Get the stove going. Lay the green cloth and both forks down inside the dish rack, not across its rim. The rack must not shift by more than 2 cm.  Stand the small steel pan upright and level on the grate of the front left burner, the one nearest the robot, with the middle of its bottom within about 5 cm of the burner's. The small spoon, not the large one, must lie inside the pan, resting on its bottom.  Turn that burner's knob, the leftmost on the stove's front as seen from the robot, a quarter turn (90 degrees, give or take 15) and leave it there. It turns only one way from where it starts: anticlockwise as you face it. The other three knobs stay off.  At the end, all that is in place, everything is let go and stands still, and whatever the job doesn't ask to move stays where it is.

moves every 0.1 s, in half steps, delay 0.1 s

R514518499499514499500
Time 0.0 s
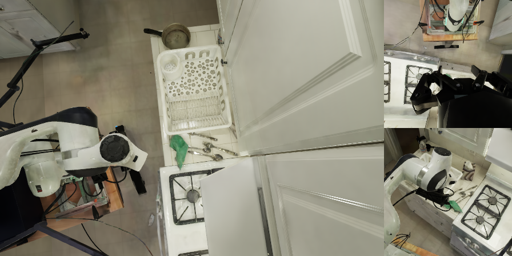C583 R437743261477597501467491594085e336678240

R527538500497528497500
R548566501494550497500
R562586500493564496500
R571600500493574496500
R572602501494578495500
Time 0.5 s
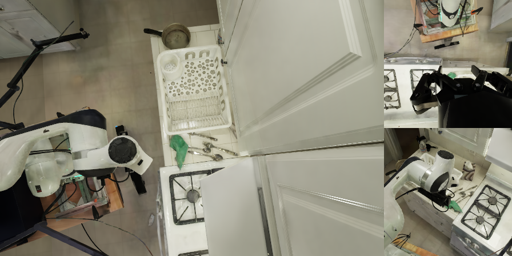C583 R444751261479598503488495599085e340677241

R572602504493580493500
R572600504493580493500
R571598505493580493500
R571598505493580493500
R572598504493580493500
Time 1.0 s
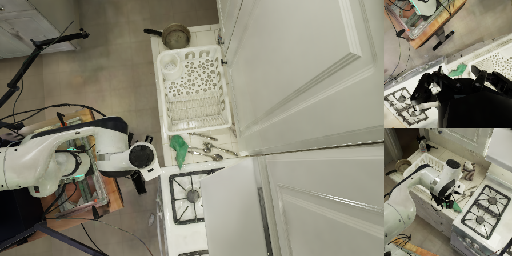C583 R457770260485599506535500594085e351676245

R572598504491580495500
R572598504491580495500
R574598505493580493500
R575598504494580495500
R575600504494580495500
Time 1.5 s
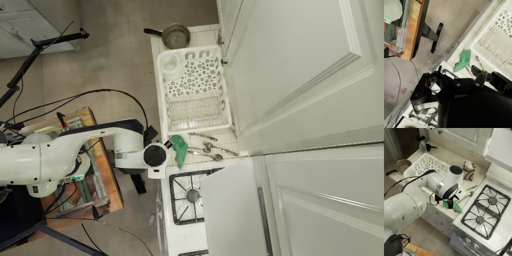C583 R470788260491600505574503567085e364677248

R575598501494580495500
R579598502493580493500
R582594502493578493500
R582592502493578493500
R574578500493566496500
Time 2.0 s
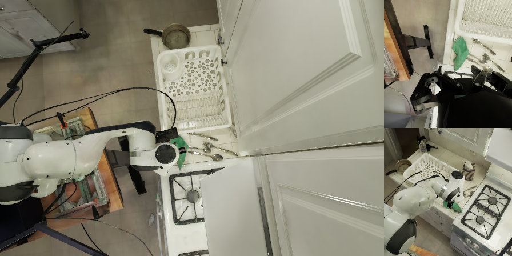C583 R481806261497600503597502524085e380681251

R564564499493554496500
R547538499494534497500
R533518500496520496500
R521502498496510496500
R514496497497506497500
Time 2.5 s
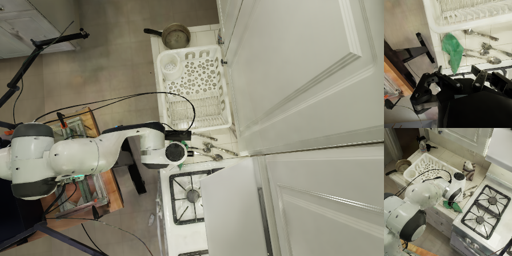C583 R489817261498600501600502498085e391685253

R513494495
R510494495
R507496495
R504500496
hold
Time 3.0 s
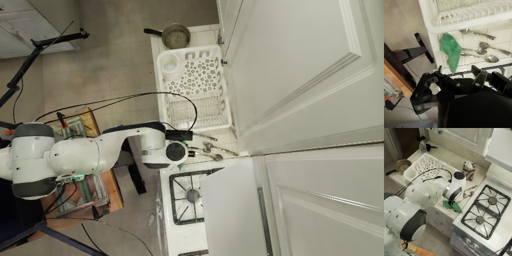C583 R490816261499600501600501496085e391686253

hold
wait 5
R503524500500506500500
R506548500500514500500
R508584497500524500500
R510612498500530500500
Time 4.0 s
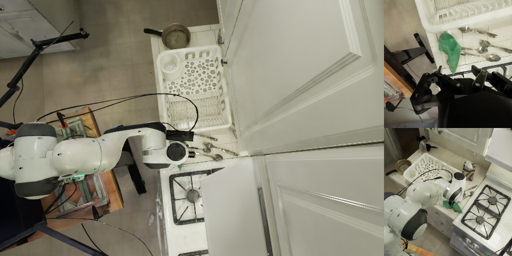C583 R491819260499600500600501492085e394687254

R508622500500524500500
R509622502501516499500
R507596504503510500500
R507572507504506498500
R507542507506506500500
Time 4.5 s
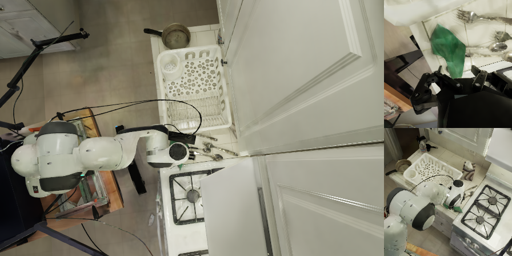C583 R491840259499600498598500482085e405695256

R507524507504504498500
R506508508506504500491
R503502508504504498491
R503498508506504500493
R500498508506504500500
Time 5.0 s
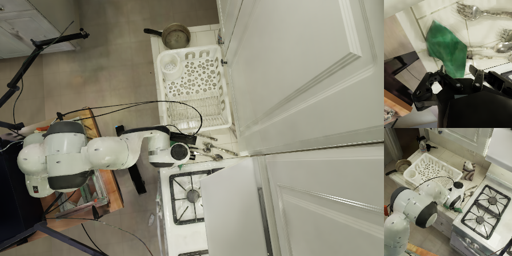C583 R492844259499600498598500482075e408698257

R499500507506504500500
R499500507
R497500506
R499500504
R499500504
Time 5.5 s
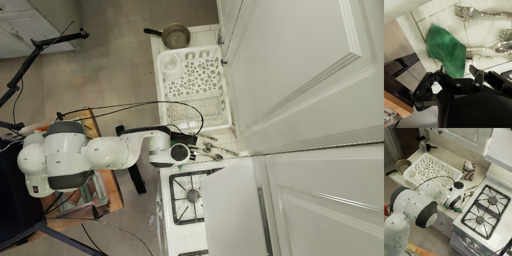C583 R492844259499600499598500479076e408698257

hold
R499500501500496500460
R499500501500498500460
R499500501500498500460
R500500500500500500460
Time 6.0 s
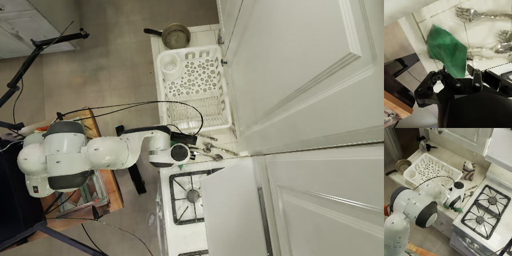C583 R492844260499600500598501480058e408698257

R499500499500500500460
R497500497500500500460
R497500497500500500460
R497500497500500500460
hold
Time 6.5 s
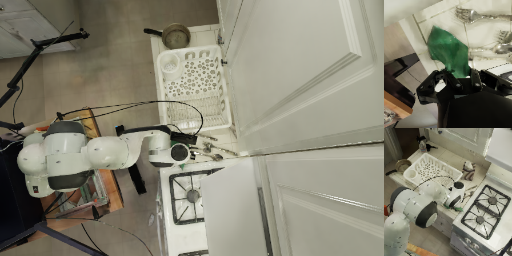C583 R492844260500600500598500480050e408698257

hold
hold
hold
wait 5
R497474497
R498450496
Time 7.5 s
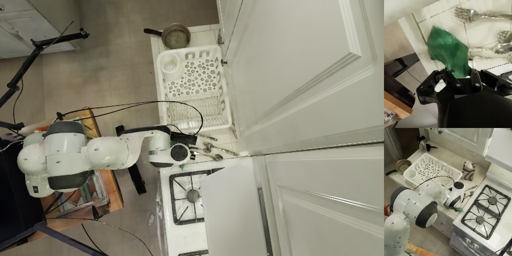C583 R492844260500600500598500480050e408697257

R498398493
R497352492
R493314490
R491294489
R487304488
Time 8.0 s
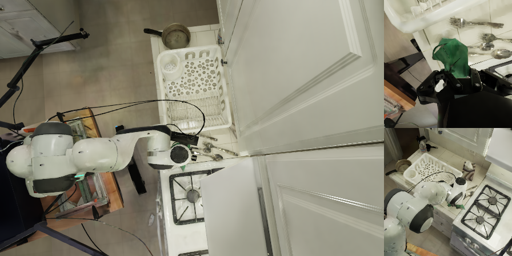C583 R494827259501600501598500479050e400691255

R487322488
R488362489494498503490
R493394490494500503490
R495436493493500505490
R497464494493500505490
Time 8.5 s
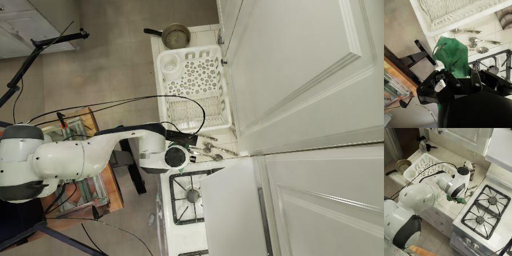C583 R493800257502600503598499480050e384682252

R500480494493500505490
R501486496493500505490
R501486496493500505490
R503486494493500505490
R504486496494502503490
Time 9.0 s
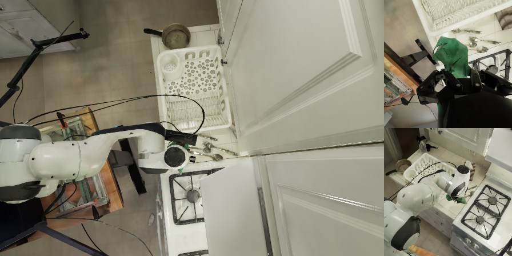C583 R492798257501600502598500481050e383682251

R504490498
R504496498
R503500500
hold
hold
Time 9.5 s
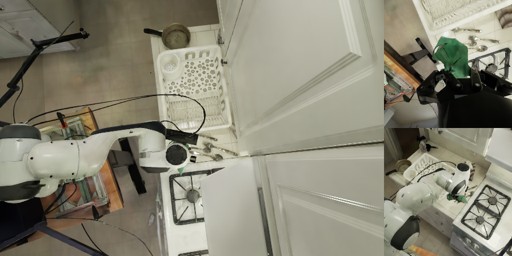C583 R492796257500600500598500480050e383682252

R501504501
hold
hold
hold
hold
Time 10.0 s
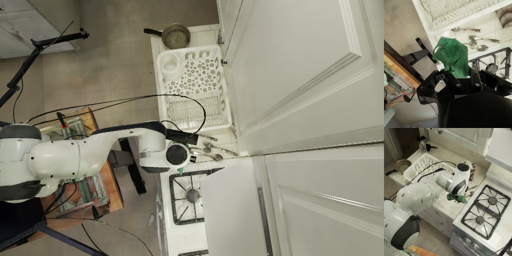C583 R492797257499600500598501480050e383682252

hold
R505490527499486499490
R509482549499474499490
R515466593498452496490
R520456624498434496490
R519460636497430497490
R517468632497434497490
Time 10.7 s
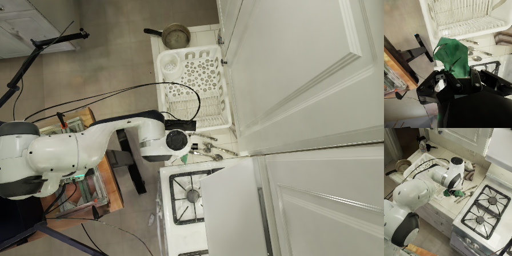C583 R495792270502600499600498501050e383682254

R517488627496430496490
R515504622494424497490
R514516630494420497490
R516522642494416497490
R519526651496416496490
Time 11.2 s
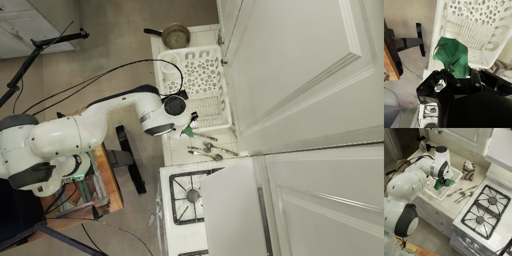C583 R496789296505600497590496543050e386684260

R522526656497414494490
R525526659498414493490
R528526662498414493490
R531528659498414493490
R531528656498414493490
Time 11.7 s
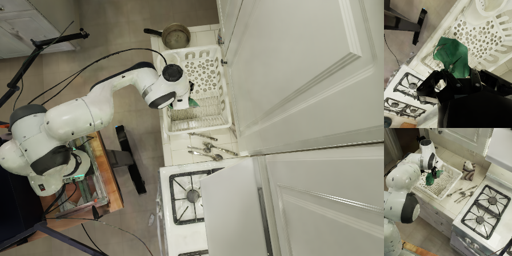C583 R497793326509600497557497582050e393690269

R533536639498414493490
R535540622498414493490
R540564610500436494490
R546584607501460496490
R554618592503478497490
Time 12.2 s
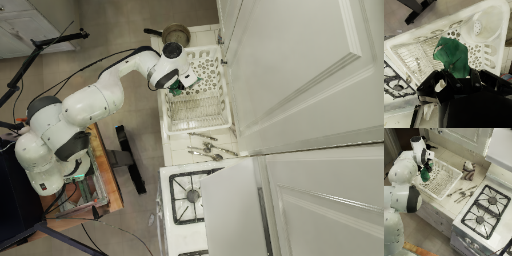C583 R500801349512599499515499599050e402700279

R557646582503486497490
R559646563503490497490
R559636548504492496490
R554602536504494496490
R545572528504494496490
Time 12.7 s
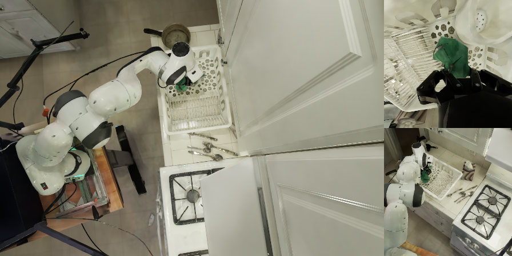C583 R506828361511599499510499600050e413718288

R538540521504494496490
R530522517504494496490
R522510512503492494535
R516504509501492496535
R513500507501492496535
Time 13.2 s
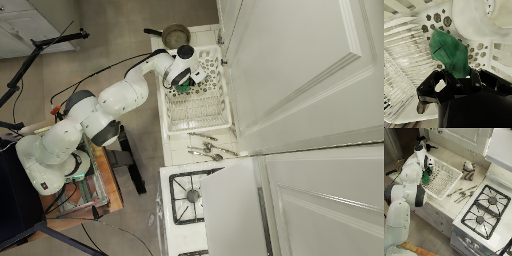C583 R510834363512599500510499599054e416726291

R510498507503492497527
R510498504503492497518
R509500502503494497508
R509500502503494497500
R504502501
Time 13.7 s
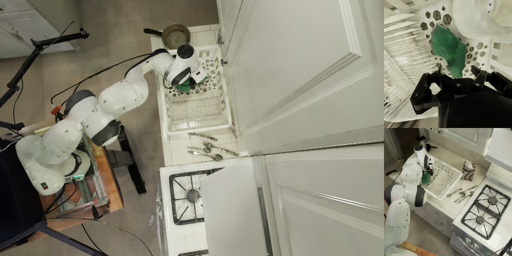C583 R511834363513599501508498600085e416727291

hold
hold
hold
R496500499
R496500499
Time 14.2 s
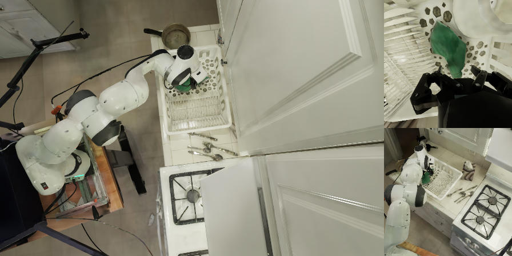C583 R511834364514599501506498600085e416727291

R496500499
R496500499
R496500499
R496498499
R496498499
R497498500
R497496500
R497496500
R497496500
R499496499
R499496499
R499496499
R499496499
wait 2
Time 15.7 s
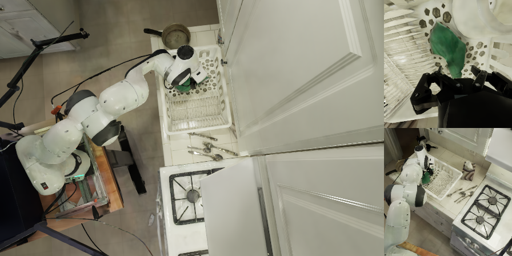C583 R511834364514599502507497600085e416727291

hold
hold
hold
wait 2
R497476503499490499500
R495452506499482499500
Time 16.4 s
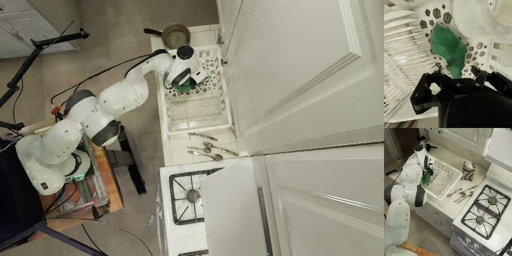C583 R511834364514599502506497600085e416726291

R488410513498464496500
R478374521497448494500
R457372532496444496500
R443384535493444496500
R435422538491438495495
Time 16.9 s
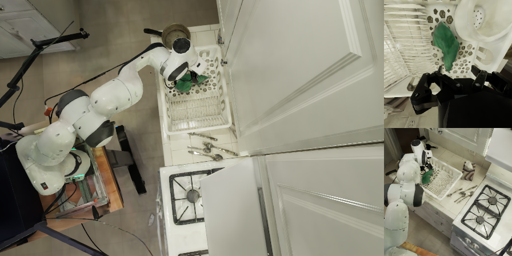C583 R509816369517598506482497598085e413718289

R434456540491432492495
R427486547490426491491
R423500557491426489495
R420506570494424486491
R417504576495424485495
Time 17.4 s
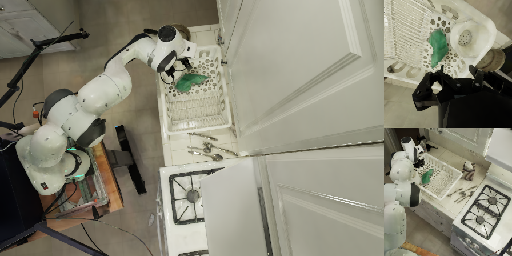C583 R495808380516598511442500582074e407710288

R417502579495424485491
R419498580495424485500
R420496581495424485491
R424496583496424483500
R429496581496424483492
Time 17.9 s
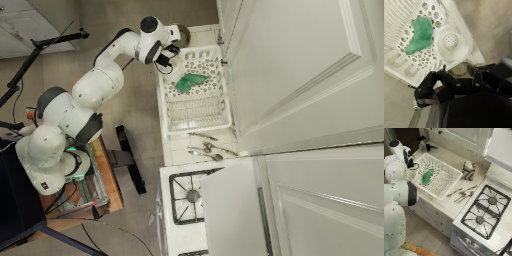C583 R476810395515598517411506546061e404709290

R431498581496426483500
R447504573498428485491
R461510570499428486495
R486536571501440487500
R503560576502450489500
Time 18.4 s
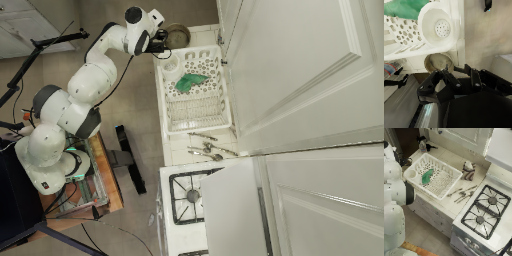C583 R460809407512597520401512501050e402710293

R526570572502462491500
R538572568502470491500
R542550555504482493500
R542530543505490494500
R537512534505496494500
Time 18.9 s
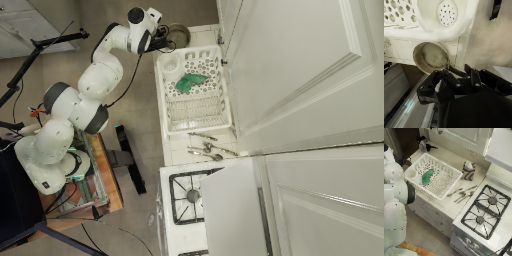C583 R459819414510597522403514479050e405718297

R531500528504498493500
R528498526503500494500
R524500524503500494500
R522502520
R519502515
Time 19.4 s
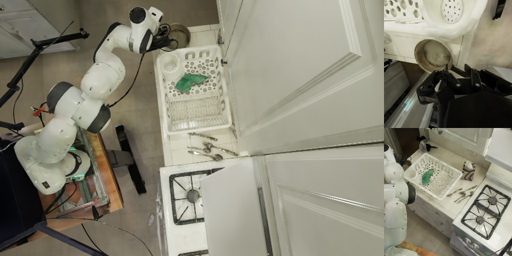C583 R461820416511597523404516477050e406721299

R516498509
R510494504
R503492500
R497494497
R494496495
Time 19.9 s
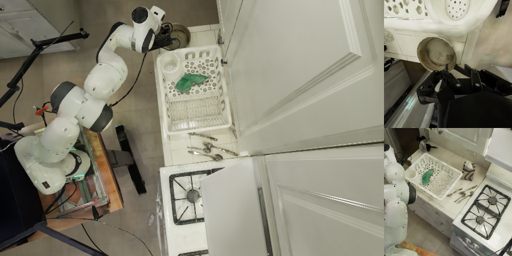C583 R464821418512596525404518477050e407724300

R495498493
R495500493
R498498493
R500498494
R500498494
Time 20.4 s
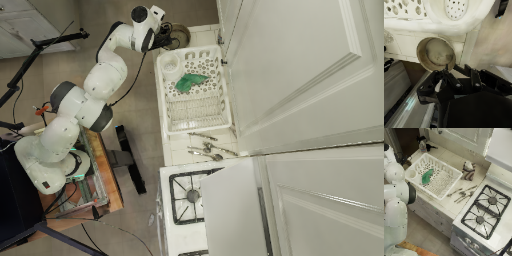C583 R464821418512596524404517478050e407724300

R498498496
R498498496
R498498496
R501520501
R503542508
R505562510500500500495
R508574512500500500495
R512574516
R518562522
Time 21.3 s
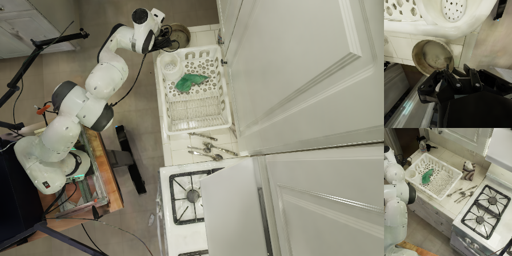C583 R463827417511597521404516477045e408726301

R520552526507500498500
R520542526508500497500
R520536526508500497500
R518532525508500497500
R517528523508500497500
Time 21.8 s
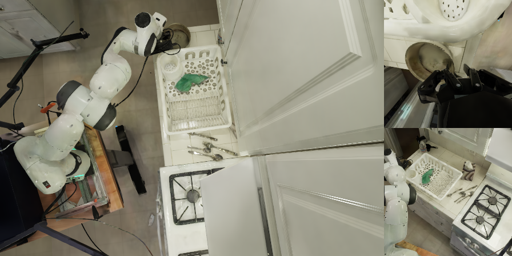C583 R464834417511597521404515478045e409731303

R515528522507500498500
R515530522506500497500
R515526522506498497500
R512522522506498497491
R512518522506498497491
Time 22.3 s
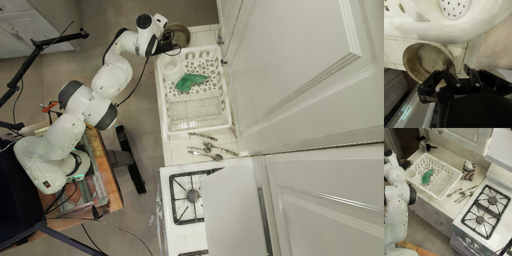C583 R464837417511597521404515478044e409733303

R514514521506498497493
R514512518506498497500
R514512518506498497500
R511514515506498497500
R508512512
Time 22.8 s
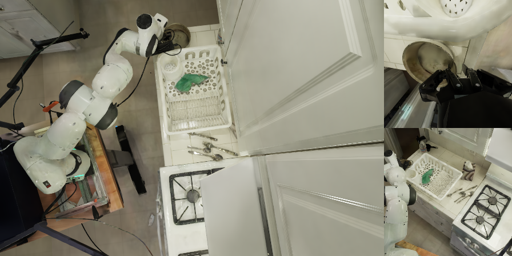C583 R465838419512597522404516479036e409735304

R503506508
R502500504
R501496501
R500494497500500500465
R500496497500500500465
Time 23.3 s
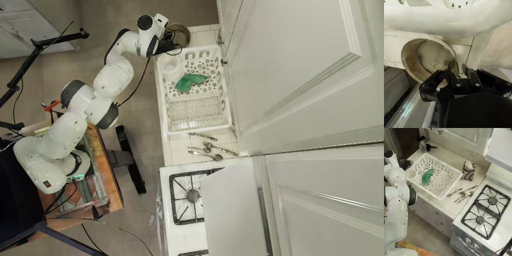C583 R466839420512596524404518478035e409737305

R497498497500500500467
R496498496500500500477
R497498494500500500487
R497500494499500501494
R497498494499500501494
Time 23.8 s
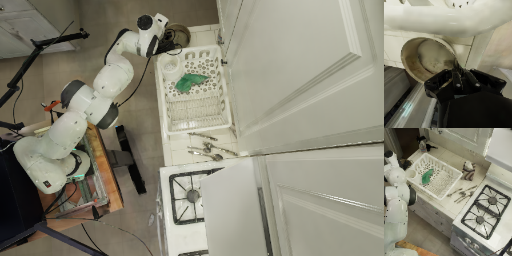C583 R466839421512596524404518478006e409737305

R497498494499500501494
R497498494
R497498494
R497498494
R497498494
R497498494
R497498494
R497498494
R498498496
R497498497
hold
R494480503
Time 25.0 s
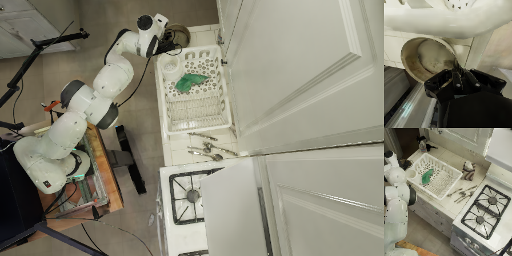C583 R466839420512596524404518478006e409736305

R490462507
R486424509
R483390509
R480360504
R481344497
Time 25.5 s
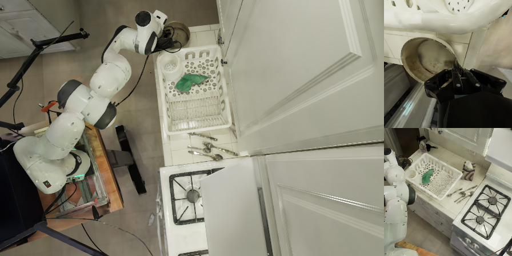C583 R465828421512597523404518478006e407730303

R484354491
R485370486
R490402488
R490426491
R491458498
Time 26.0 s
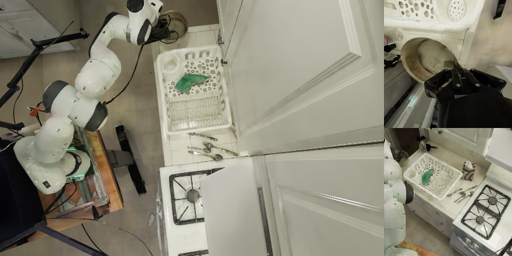C583 R463805419513597522404518478006e404718299

R494478503
R496490507
R498494509
R499492510
R499490510
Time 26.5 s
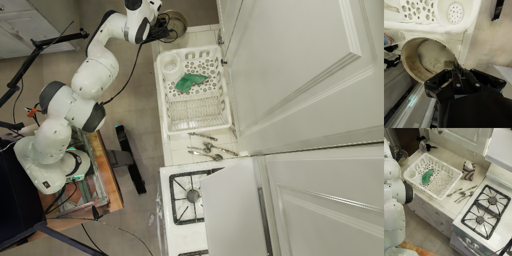C583 R462803418513597522404517478006e403716298

R500490511
R502492510
R503494508
R505496507
R503498506
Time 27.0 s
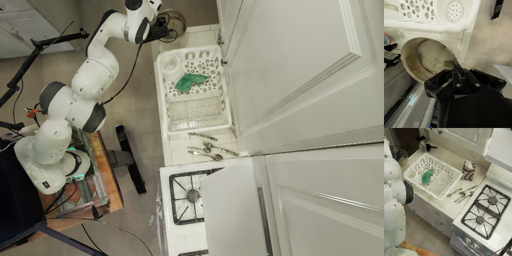C583 R462802418512597523404517478006e403716298

R503500506
R502502504
R502504504
R500504503
R500504503
R500504503
R500504503
R500504503
R500504503
R500502503
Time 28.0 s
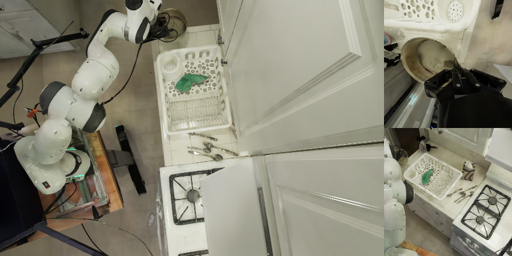C583 R462802419512597523404517478006e403716298

hold
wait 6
R505500477501504499494
R508500453501506499494
R516500403501514499494
R520498353500520500494
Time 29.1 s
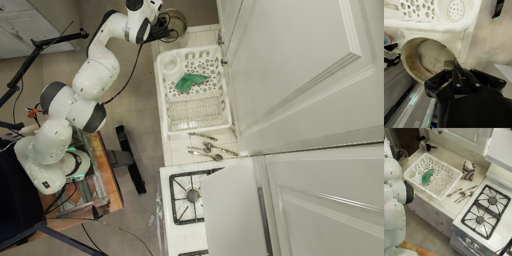C583 R463802418512596524404517479006e404715296

R521494311499526499494
R516488284497528497494
R507488273496530499494
R497488269496532499494
R493490271497532497494
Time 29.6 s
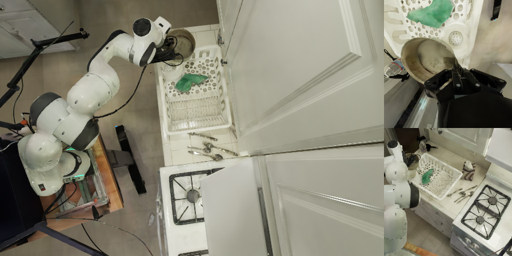C583 R472803391514596523402516491006e402702282

R492490275497530497494
R493492277497528497494
R495492278496528496494
R497490281497526494494
R499490282497526494494
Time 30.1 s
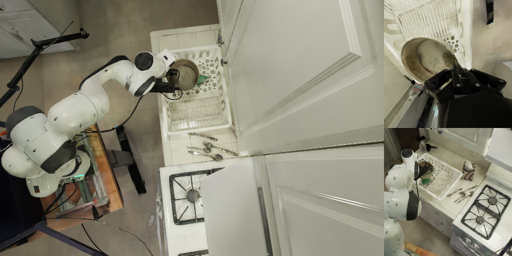C583 R477803355516597520401515509006e392689267

R499490285497526494494
R501490286497528494494
R502490290497528494494
R504490292495526493494
R504490295495526493494
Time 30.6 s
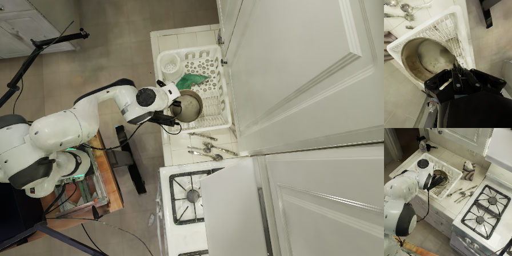C583 R482802319519597517404514525006e382682259

R502492296497528494494
R503496299497530494494
R503502302497532494494
R503510305498528496494
R504518309498524496494
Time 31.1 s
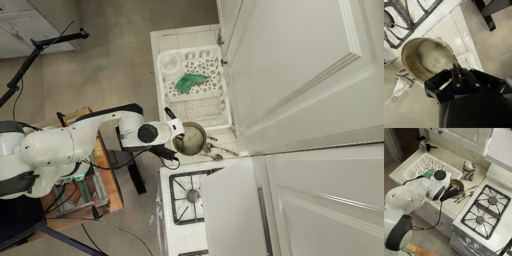C583 R487803280523597512411516543006e376679253

R506528313498522496494
R507536314497522497494
R511546320497522497494
R513554322499524499494
R518558329500524497494
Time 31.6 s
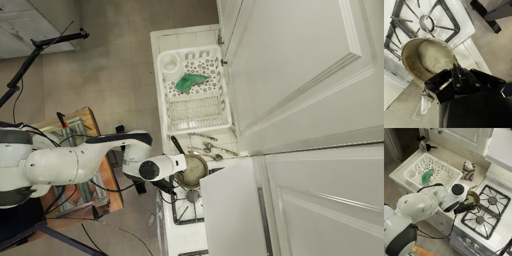C583 R490808248525597508418517554006e379680248

R524558332500524497494
R526568356500520497494
R524578379499518499494
R518588424500512500494
R512594460500506500494
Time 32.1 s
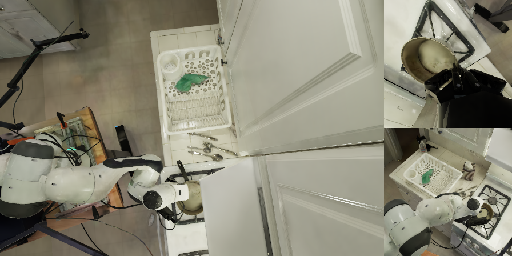C583 R493821219526597504426517565006e390686240

R508580486
R505562494
R506538497
R504522496
R501508493501502496530
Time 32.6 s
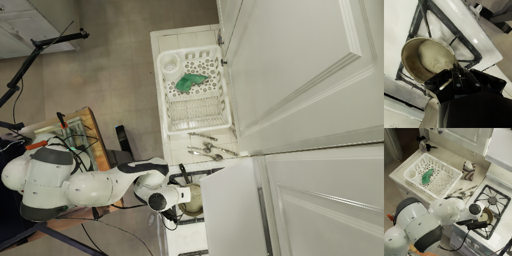C583 R494833218525597504426516565006e399691237

R497502494500502497530
R494502495500502497529
R491504495500502497519
R490506496500502500510
R489508498
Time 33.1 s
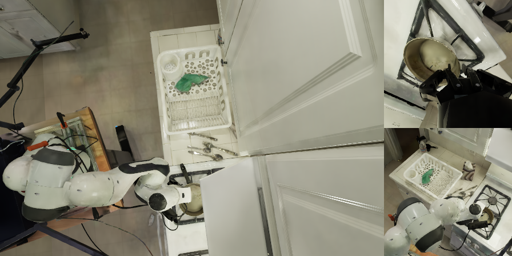C583 R496832217526596504427517566036e400692236

R487508496
R487506499
R490504499
R493502502
hold
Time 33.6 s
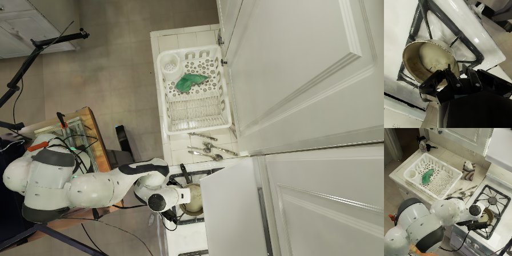C583 R494833217526596504427517566037e400692236

hold
hold
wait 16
R493474499501504501500
R486448498501508501500
R482414508502518504500
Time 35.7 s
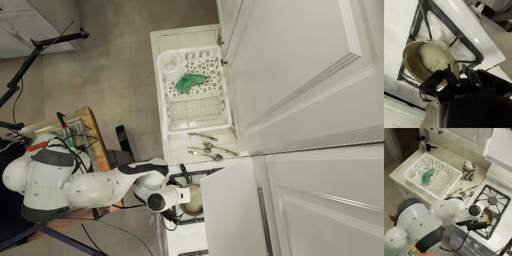C583 R494832217527596504428518567037e398691236

R478390521503524508500
R497410554505540513493
R515438581508556515493
R537474610509568519488
R556500625509574522493
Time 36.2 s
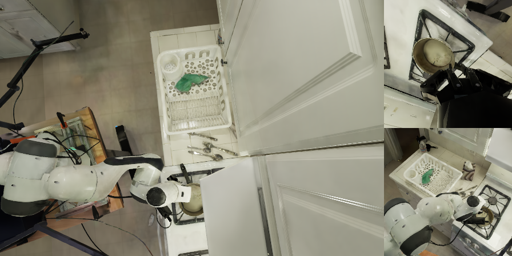C583 R495816226522598500446512583029e391685244

R573514624508578524488
R584522618508580524493
R587538607507574522492
R585550597502568521500
R580570590501560520500
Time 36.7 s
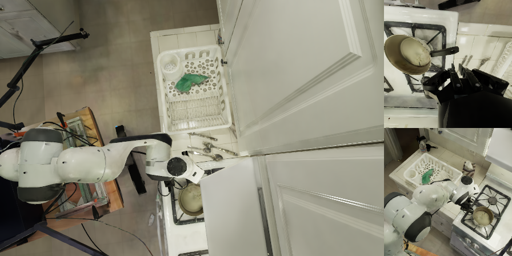C583 R503816249511599500484502599014e397689251

R578586590501556520500
R567584575501546517500
R558578564503540514500
R543556539502526510500
R531536520503516508500
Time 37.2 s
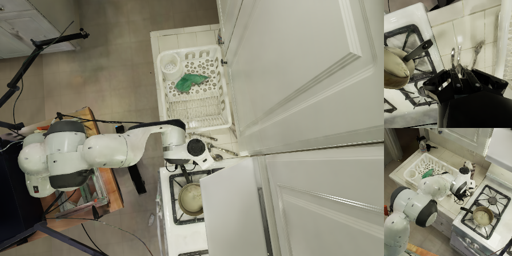C583 R513827264503600499514501599013e409699258

R522520509502510507500
R514512505503508506500
R510510507503506506500
R507514510503506506500
R507514510
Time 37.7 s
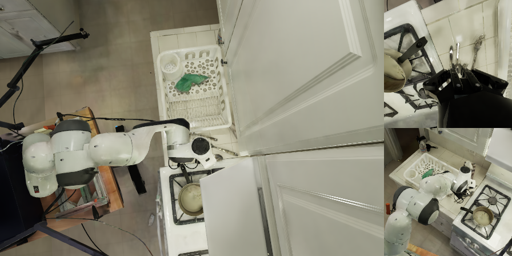C583 R515829265501600499518501598013e412702259

R506512508
R504510504
R501504501
hold
R499496499
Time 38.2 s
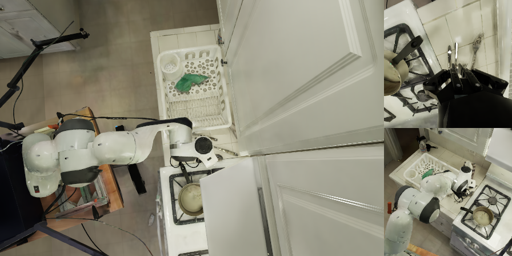C583 R516831266500600500520500598013e414704260

R499494499
R497496500
R496496499
R494496500
R494496500
R494496500
R494496500
R495520506500496500500
R493540513
R493542513
R499554513
R506556511501496496500
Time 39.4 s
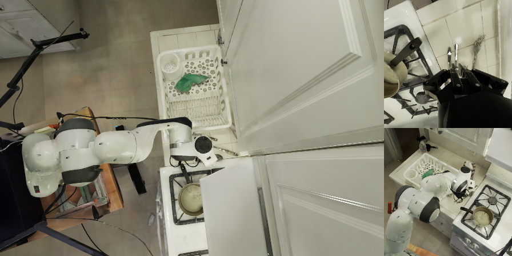C583 R514834267498600499519501598013e415706260

R510556509501496496500
R510552509503496494500
R512540508503496494500
R514534508503496494500
R513530507503496494500
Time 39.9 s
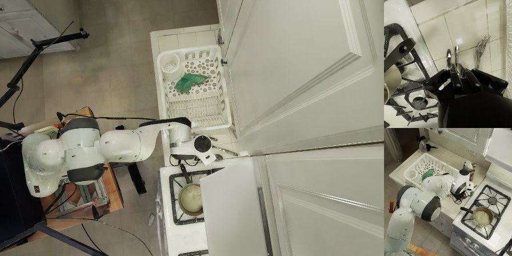C583 R514840268497600499519502598013e417708261

R516530506503496494500
R516528506503496494500
R516528506503496494500
R516528506503496494500
R516526506503496494500
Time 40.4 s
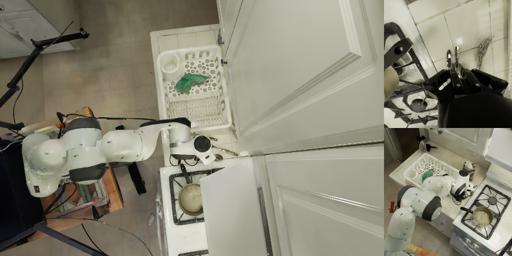C583 R513843268497600499518502598013e418709261

R516524506503496494500
R516522506503496494500
R517518508503496494500
R517516508503496494487
R519516506503496494487
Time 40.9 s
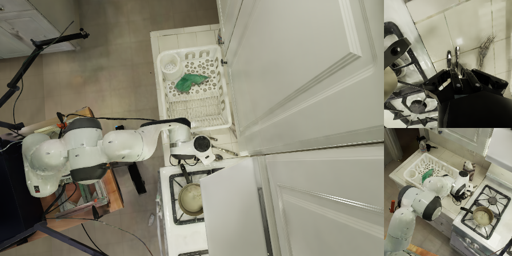C583 R513844268497600499518502598012e418710261

R519516506503496494490
R514516505503496497500
R511514502
R507514501
R504514498
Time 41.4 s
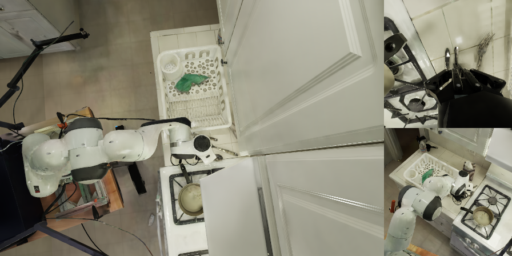C583 R515844269500600499517501599005e419711261

R500514497
R497514497
R497514497
R497514497
R497514497
R494514497
R494514497
R494514497
R494514497
R494514497
R494514497
R494514497
R494514497
R494514497
R494514497
R494514497
R496490496
R495466493
R493426469
R491384448
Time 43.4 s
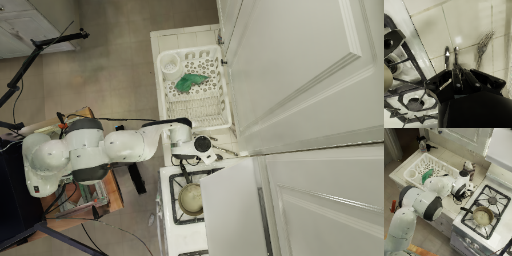C583 R516844269500600500517500599005e418710260

R482350416
R470328394
R458338372
R446360358
R437398347
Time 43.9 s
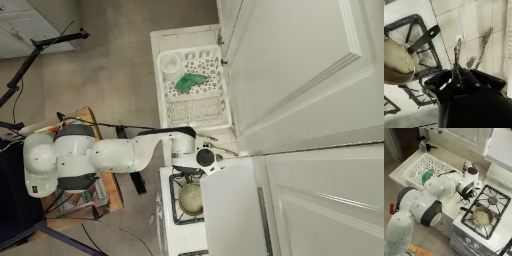C583 R519821250502600500517499599005e413702253

R432426340497500506496
R432452340
R434464342500500506496
R439480363502500507496
R445490379503500506496
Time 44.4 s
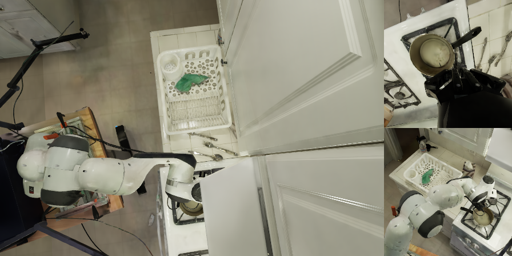C583 R515816221502600499517501599005e408698245

R452496413
R462502438
R472498469
R480492490
R486484501
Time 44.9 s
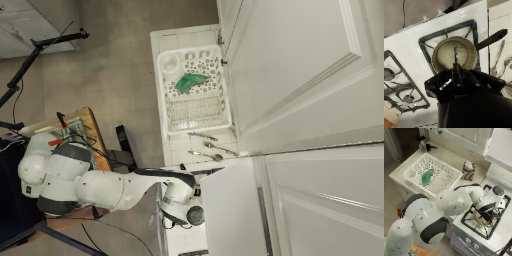C583 R509819204501600500517500599005e408698239

R489480503
R489478503
R489478503
R487482505
R486488503
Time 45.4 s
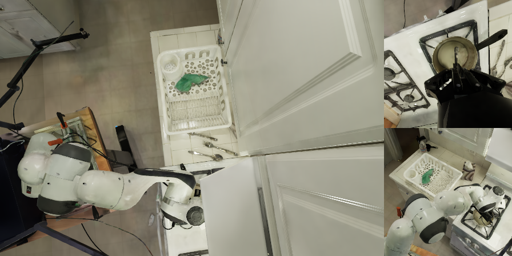C583 R509817204501600500516500599005e408698240

R486496503
R490502502
R493504502
R497504500
hold
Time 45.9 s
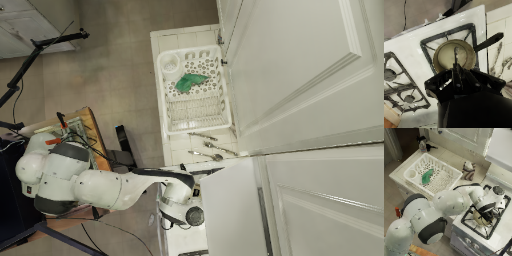C583 R508816205500600500517500599005e407697240

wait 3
R500522500
R497546503
R496570502
R500584500
R506584500
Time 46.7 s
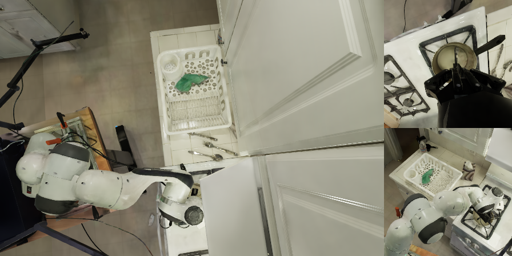C583 R505821205499600501517499598005e408698240

R510576498
R515564498
R517552499
R517544499
R517536499
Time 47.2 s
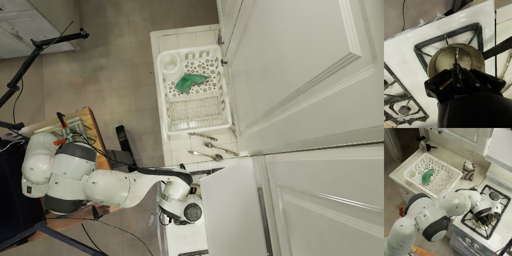C583 R504831206498600500518500598005e411701240

R515534498
R517534496
R517534496
R515534498
R517532499
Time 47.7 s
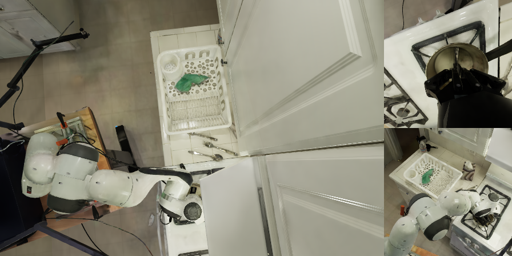C583 R504834205498600500518500598005e413703240

R517528499500498497522
R517524499500498497522
R518520498498498496520
R518518498500498494510
R518516498
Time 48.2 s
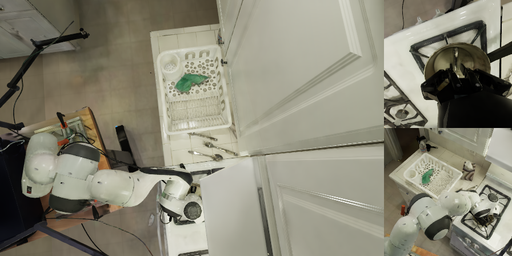C583 R504836206498600500518500598026e414704240

R515516498
R511512497
R508506494
R507500495
R506498497
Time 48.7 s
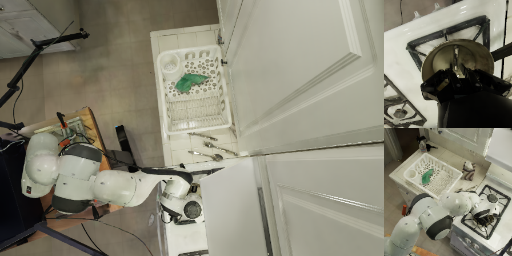C583 R506838205500600500517500599026e415705239

R503496500
hold
hold
R496500502
R496500502
R496500502
R496500502
R496500502
R496500502
R496500502
R496500502
R496500502
R496500502
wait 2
R497476500
R497452500
R499406501500502500500
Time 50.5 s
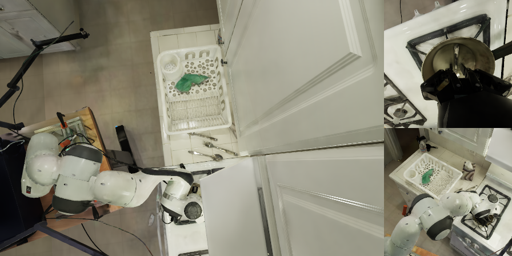C583 R506838205500600500517500599026e414705239

R500364503500504497500
R522366539500508492500
R540386575500514489500
R557434615498518487500
R567476637499520486500
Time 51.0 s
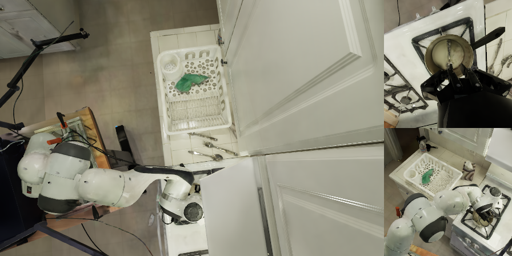C583 R511819211505600502519497598026e408698242

R576506642498522485500
R587520639498522482500
R593534629498520485500
R599544626498516487500
R604554620500514489500
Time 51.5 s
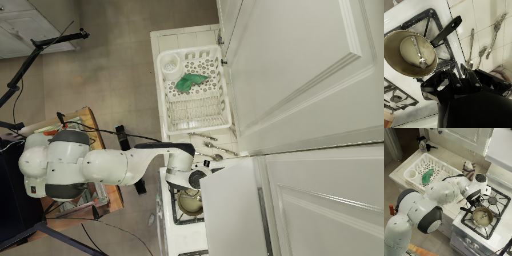C583 R522819240512599502528495596026e410700251

R606560619498512490500
R601558606498510490500
R596554596498510490500
R584544574498508490500
R573534556497508492500
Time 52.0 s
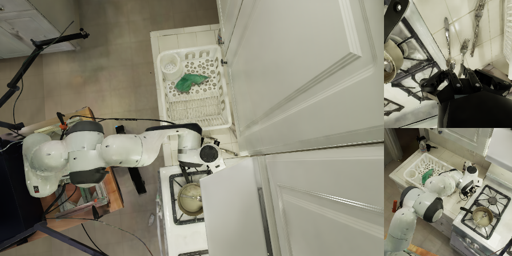C583 R535829262515599502531493595026e419711259

R555520532497506492500
R540510512497506494500
R530502500497506494500
R522498496498506496500
R518496495498506496500
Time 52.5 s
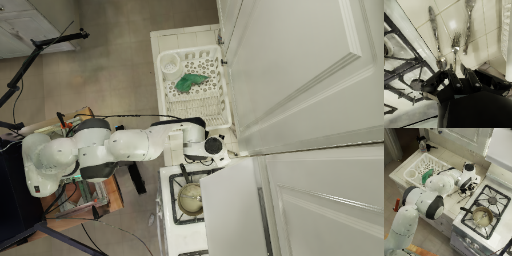C583 R541833268517599502532493595026e423718262

R517498494497506497500
R514500494
R510502495
R506502497
hold
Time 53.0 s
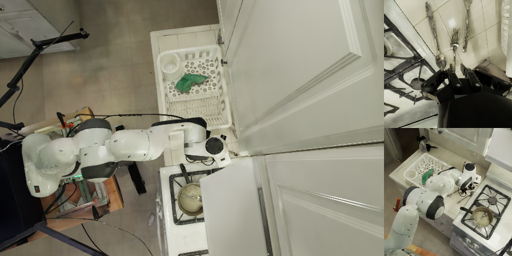C583 R543832268518598501534492594026e424719262

hold
hold
hold
hold
hold
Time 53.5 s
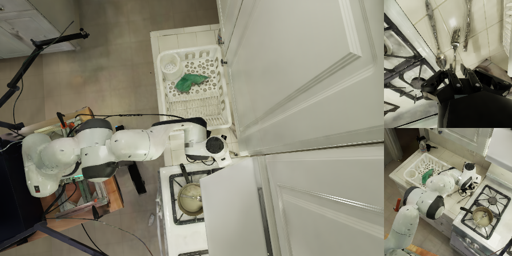C583 R544833267518598500534493594026e424719262

R499518501500500500494
R501534501500500500494
R504538501
R509542502
R514538502
R516534504
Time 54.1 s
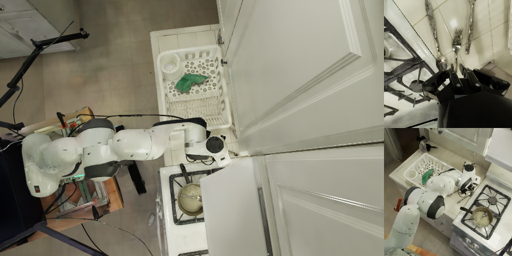C583 R543837267517599500534495594020e425722263

R516528504
R514520502
R514518502
R514518502
R514514502
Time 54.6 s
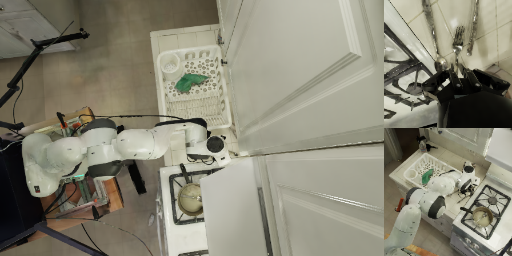C583 R543842268517599499534495594020e427725263

R513512501
R513512501
R511510502
R510510501
R510508501
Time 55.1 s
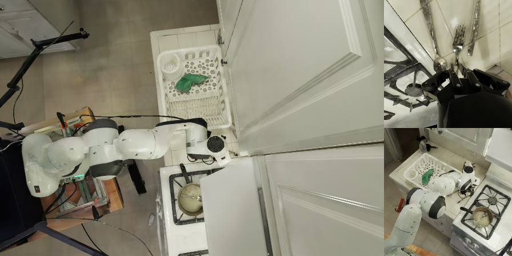C583 R544844268517599499534495594020e427727263

R510506501
R510504501504502496480
R510502501504502496480
R508502500504502496483
R506502500503502497491
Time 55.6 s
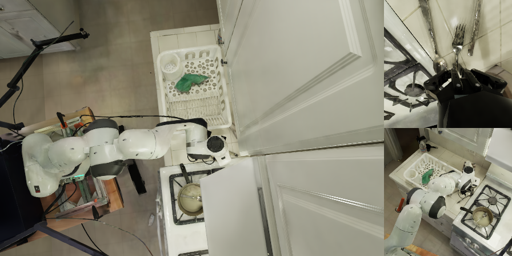C583 R545844268518598499534495594009e427727263

R504504501504502498491
R502504504503500500491
R500502506
R500502506
R500502506
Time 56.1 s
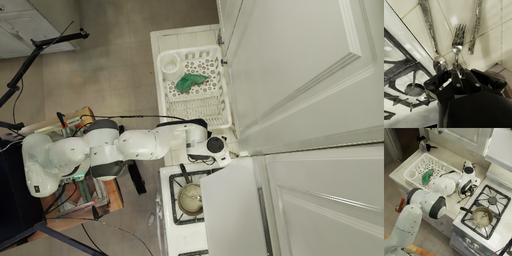C583 R545844267519598499535494594009e428727263

R499502504
R499502504
hold
hold
hold
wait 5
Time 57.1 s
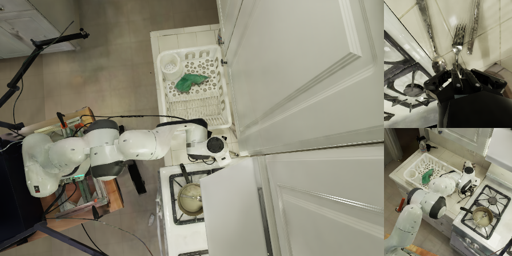C583 R545844268519598500535493594009e428727263

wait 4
R491478498
R487454496
R460414496499492501491
R433374496499484501491
R401342499497474503491
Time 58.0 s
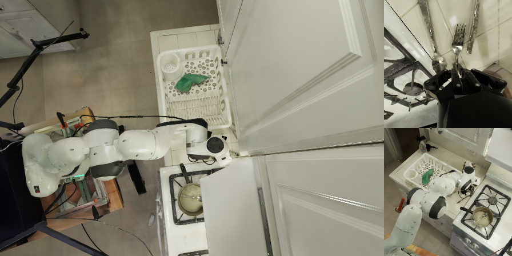C583 R545842268519598500532493594009e426725263

R376324503496466504491
R370330514496464504491
R372344521493462505491
R389376520492468503491
R407404515492474503491
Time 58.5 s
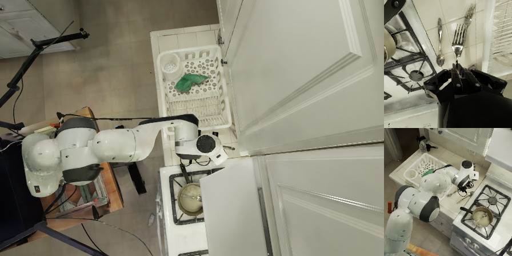C583 R533817272519598504513493599009e414705261

R429438503492484503491
R449462491493492502491
R463476485493496502491
R472482483494498500491
R477480484494498500491
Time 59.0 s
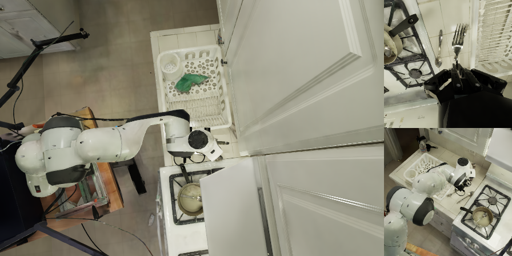C583 R526809275517598505504494600009e406697260

R479476484
R482476487
R485480489
R490488493
R494498495
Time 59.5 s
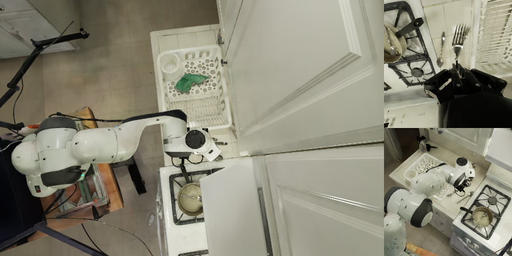C583 R523807273518598503502496600009e404695260

R500504497
R504506498
R506506500
R507504501
R507504501
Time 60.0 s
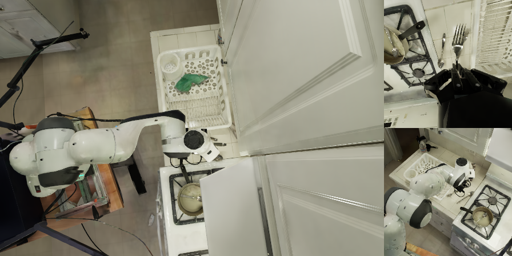C583 R522806273517598503503497600009e403694259

R507504501
R507504501
R507504501
R507502501
R509502502
R507500501
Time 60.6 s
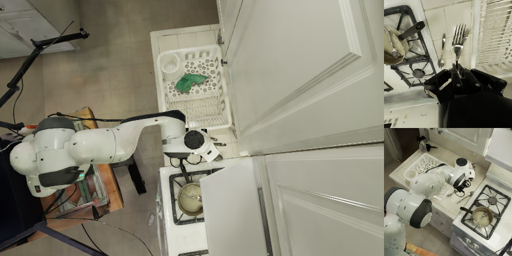C583 R522807273517598503503497600009e403694259

R506500503
hold
hold
hold
hold
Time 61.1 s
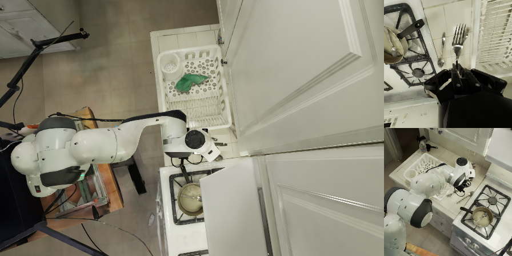C583 R523807273518598503503497600009e404695260

hold
R491498524500498500491
R485496549499494501491
R473494595497490500491
R460492632497484500491
R452490659497482500491
R447488671497480500491
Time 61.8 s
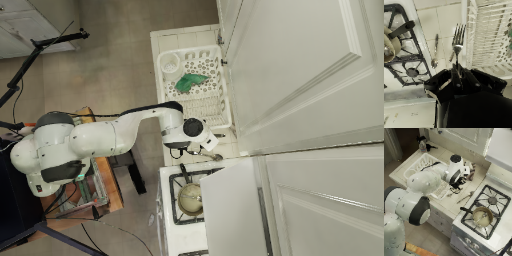C583 R521807286517598502498499600009e403695263

R447518658497482500491
R452546641497482500491
R469596591499488499491
R485638549499494499491
R502648515
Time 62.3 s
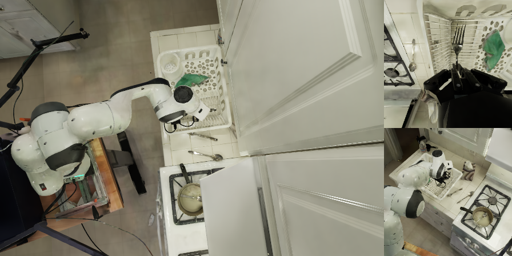C583 R511813314516599501487501599009e402697272

R507642501
R508606500
R513572501504500496491
R514536502505500494491
R516516504505500494491
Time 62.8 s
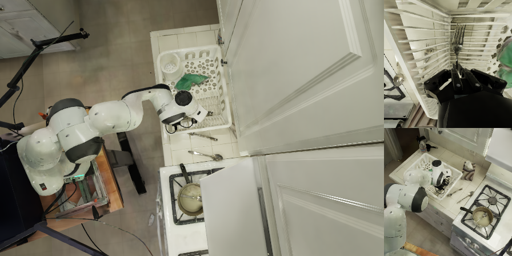C583 R510837315515599500486502599009e410707277

R512504505505500494515
R509500505504500496515
R507500507504500496515
R506500505504500496506
R504502504
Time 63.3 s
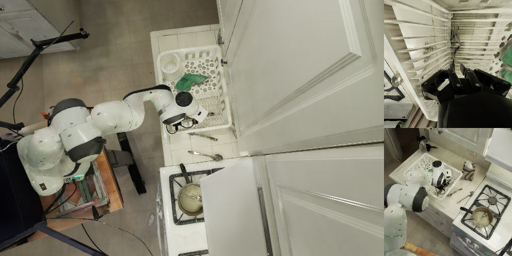C583 R511837315516599500486502599024e411708277

R504502504
R503504503
hold
hold
R496500499
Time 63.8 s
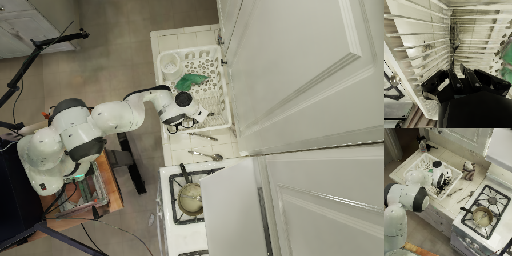C583 R512838315517598501486501599024e412708277

R494500500
R494500500
R493500499
R493500499
R493500499
R493500499
R493500499
R493500499
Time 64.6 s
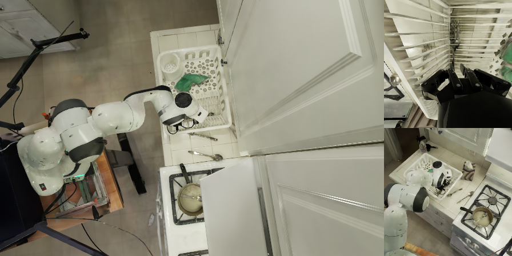C583 R512838315518598502487501599024e412708277

R493500499
R494500500
R494500500
hold
hold
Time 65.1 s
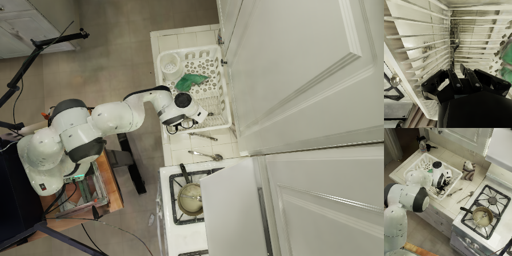C583 R512838315518598502487500599024e411707277

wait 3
R500476500503502503500
R500450500504506504500
R500400500506512508500
R503354500509518508500
R507330490510522509500
R508324480513524509500
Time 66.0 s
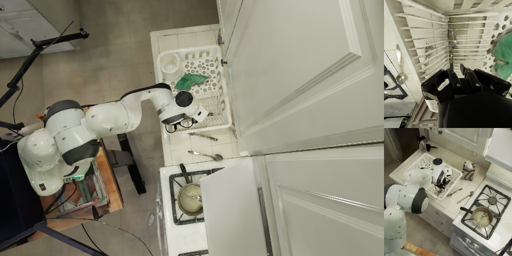C583 R511828315514599503491498600024e408703274

R511362453518534516504
R513402430522546523500
R518450400528556528508
R526482380530562530505
R530500370530564533509
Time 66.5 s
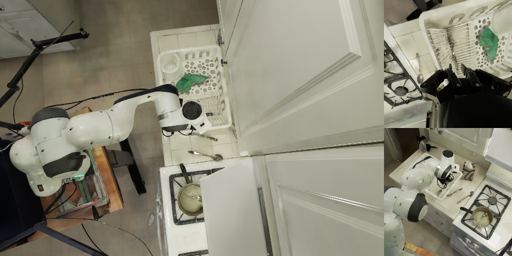C583 R510807304504599513516486598031e402695265

R533504370530564533505
R536512389530562533508
R541522408528562531500
R545560439520546532500
R551596460511532535500
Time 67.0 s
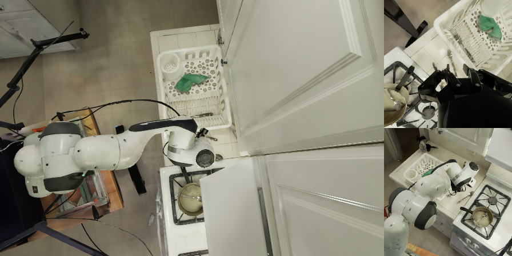C583 R510811278490594534558478578043e410700255

R559618492506522541500
R569628514503520547500
R578602525502518548500
R582572526501518547500
R573540518501514531500
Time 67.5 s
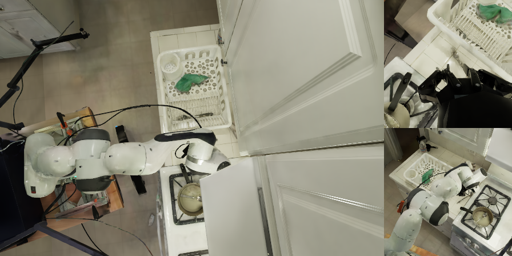C583 R512829278469587538570493571043e423717253

R570514510501508514500
R558494505
R541486505e513544498
R529490504e508526500
R523494505e504518501
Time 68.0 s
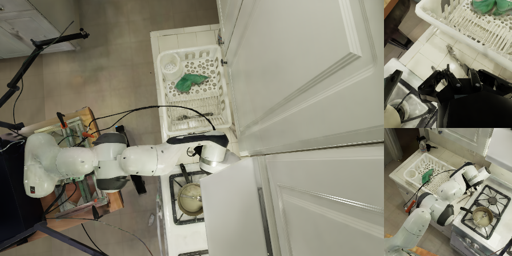C583 R519833279462584540573501569043e432736252

R521496503e503512503
R521492503e501504501
R520486502e499494501
R514484499e497486503
R508486500e494482503
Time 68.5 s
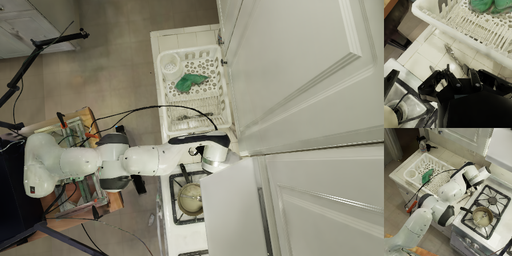C583 R521833279462583540573501568043e433740252

R501492499e494480503
Re494480503
R494502497e494480503
R496502499e494480503
R496502499e494480503
R494502500e494480503
R494502500e494480503
R494502500e494480503
R497500500e494480503
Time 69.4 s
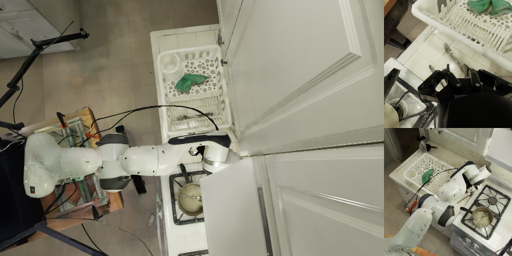C583 R522832279463584540574500568043e433740252

Re494480503
Re494480503
Re494480503
R491514513500502497500
R480532528
R473550538
R468560541500502497500
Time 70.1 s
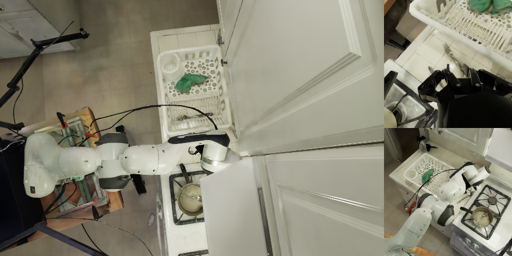C583 R520835281463583540574501567043e432739253

R476544529
R481534521
R488522513
R493514507
R496512507
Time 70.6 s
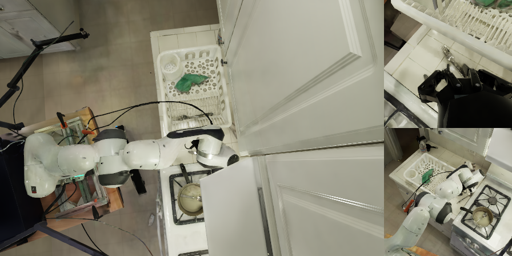C583 R515843286462584540575502566043e432737256

R499508507
R502506507
R503502503501498493494
R503500497498498490494
R501500493497496486488
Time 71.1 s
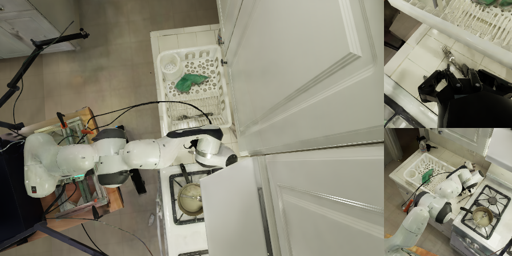C583 R515845287463584540576502566039e431735256

R500500489494494483493
R497498486491492478489
R492498482489492476495
R491498481487492472490
R488500478486490471495
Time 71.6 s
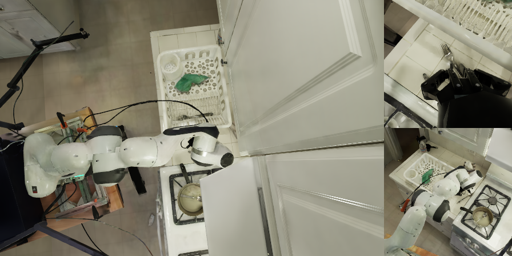C583 R516845285473589536575496566023e428727258

R485500478486490468492
R483500477486490465500
R482500475487490464493
R482500475488490462500
R482500484490490472486
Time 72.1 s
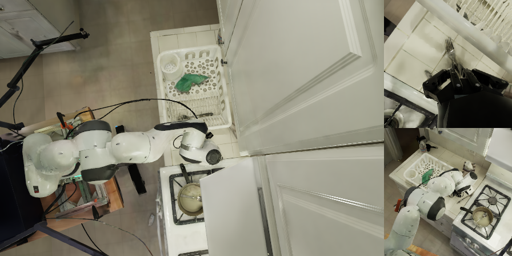C583 R516844282489595530572488568013e423717261

R484500491494492483488
R490500496498494490491
R497500500498494493493
R503500503500494494494
R506500505500494494493
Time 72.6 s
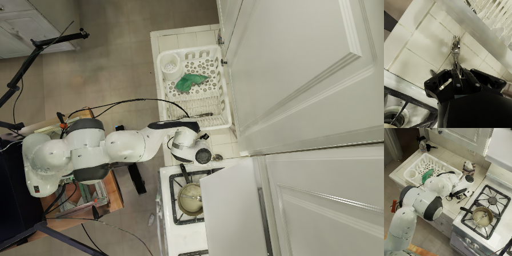C583 R513845280496596526570484569007e420712261

R506500505501494496493
R506500505
R504500504
R504500504
R503500503
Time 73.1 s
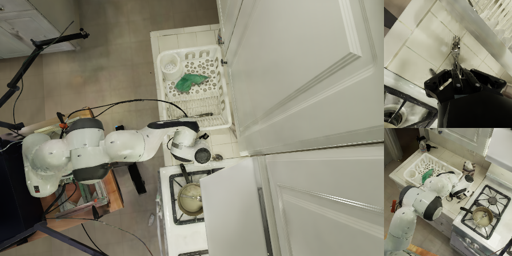C583 R513844280497596526568483571007e419712261

R503500503
hold
hold
hold
hold
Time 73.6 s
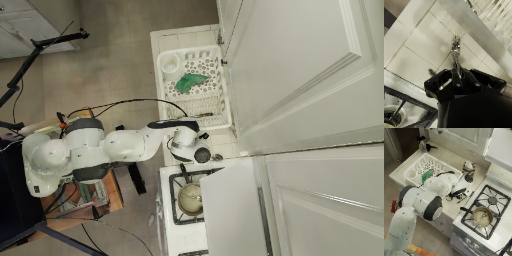C583 R513844281497596526568483571007e419711261

R505482483
R506464467
R505424447500494500494
R500390432499484501494
R488356424499470504494
R478336420496456504494
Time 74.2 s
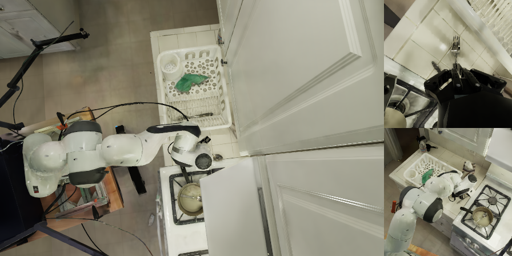C583 R515836274498596527566481573007e417708258

R474342428496454504494
R473356435496454504494
R475390447495462506494
R478420456493470505494
R483456468492480506494
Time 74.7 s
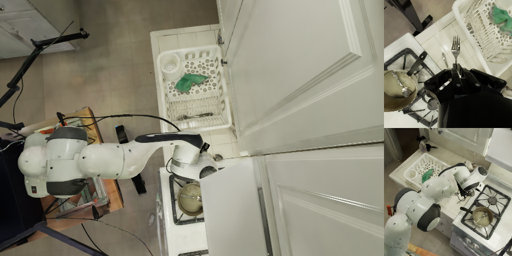C583 R513810264492596528546479586007e409698252

R488480478492488506494
R489492482492492506494
R491496483492494506494
R492496485492496506494
R492496485493496507494
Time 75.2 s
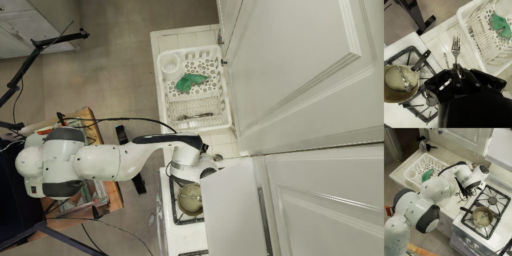C583 R512806262491596527541479589007e407697252

R495494487495498506494
R501496490494500503494
R504498496
hold
R502504504
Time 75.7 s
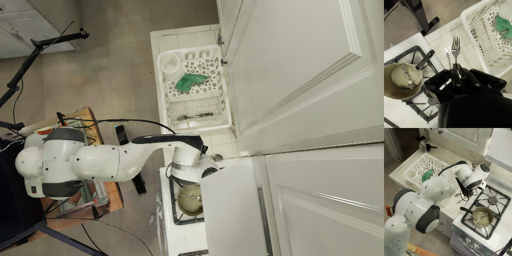C583 R511805260488596524539482590007e407697252

R502504504
R501504501
R503504500
R503502497
hold
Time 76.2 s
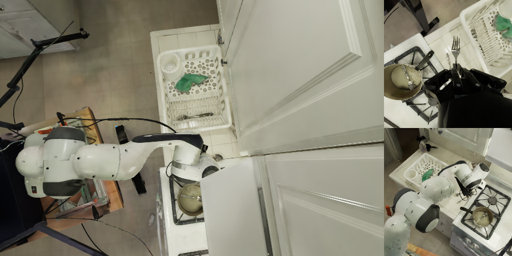C583 R511806260488596523540483590007e408697252

hold
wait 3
R498500523499494499494
R498500547497488497494
R495498591493478493494
R494498628490468488494
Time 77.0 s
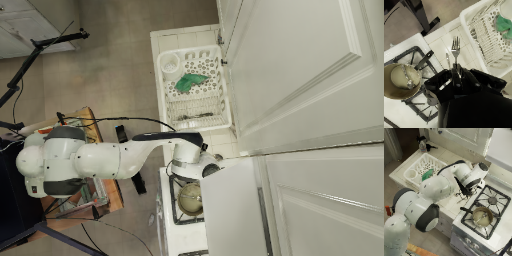C583 R511806263487597522538484591007e408697254

R494496655487462485494
R490494667486460482494
R488494668485460481494
R487492662485458481494
R488496655485458481494
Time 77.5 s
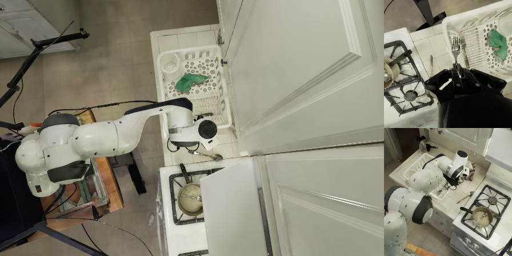C583 R510806293491599510513491599007e406697263

R492498650485456481494
R499532629487464491494
R503564612492472500494
R509610570493484513494
R513642536495492523494
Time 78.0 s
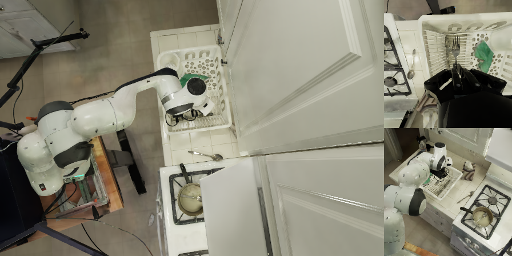C583 R506809319496600500489500599007e406701274

R515642511495496526494
R517626505498498526494
R514592508501498520494
R512560514505498515494
R508532515507498510494
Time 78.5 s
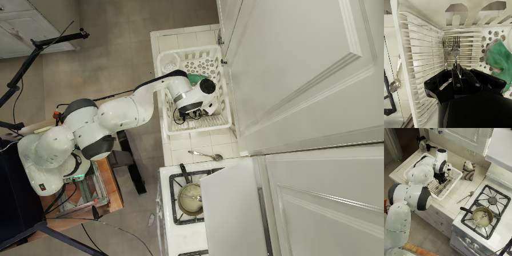C583 R507833320483598494488504599007e417718279

R504514517509496508494
R499502516509496505518
R498498514509496505518
R495496512509496505517
R493498510509498505508
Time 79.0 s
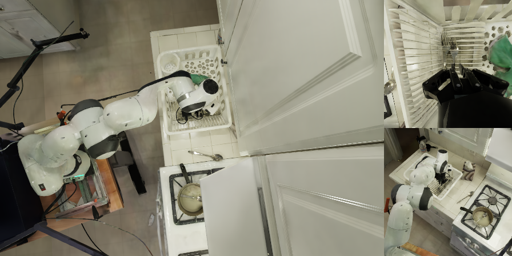C583 R508836321482598493488504599025e420723280

R493500510509498505500
R492500509509498505500
R493500510509496505500
R496500507507498504500
R497500506
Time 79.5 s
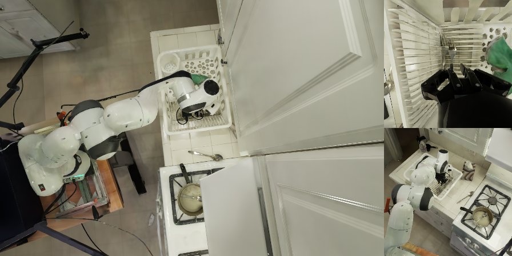C583 R508836322480598496487502599025e420723280

hold
hold
hold
hold
hold
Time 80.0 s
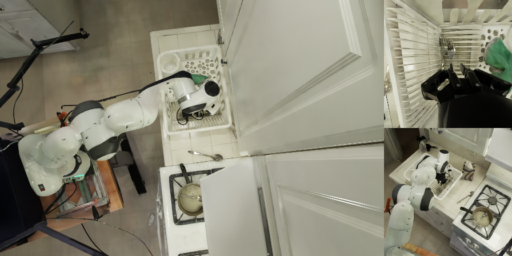C583 R508836323479598498486500599025e420721279

hold
R498476493497500492500
R498450487495502482500
R495400473491502462500
R485358457486504447500
R457346414481506444500
R428352380478508444500
R404400341478510456500
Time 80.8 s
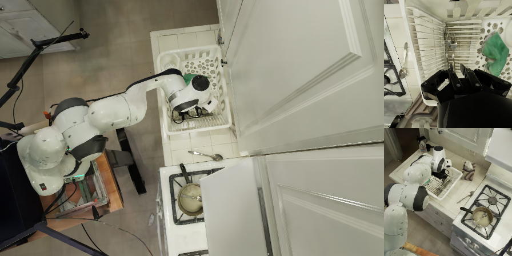C583 R512819319502600493488507599025e410708277

R390446318482510467500
R387484310485508475500
R390500312486508477500
R393504321488506478500
R394500332488506478500
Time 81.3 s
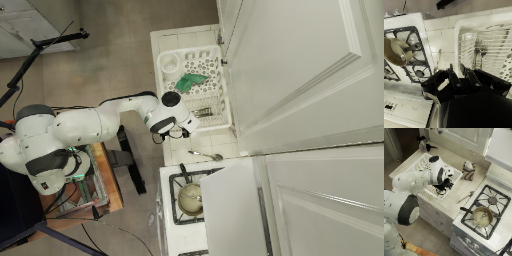C583 R499811282520595476496525597025e391687265

R394498340491504478500
R397496343491504478500
R399500350496502480500
R402504356501502484500
R406508363505500488507
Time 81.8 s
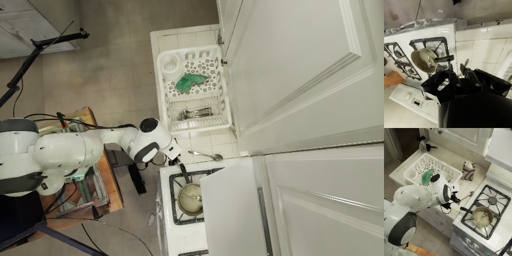C583 R488811252527590465502536593025e381681255

R409512368508498491507
R411514372510498493509
R414516375510498493500
R414526381508498494507
R414534389508496494505
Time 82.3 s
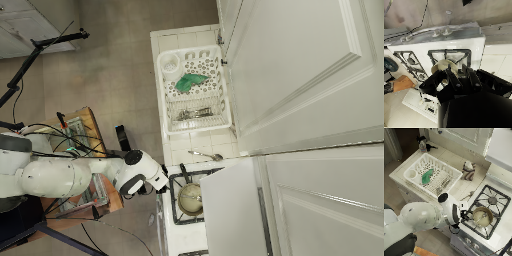C583 R475814220529588463504537593036e375679245

R419562417511490500505
R422586443514484505500
R429618473516480512500
R439632496516478515500
R458610510515484514500
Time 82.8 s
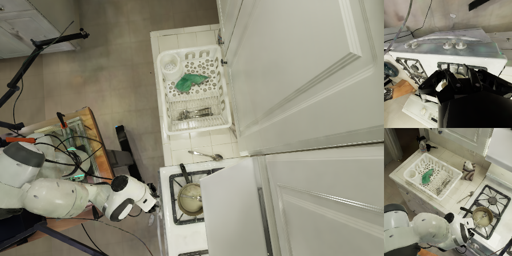C583 R461825201529590467497536593040e380681240

R465614514515484516500
R465618517515484516500
R467608518516484515500
R465596514516488512500
R474562514514492508500
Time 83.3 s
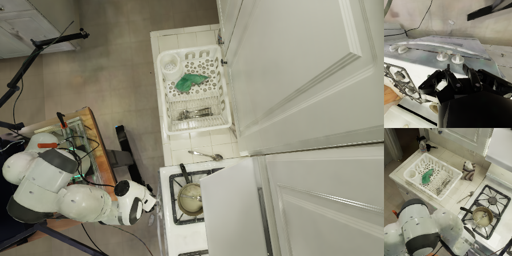C583 R455845200524593472484532593040e397691235

R482532516512496505500
R488512519509498502500
R491500524508498500500
R488498527508498500500
R484498526508498500500
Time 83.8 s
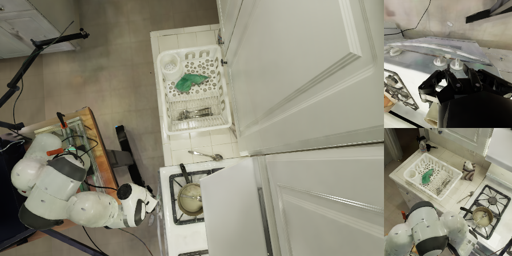C583 R455851199522594474481530594040e402695230

R482496519507500501500
R485496513507500501500
R488494508
R489496503
R493494502
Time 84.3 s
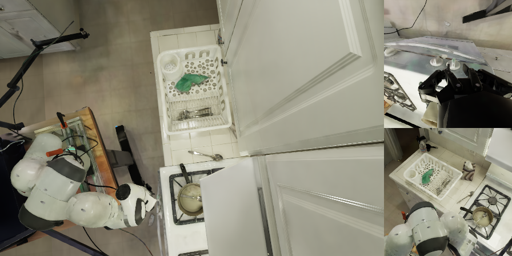C583 R453851202522595478480526595040e402695229

R496494502
R500494503
R501494501
R503496500
hold
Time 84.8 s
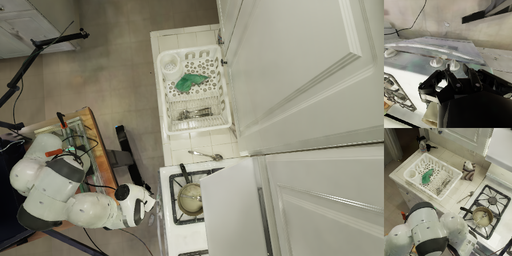C583 R452851202522595479481526595040e401695229

hold
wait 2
R501522490509504502500
R502538483517506502500
R503542481519506503500
R506554478516506504500
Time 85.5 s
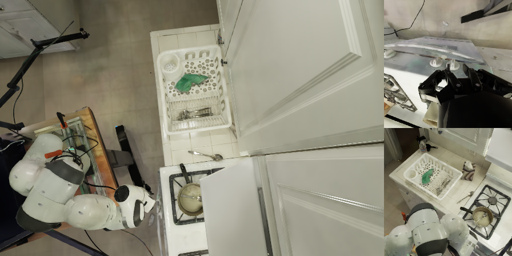C583 R452851201522596481482523596040e401695227

R511558483513504504500
R515558492511500502500
R515554498511498502500
R515544498509498502500
R514538497507500501500
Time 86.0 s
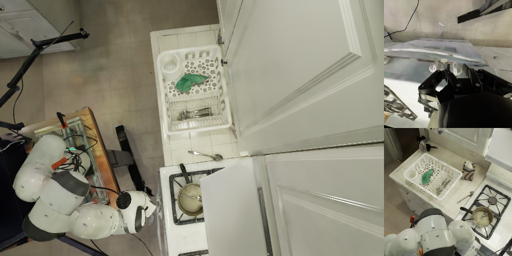C583 R452857199520597485485518597040e403700219

R514536497
R513534498
R510534495
R510534495
R510532495
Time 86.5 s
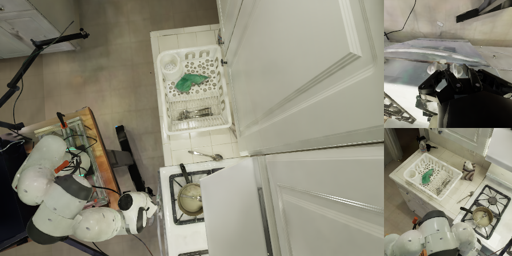C583 R453860199520597488485516598040e404703216

R511530494
R510526493500498500489
R508524494499498501489
R507522493499498501491
R507522493
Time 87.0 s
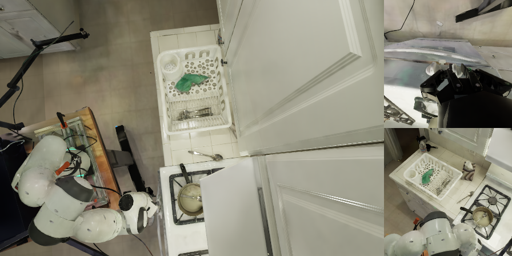C583 R453861199520597488484515598029e405704215

R507522493
R507520493
R504516496
R503508497
hold
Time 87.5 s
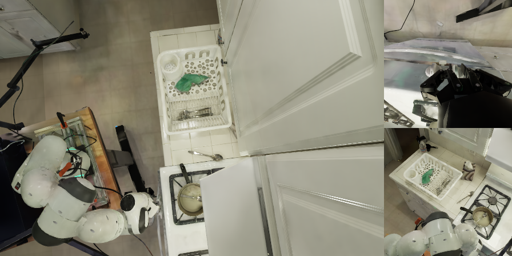C583 R454864198520597488484515598029e406706214

hold
R500494500500500500489
R499494501500500500489
R497494500500500500492
R496496499
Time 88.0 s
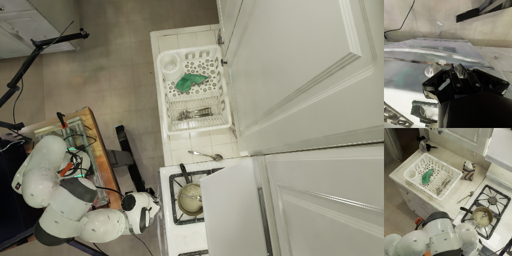C583 R455864198520597488484515597018e407707214

R496496499
R496496499
R497496500
R497494500
R497494500
R499494501
R499496501500500500482
R497496503500500500482
R497498503500500500484
R497498500500500500489
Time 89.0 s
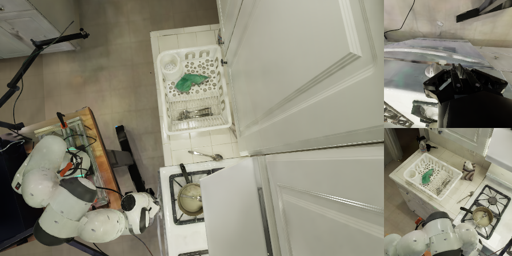C583 R454864198520597488484515597011e406707214

R497498500500500500489
R497498500500500500489
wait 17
R497496500486496498490
R499496499471492496490
R499496499459488495490
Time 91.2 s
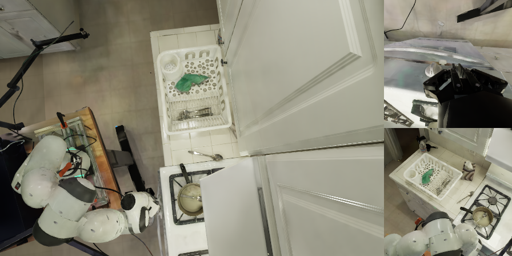C583 R455864198520597485483518597011e406706215

R499496499452486494490
R499494499449486494490
R499494499447486492490
R499494499447486492490
R499496499449486491490
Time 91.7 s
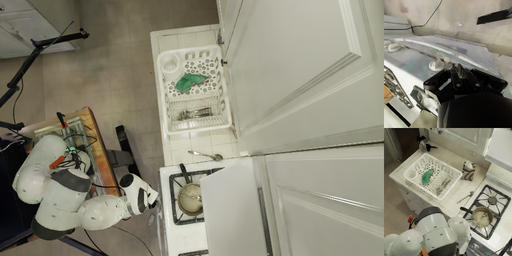C583 R455863197525587459474547584012e406702221

R497496500449486491490
R499496501449486488490
R499496501449488488490
R499496501449488488490
R499496501449490488490
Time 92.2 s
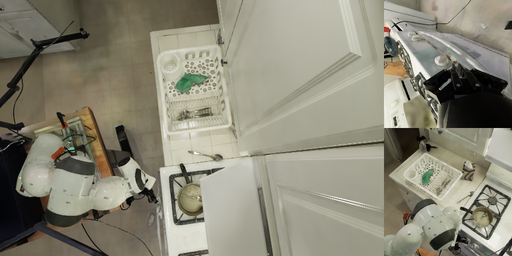C583 R455863197535568436467573559011e412704231

R499496501449490488490
R497498503447490487490
R497498503447490487490
R497498503446490485490
R497498503446490485490
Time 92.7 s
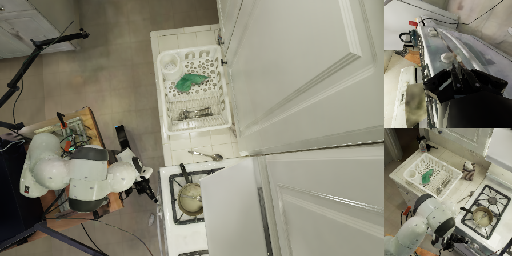C583 R455862197545543422465589529012e421714240

R497498503443488486490
R497498503443488486490
R497500503446488485490
R497500503446488485490
R496502502460492488490
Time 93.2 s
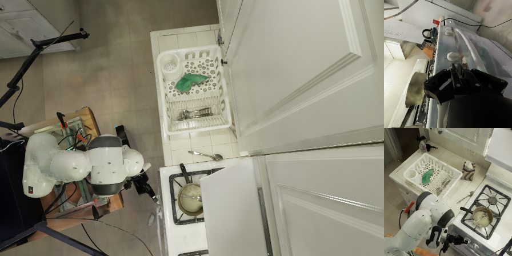C583 R456861197554516417468595497011e430730249

R496502502473496488490
R496504502485498489490
R496504502493500490490
R496504502495502490490
R496504502495502490490
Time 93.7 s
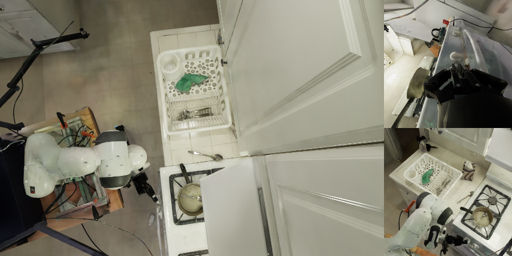C583 R456860197557505418470594484011e432738254

R496504502495502490490
R496504502495500490490
R496504502497500492490
R496504502500498494490
R496504502
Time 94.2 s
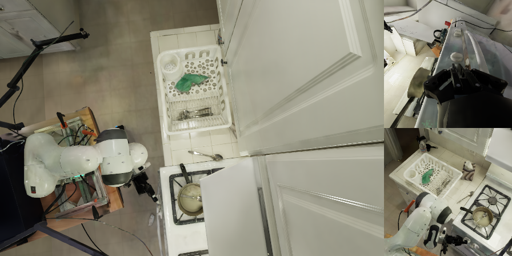C583 R456860197557501418471594481011e432740256

R496506502504500496490
R496506502504500496490
R496506502504500496490
R496506502504500496529
R496506502504500496529
R496506502504500496528
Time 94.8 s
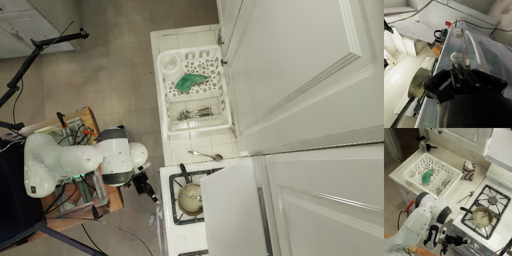C583 R455860197556500417472594481017e433741257

R506514508506496500519
R513516509504496501510
R514514508
R513514507
R511514502
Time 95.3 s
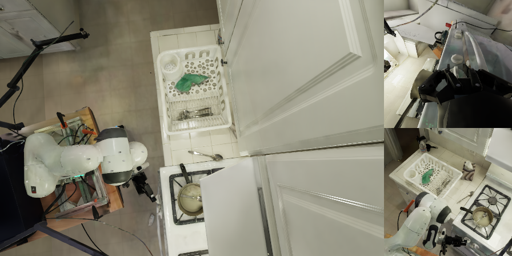C583 R454859197556499417474595481041e433741257

R510514501
R506512500
R503508497
R501504496
R500502494
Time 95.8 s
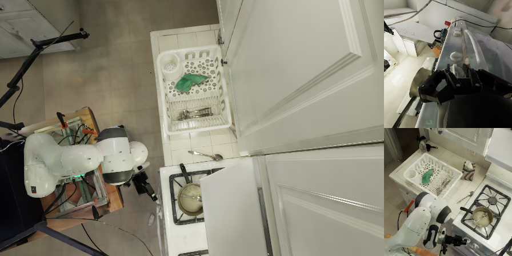C583 R455861198557501418474595482041e433742258

R491498510506502503500
R479496526511504502500
R471484544521508503500
R463468555531510504500
R463444553544516502500
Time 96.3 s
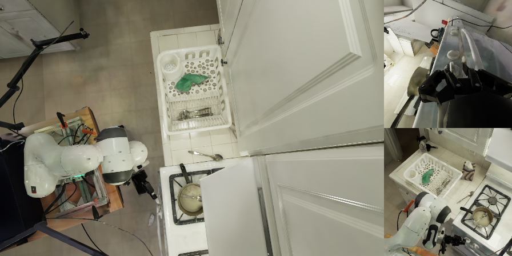C583 R453864202557509418471595490041e431737257

R464420543553522505500
R466410528551522503500
R468406520545520504500
R472422510528514502500
R475442507514508502500
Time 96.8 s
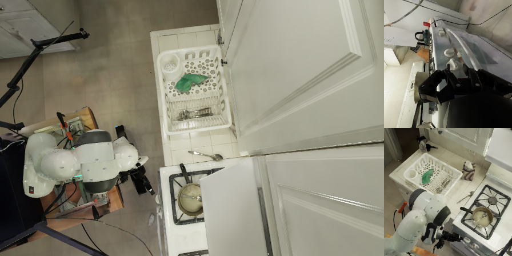C583 R451857208548532419470593519041e424718252

R479464505506504503500
R482480508
R485484508
R489484506
R490484502
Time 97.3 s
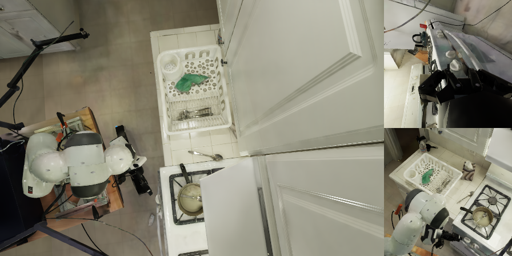C583 R449853209547536420470592524041e419710250

R493484499
R496488499
R499492499
hold
hold
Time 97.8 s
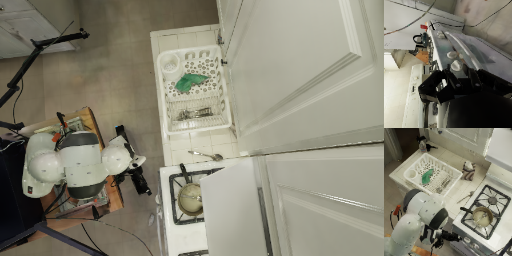C583 R448851209546536419469592524041e417708249

R500504500
R500504500
R500504500
R500504500
R500504500
R500504500
R500504500
R500504500
R500504500
R500504500
R500504500
R500504500
R500504500
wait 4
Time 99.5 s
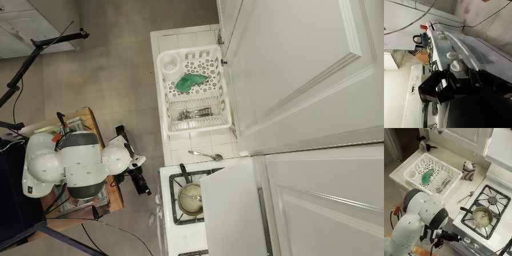C583 R448851209546537419469592524041e417707249

hold
hold
hold
hold
hold
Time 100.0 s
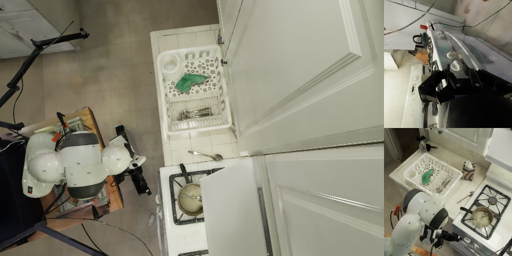C583 R448851209546537419469592524041e418708249

done
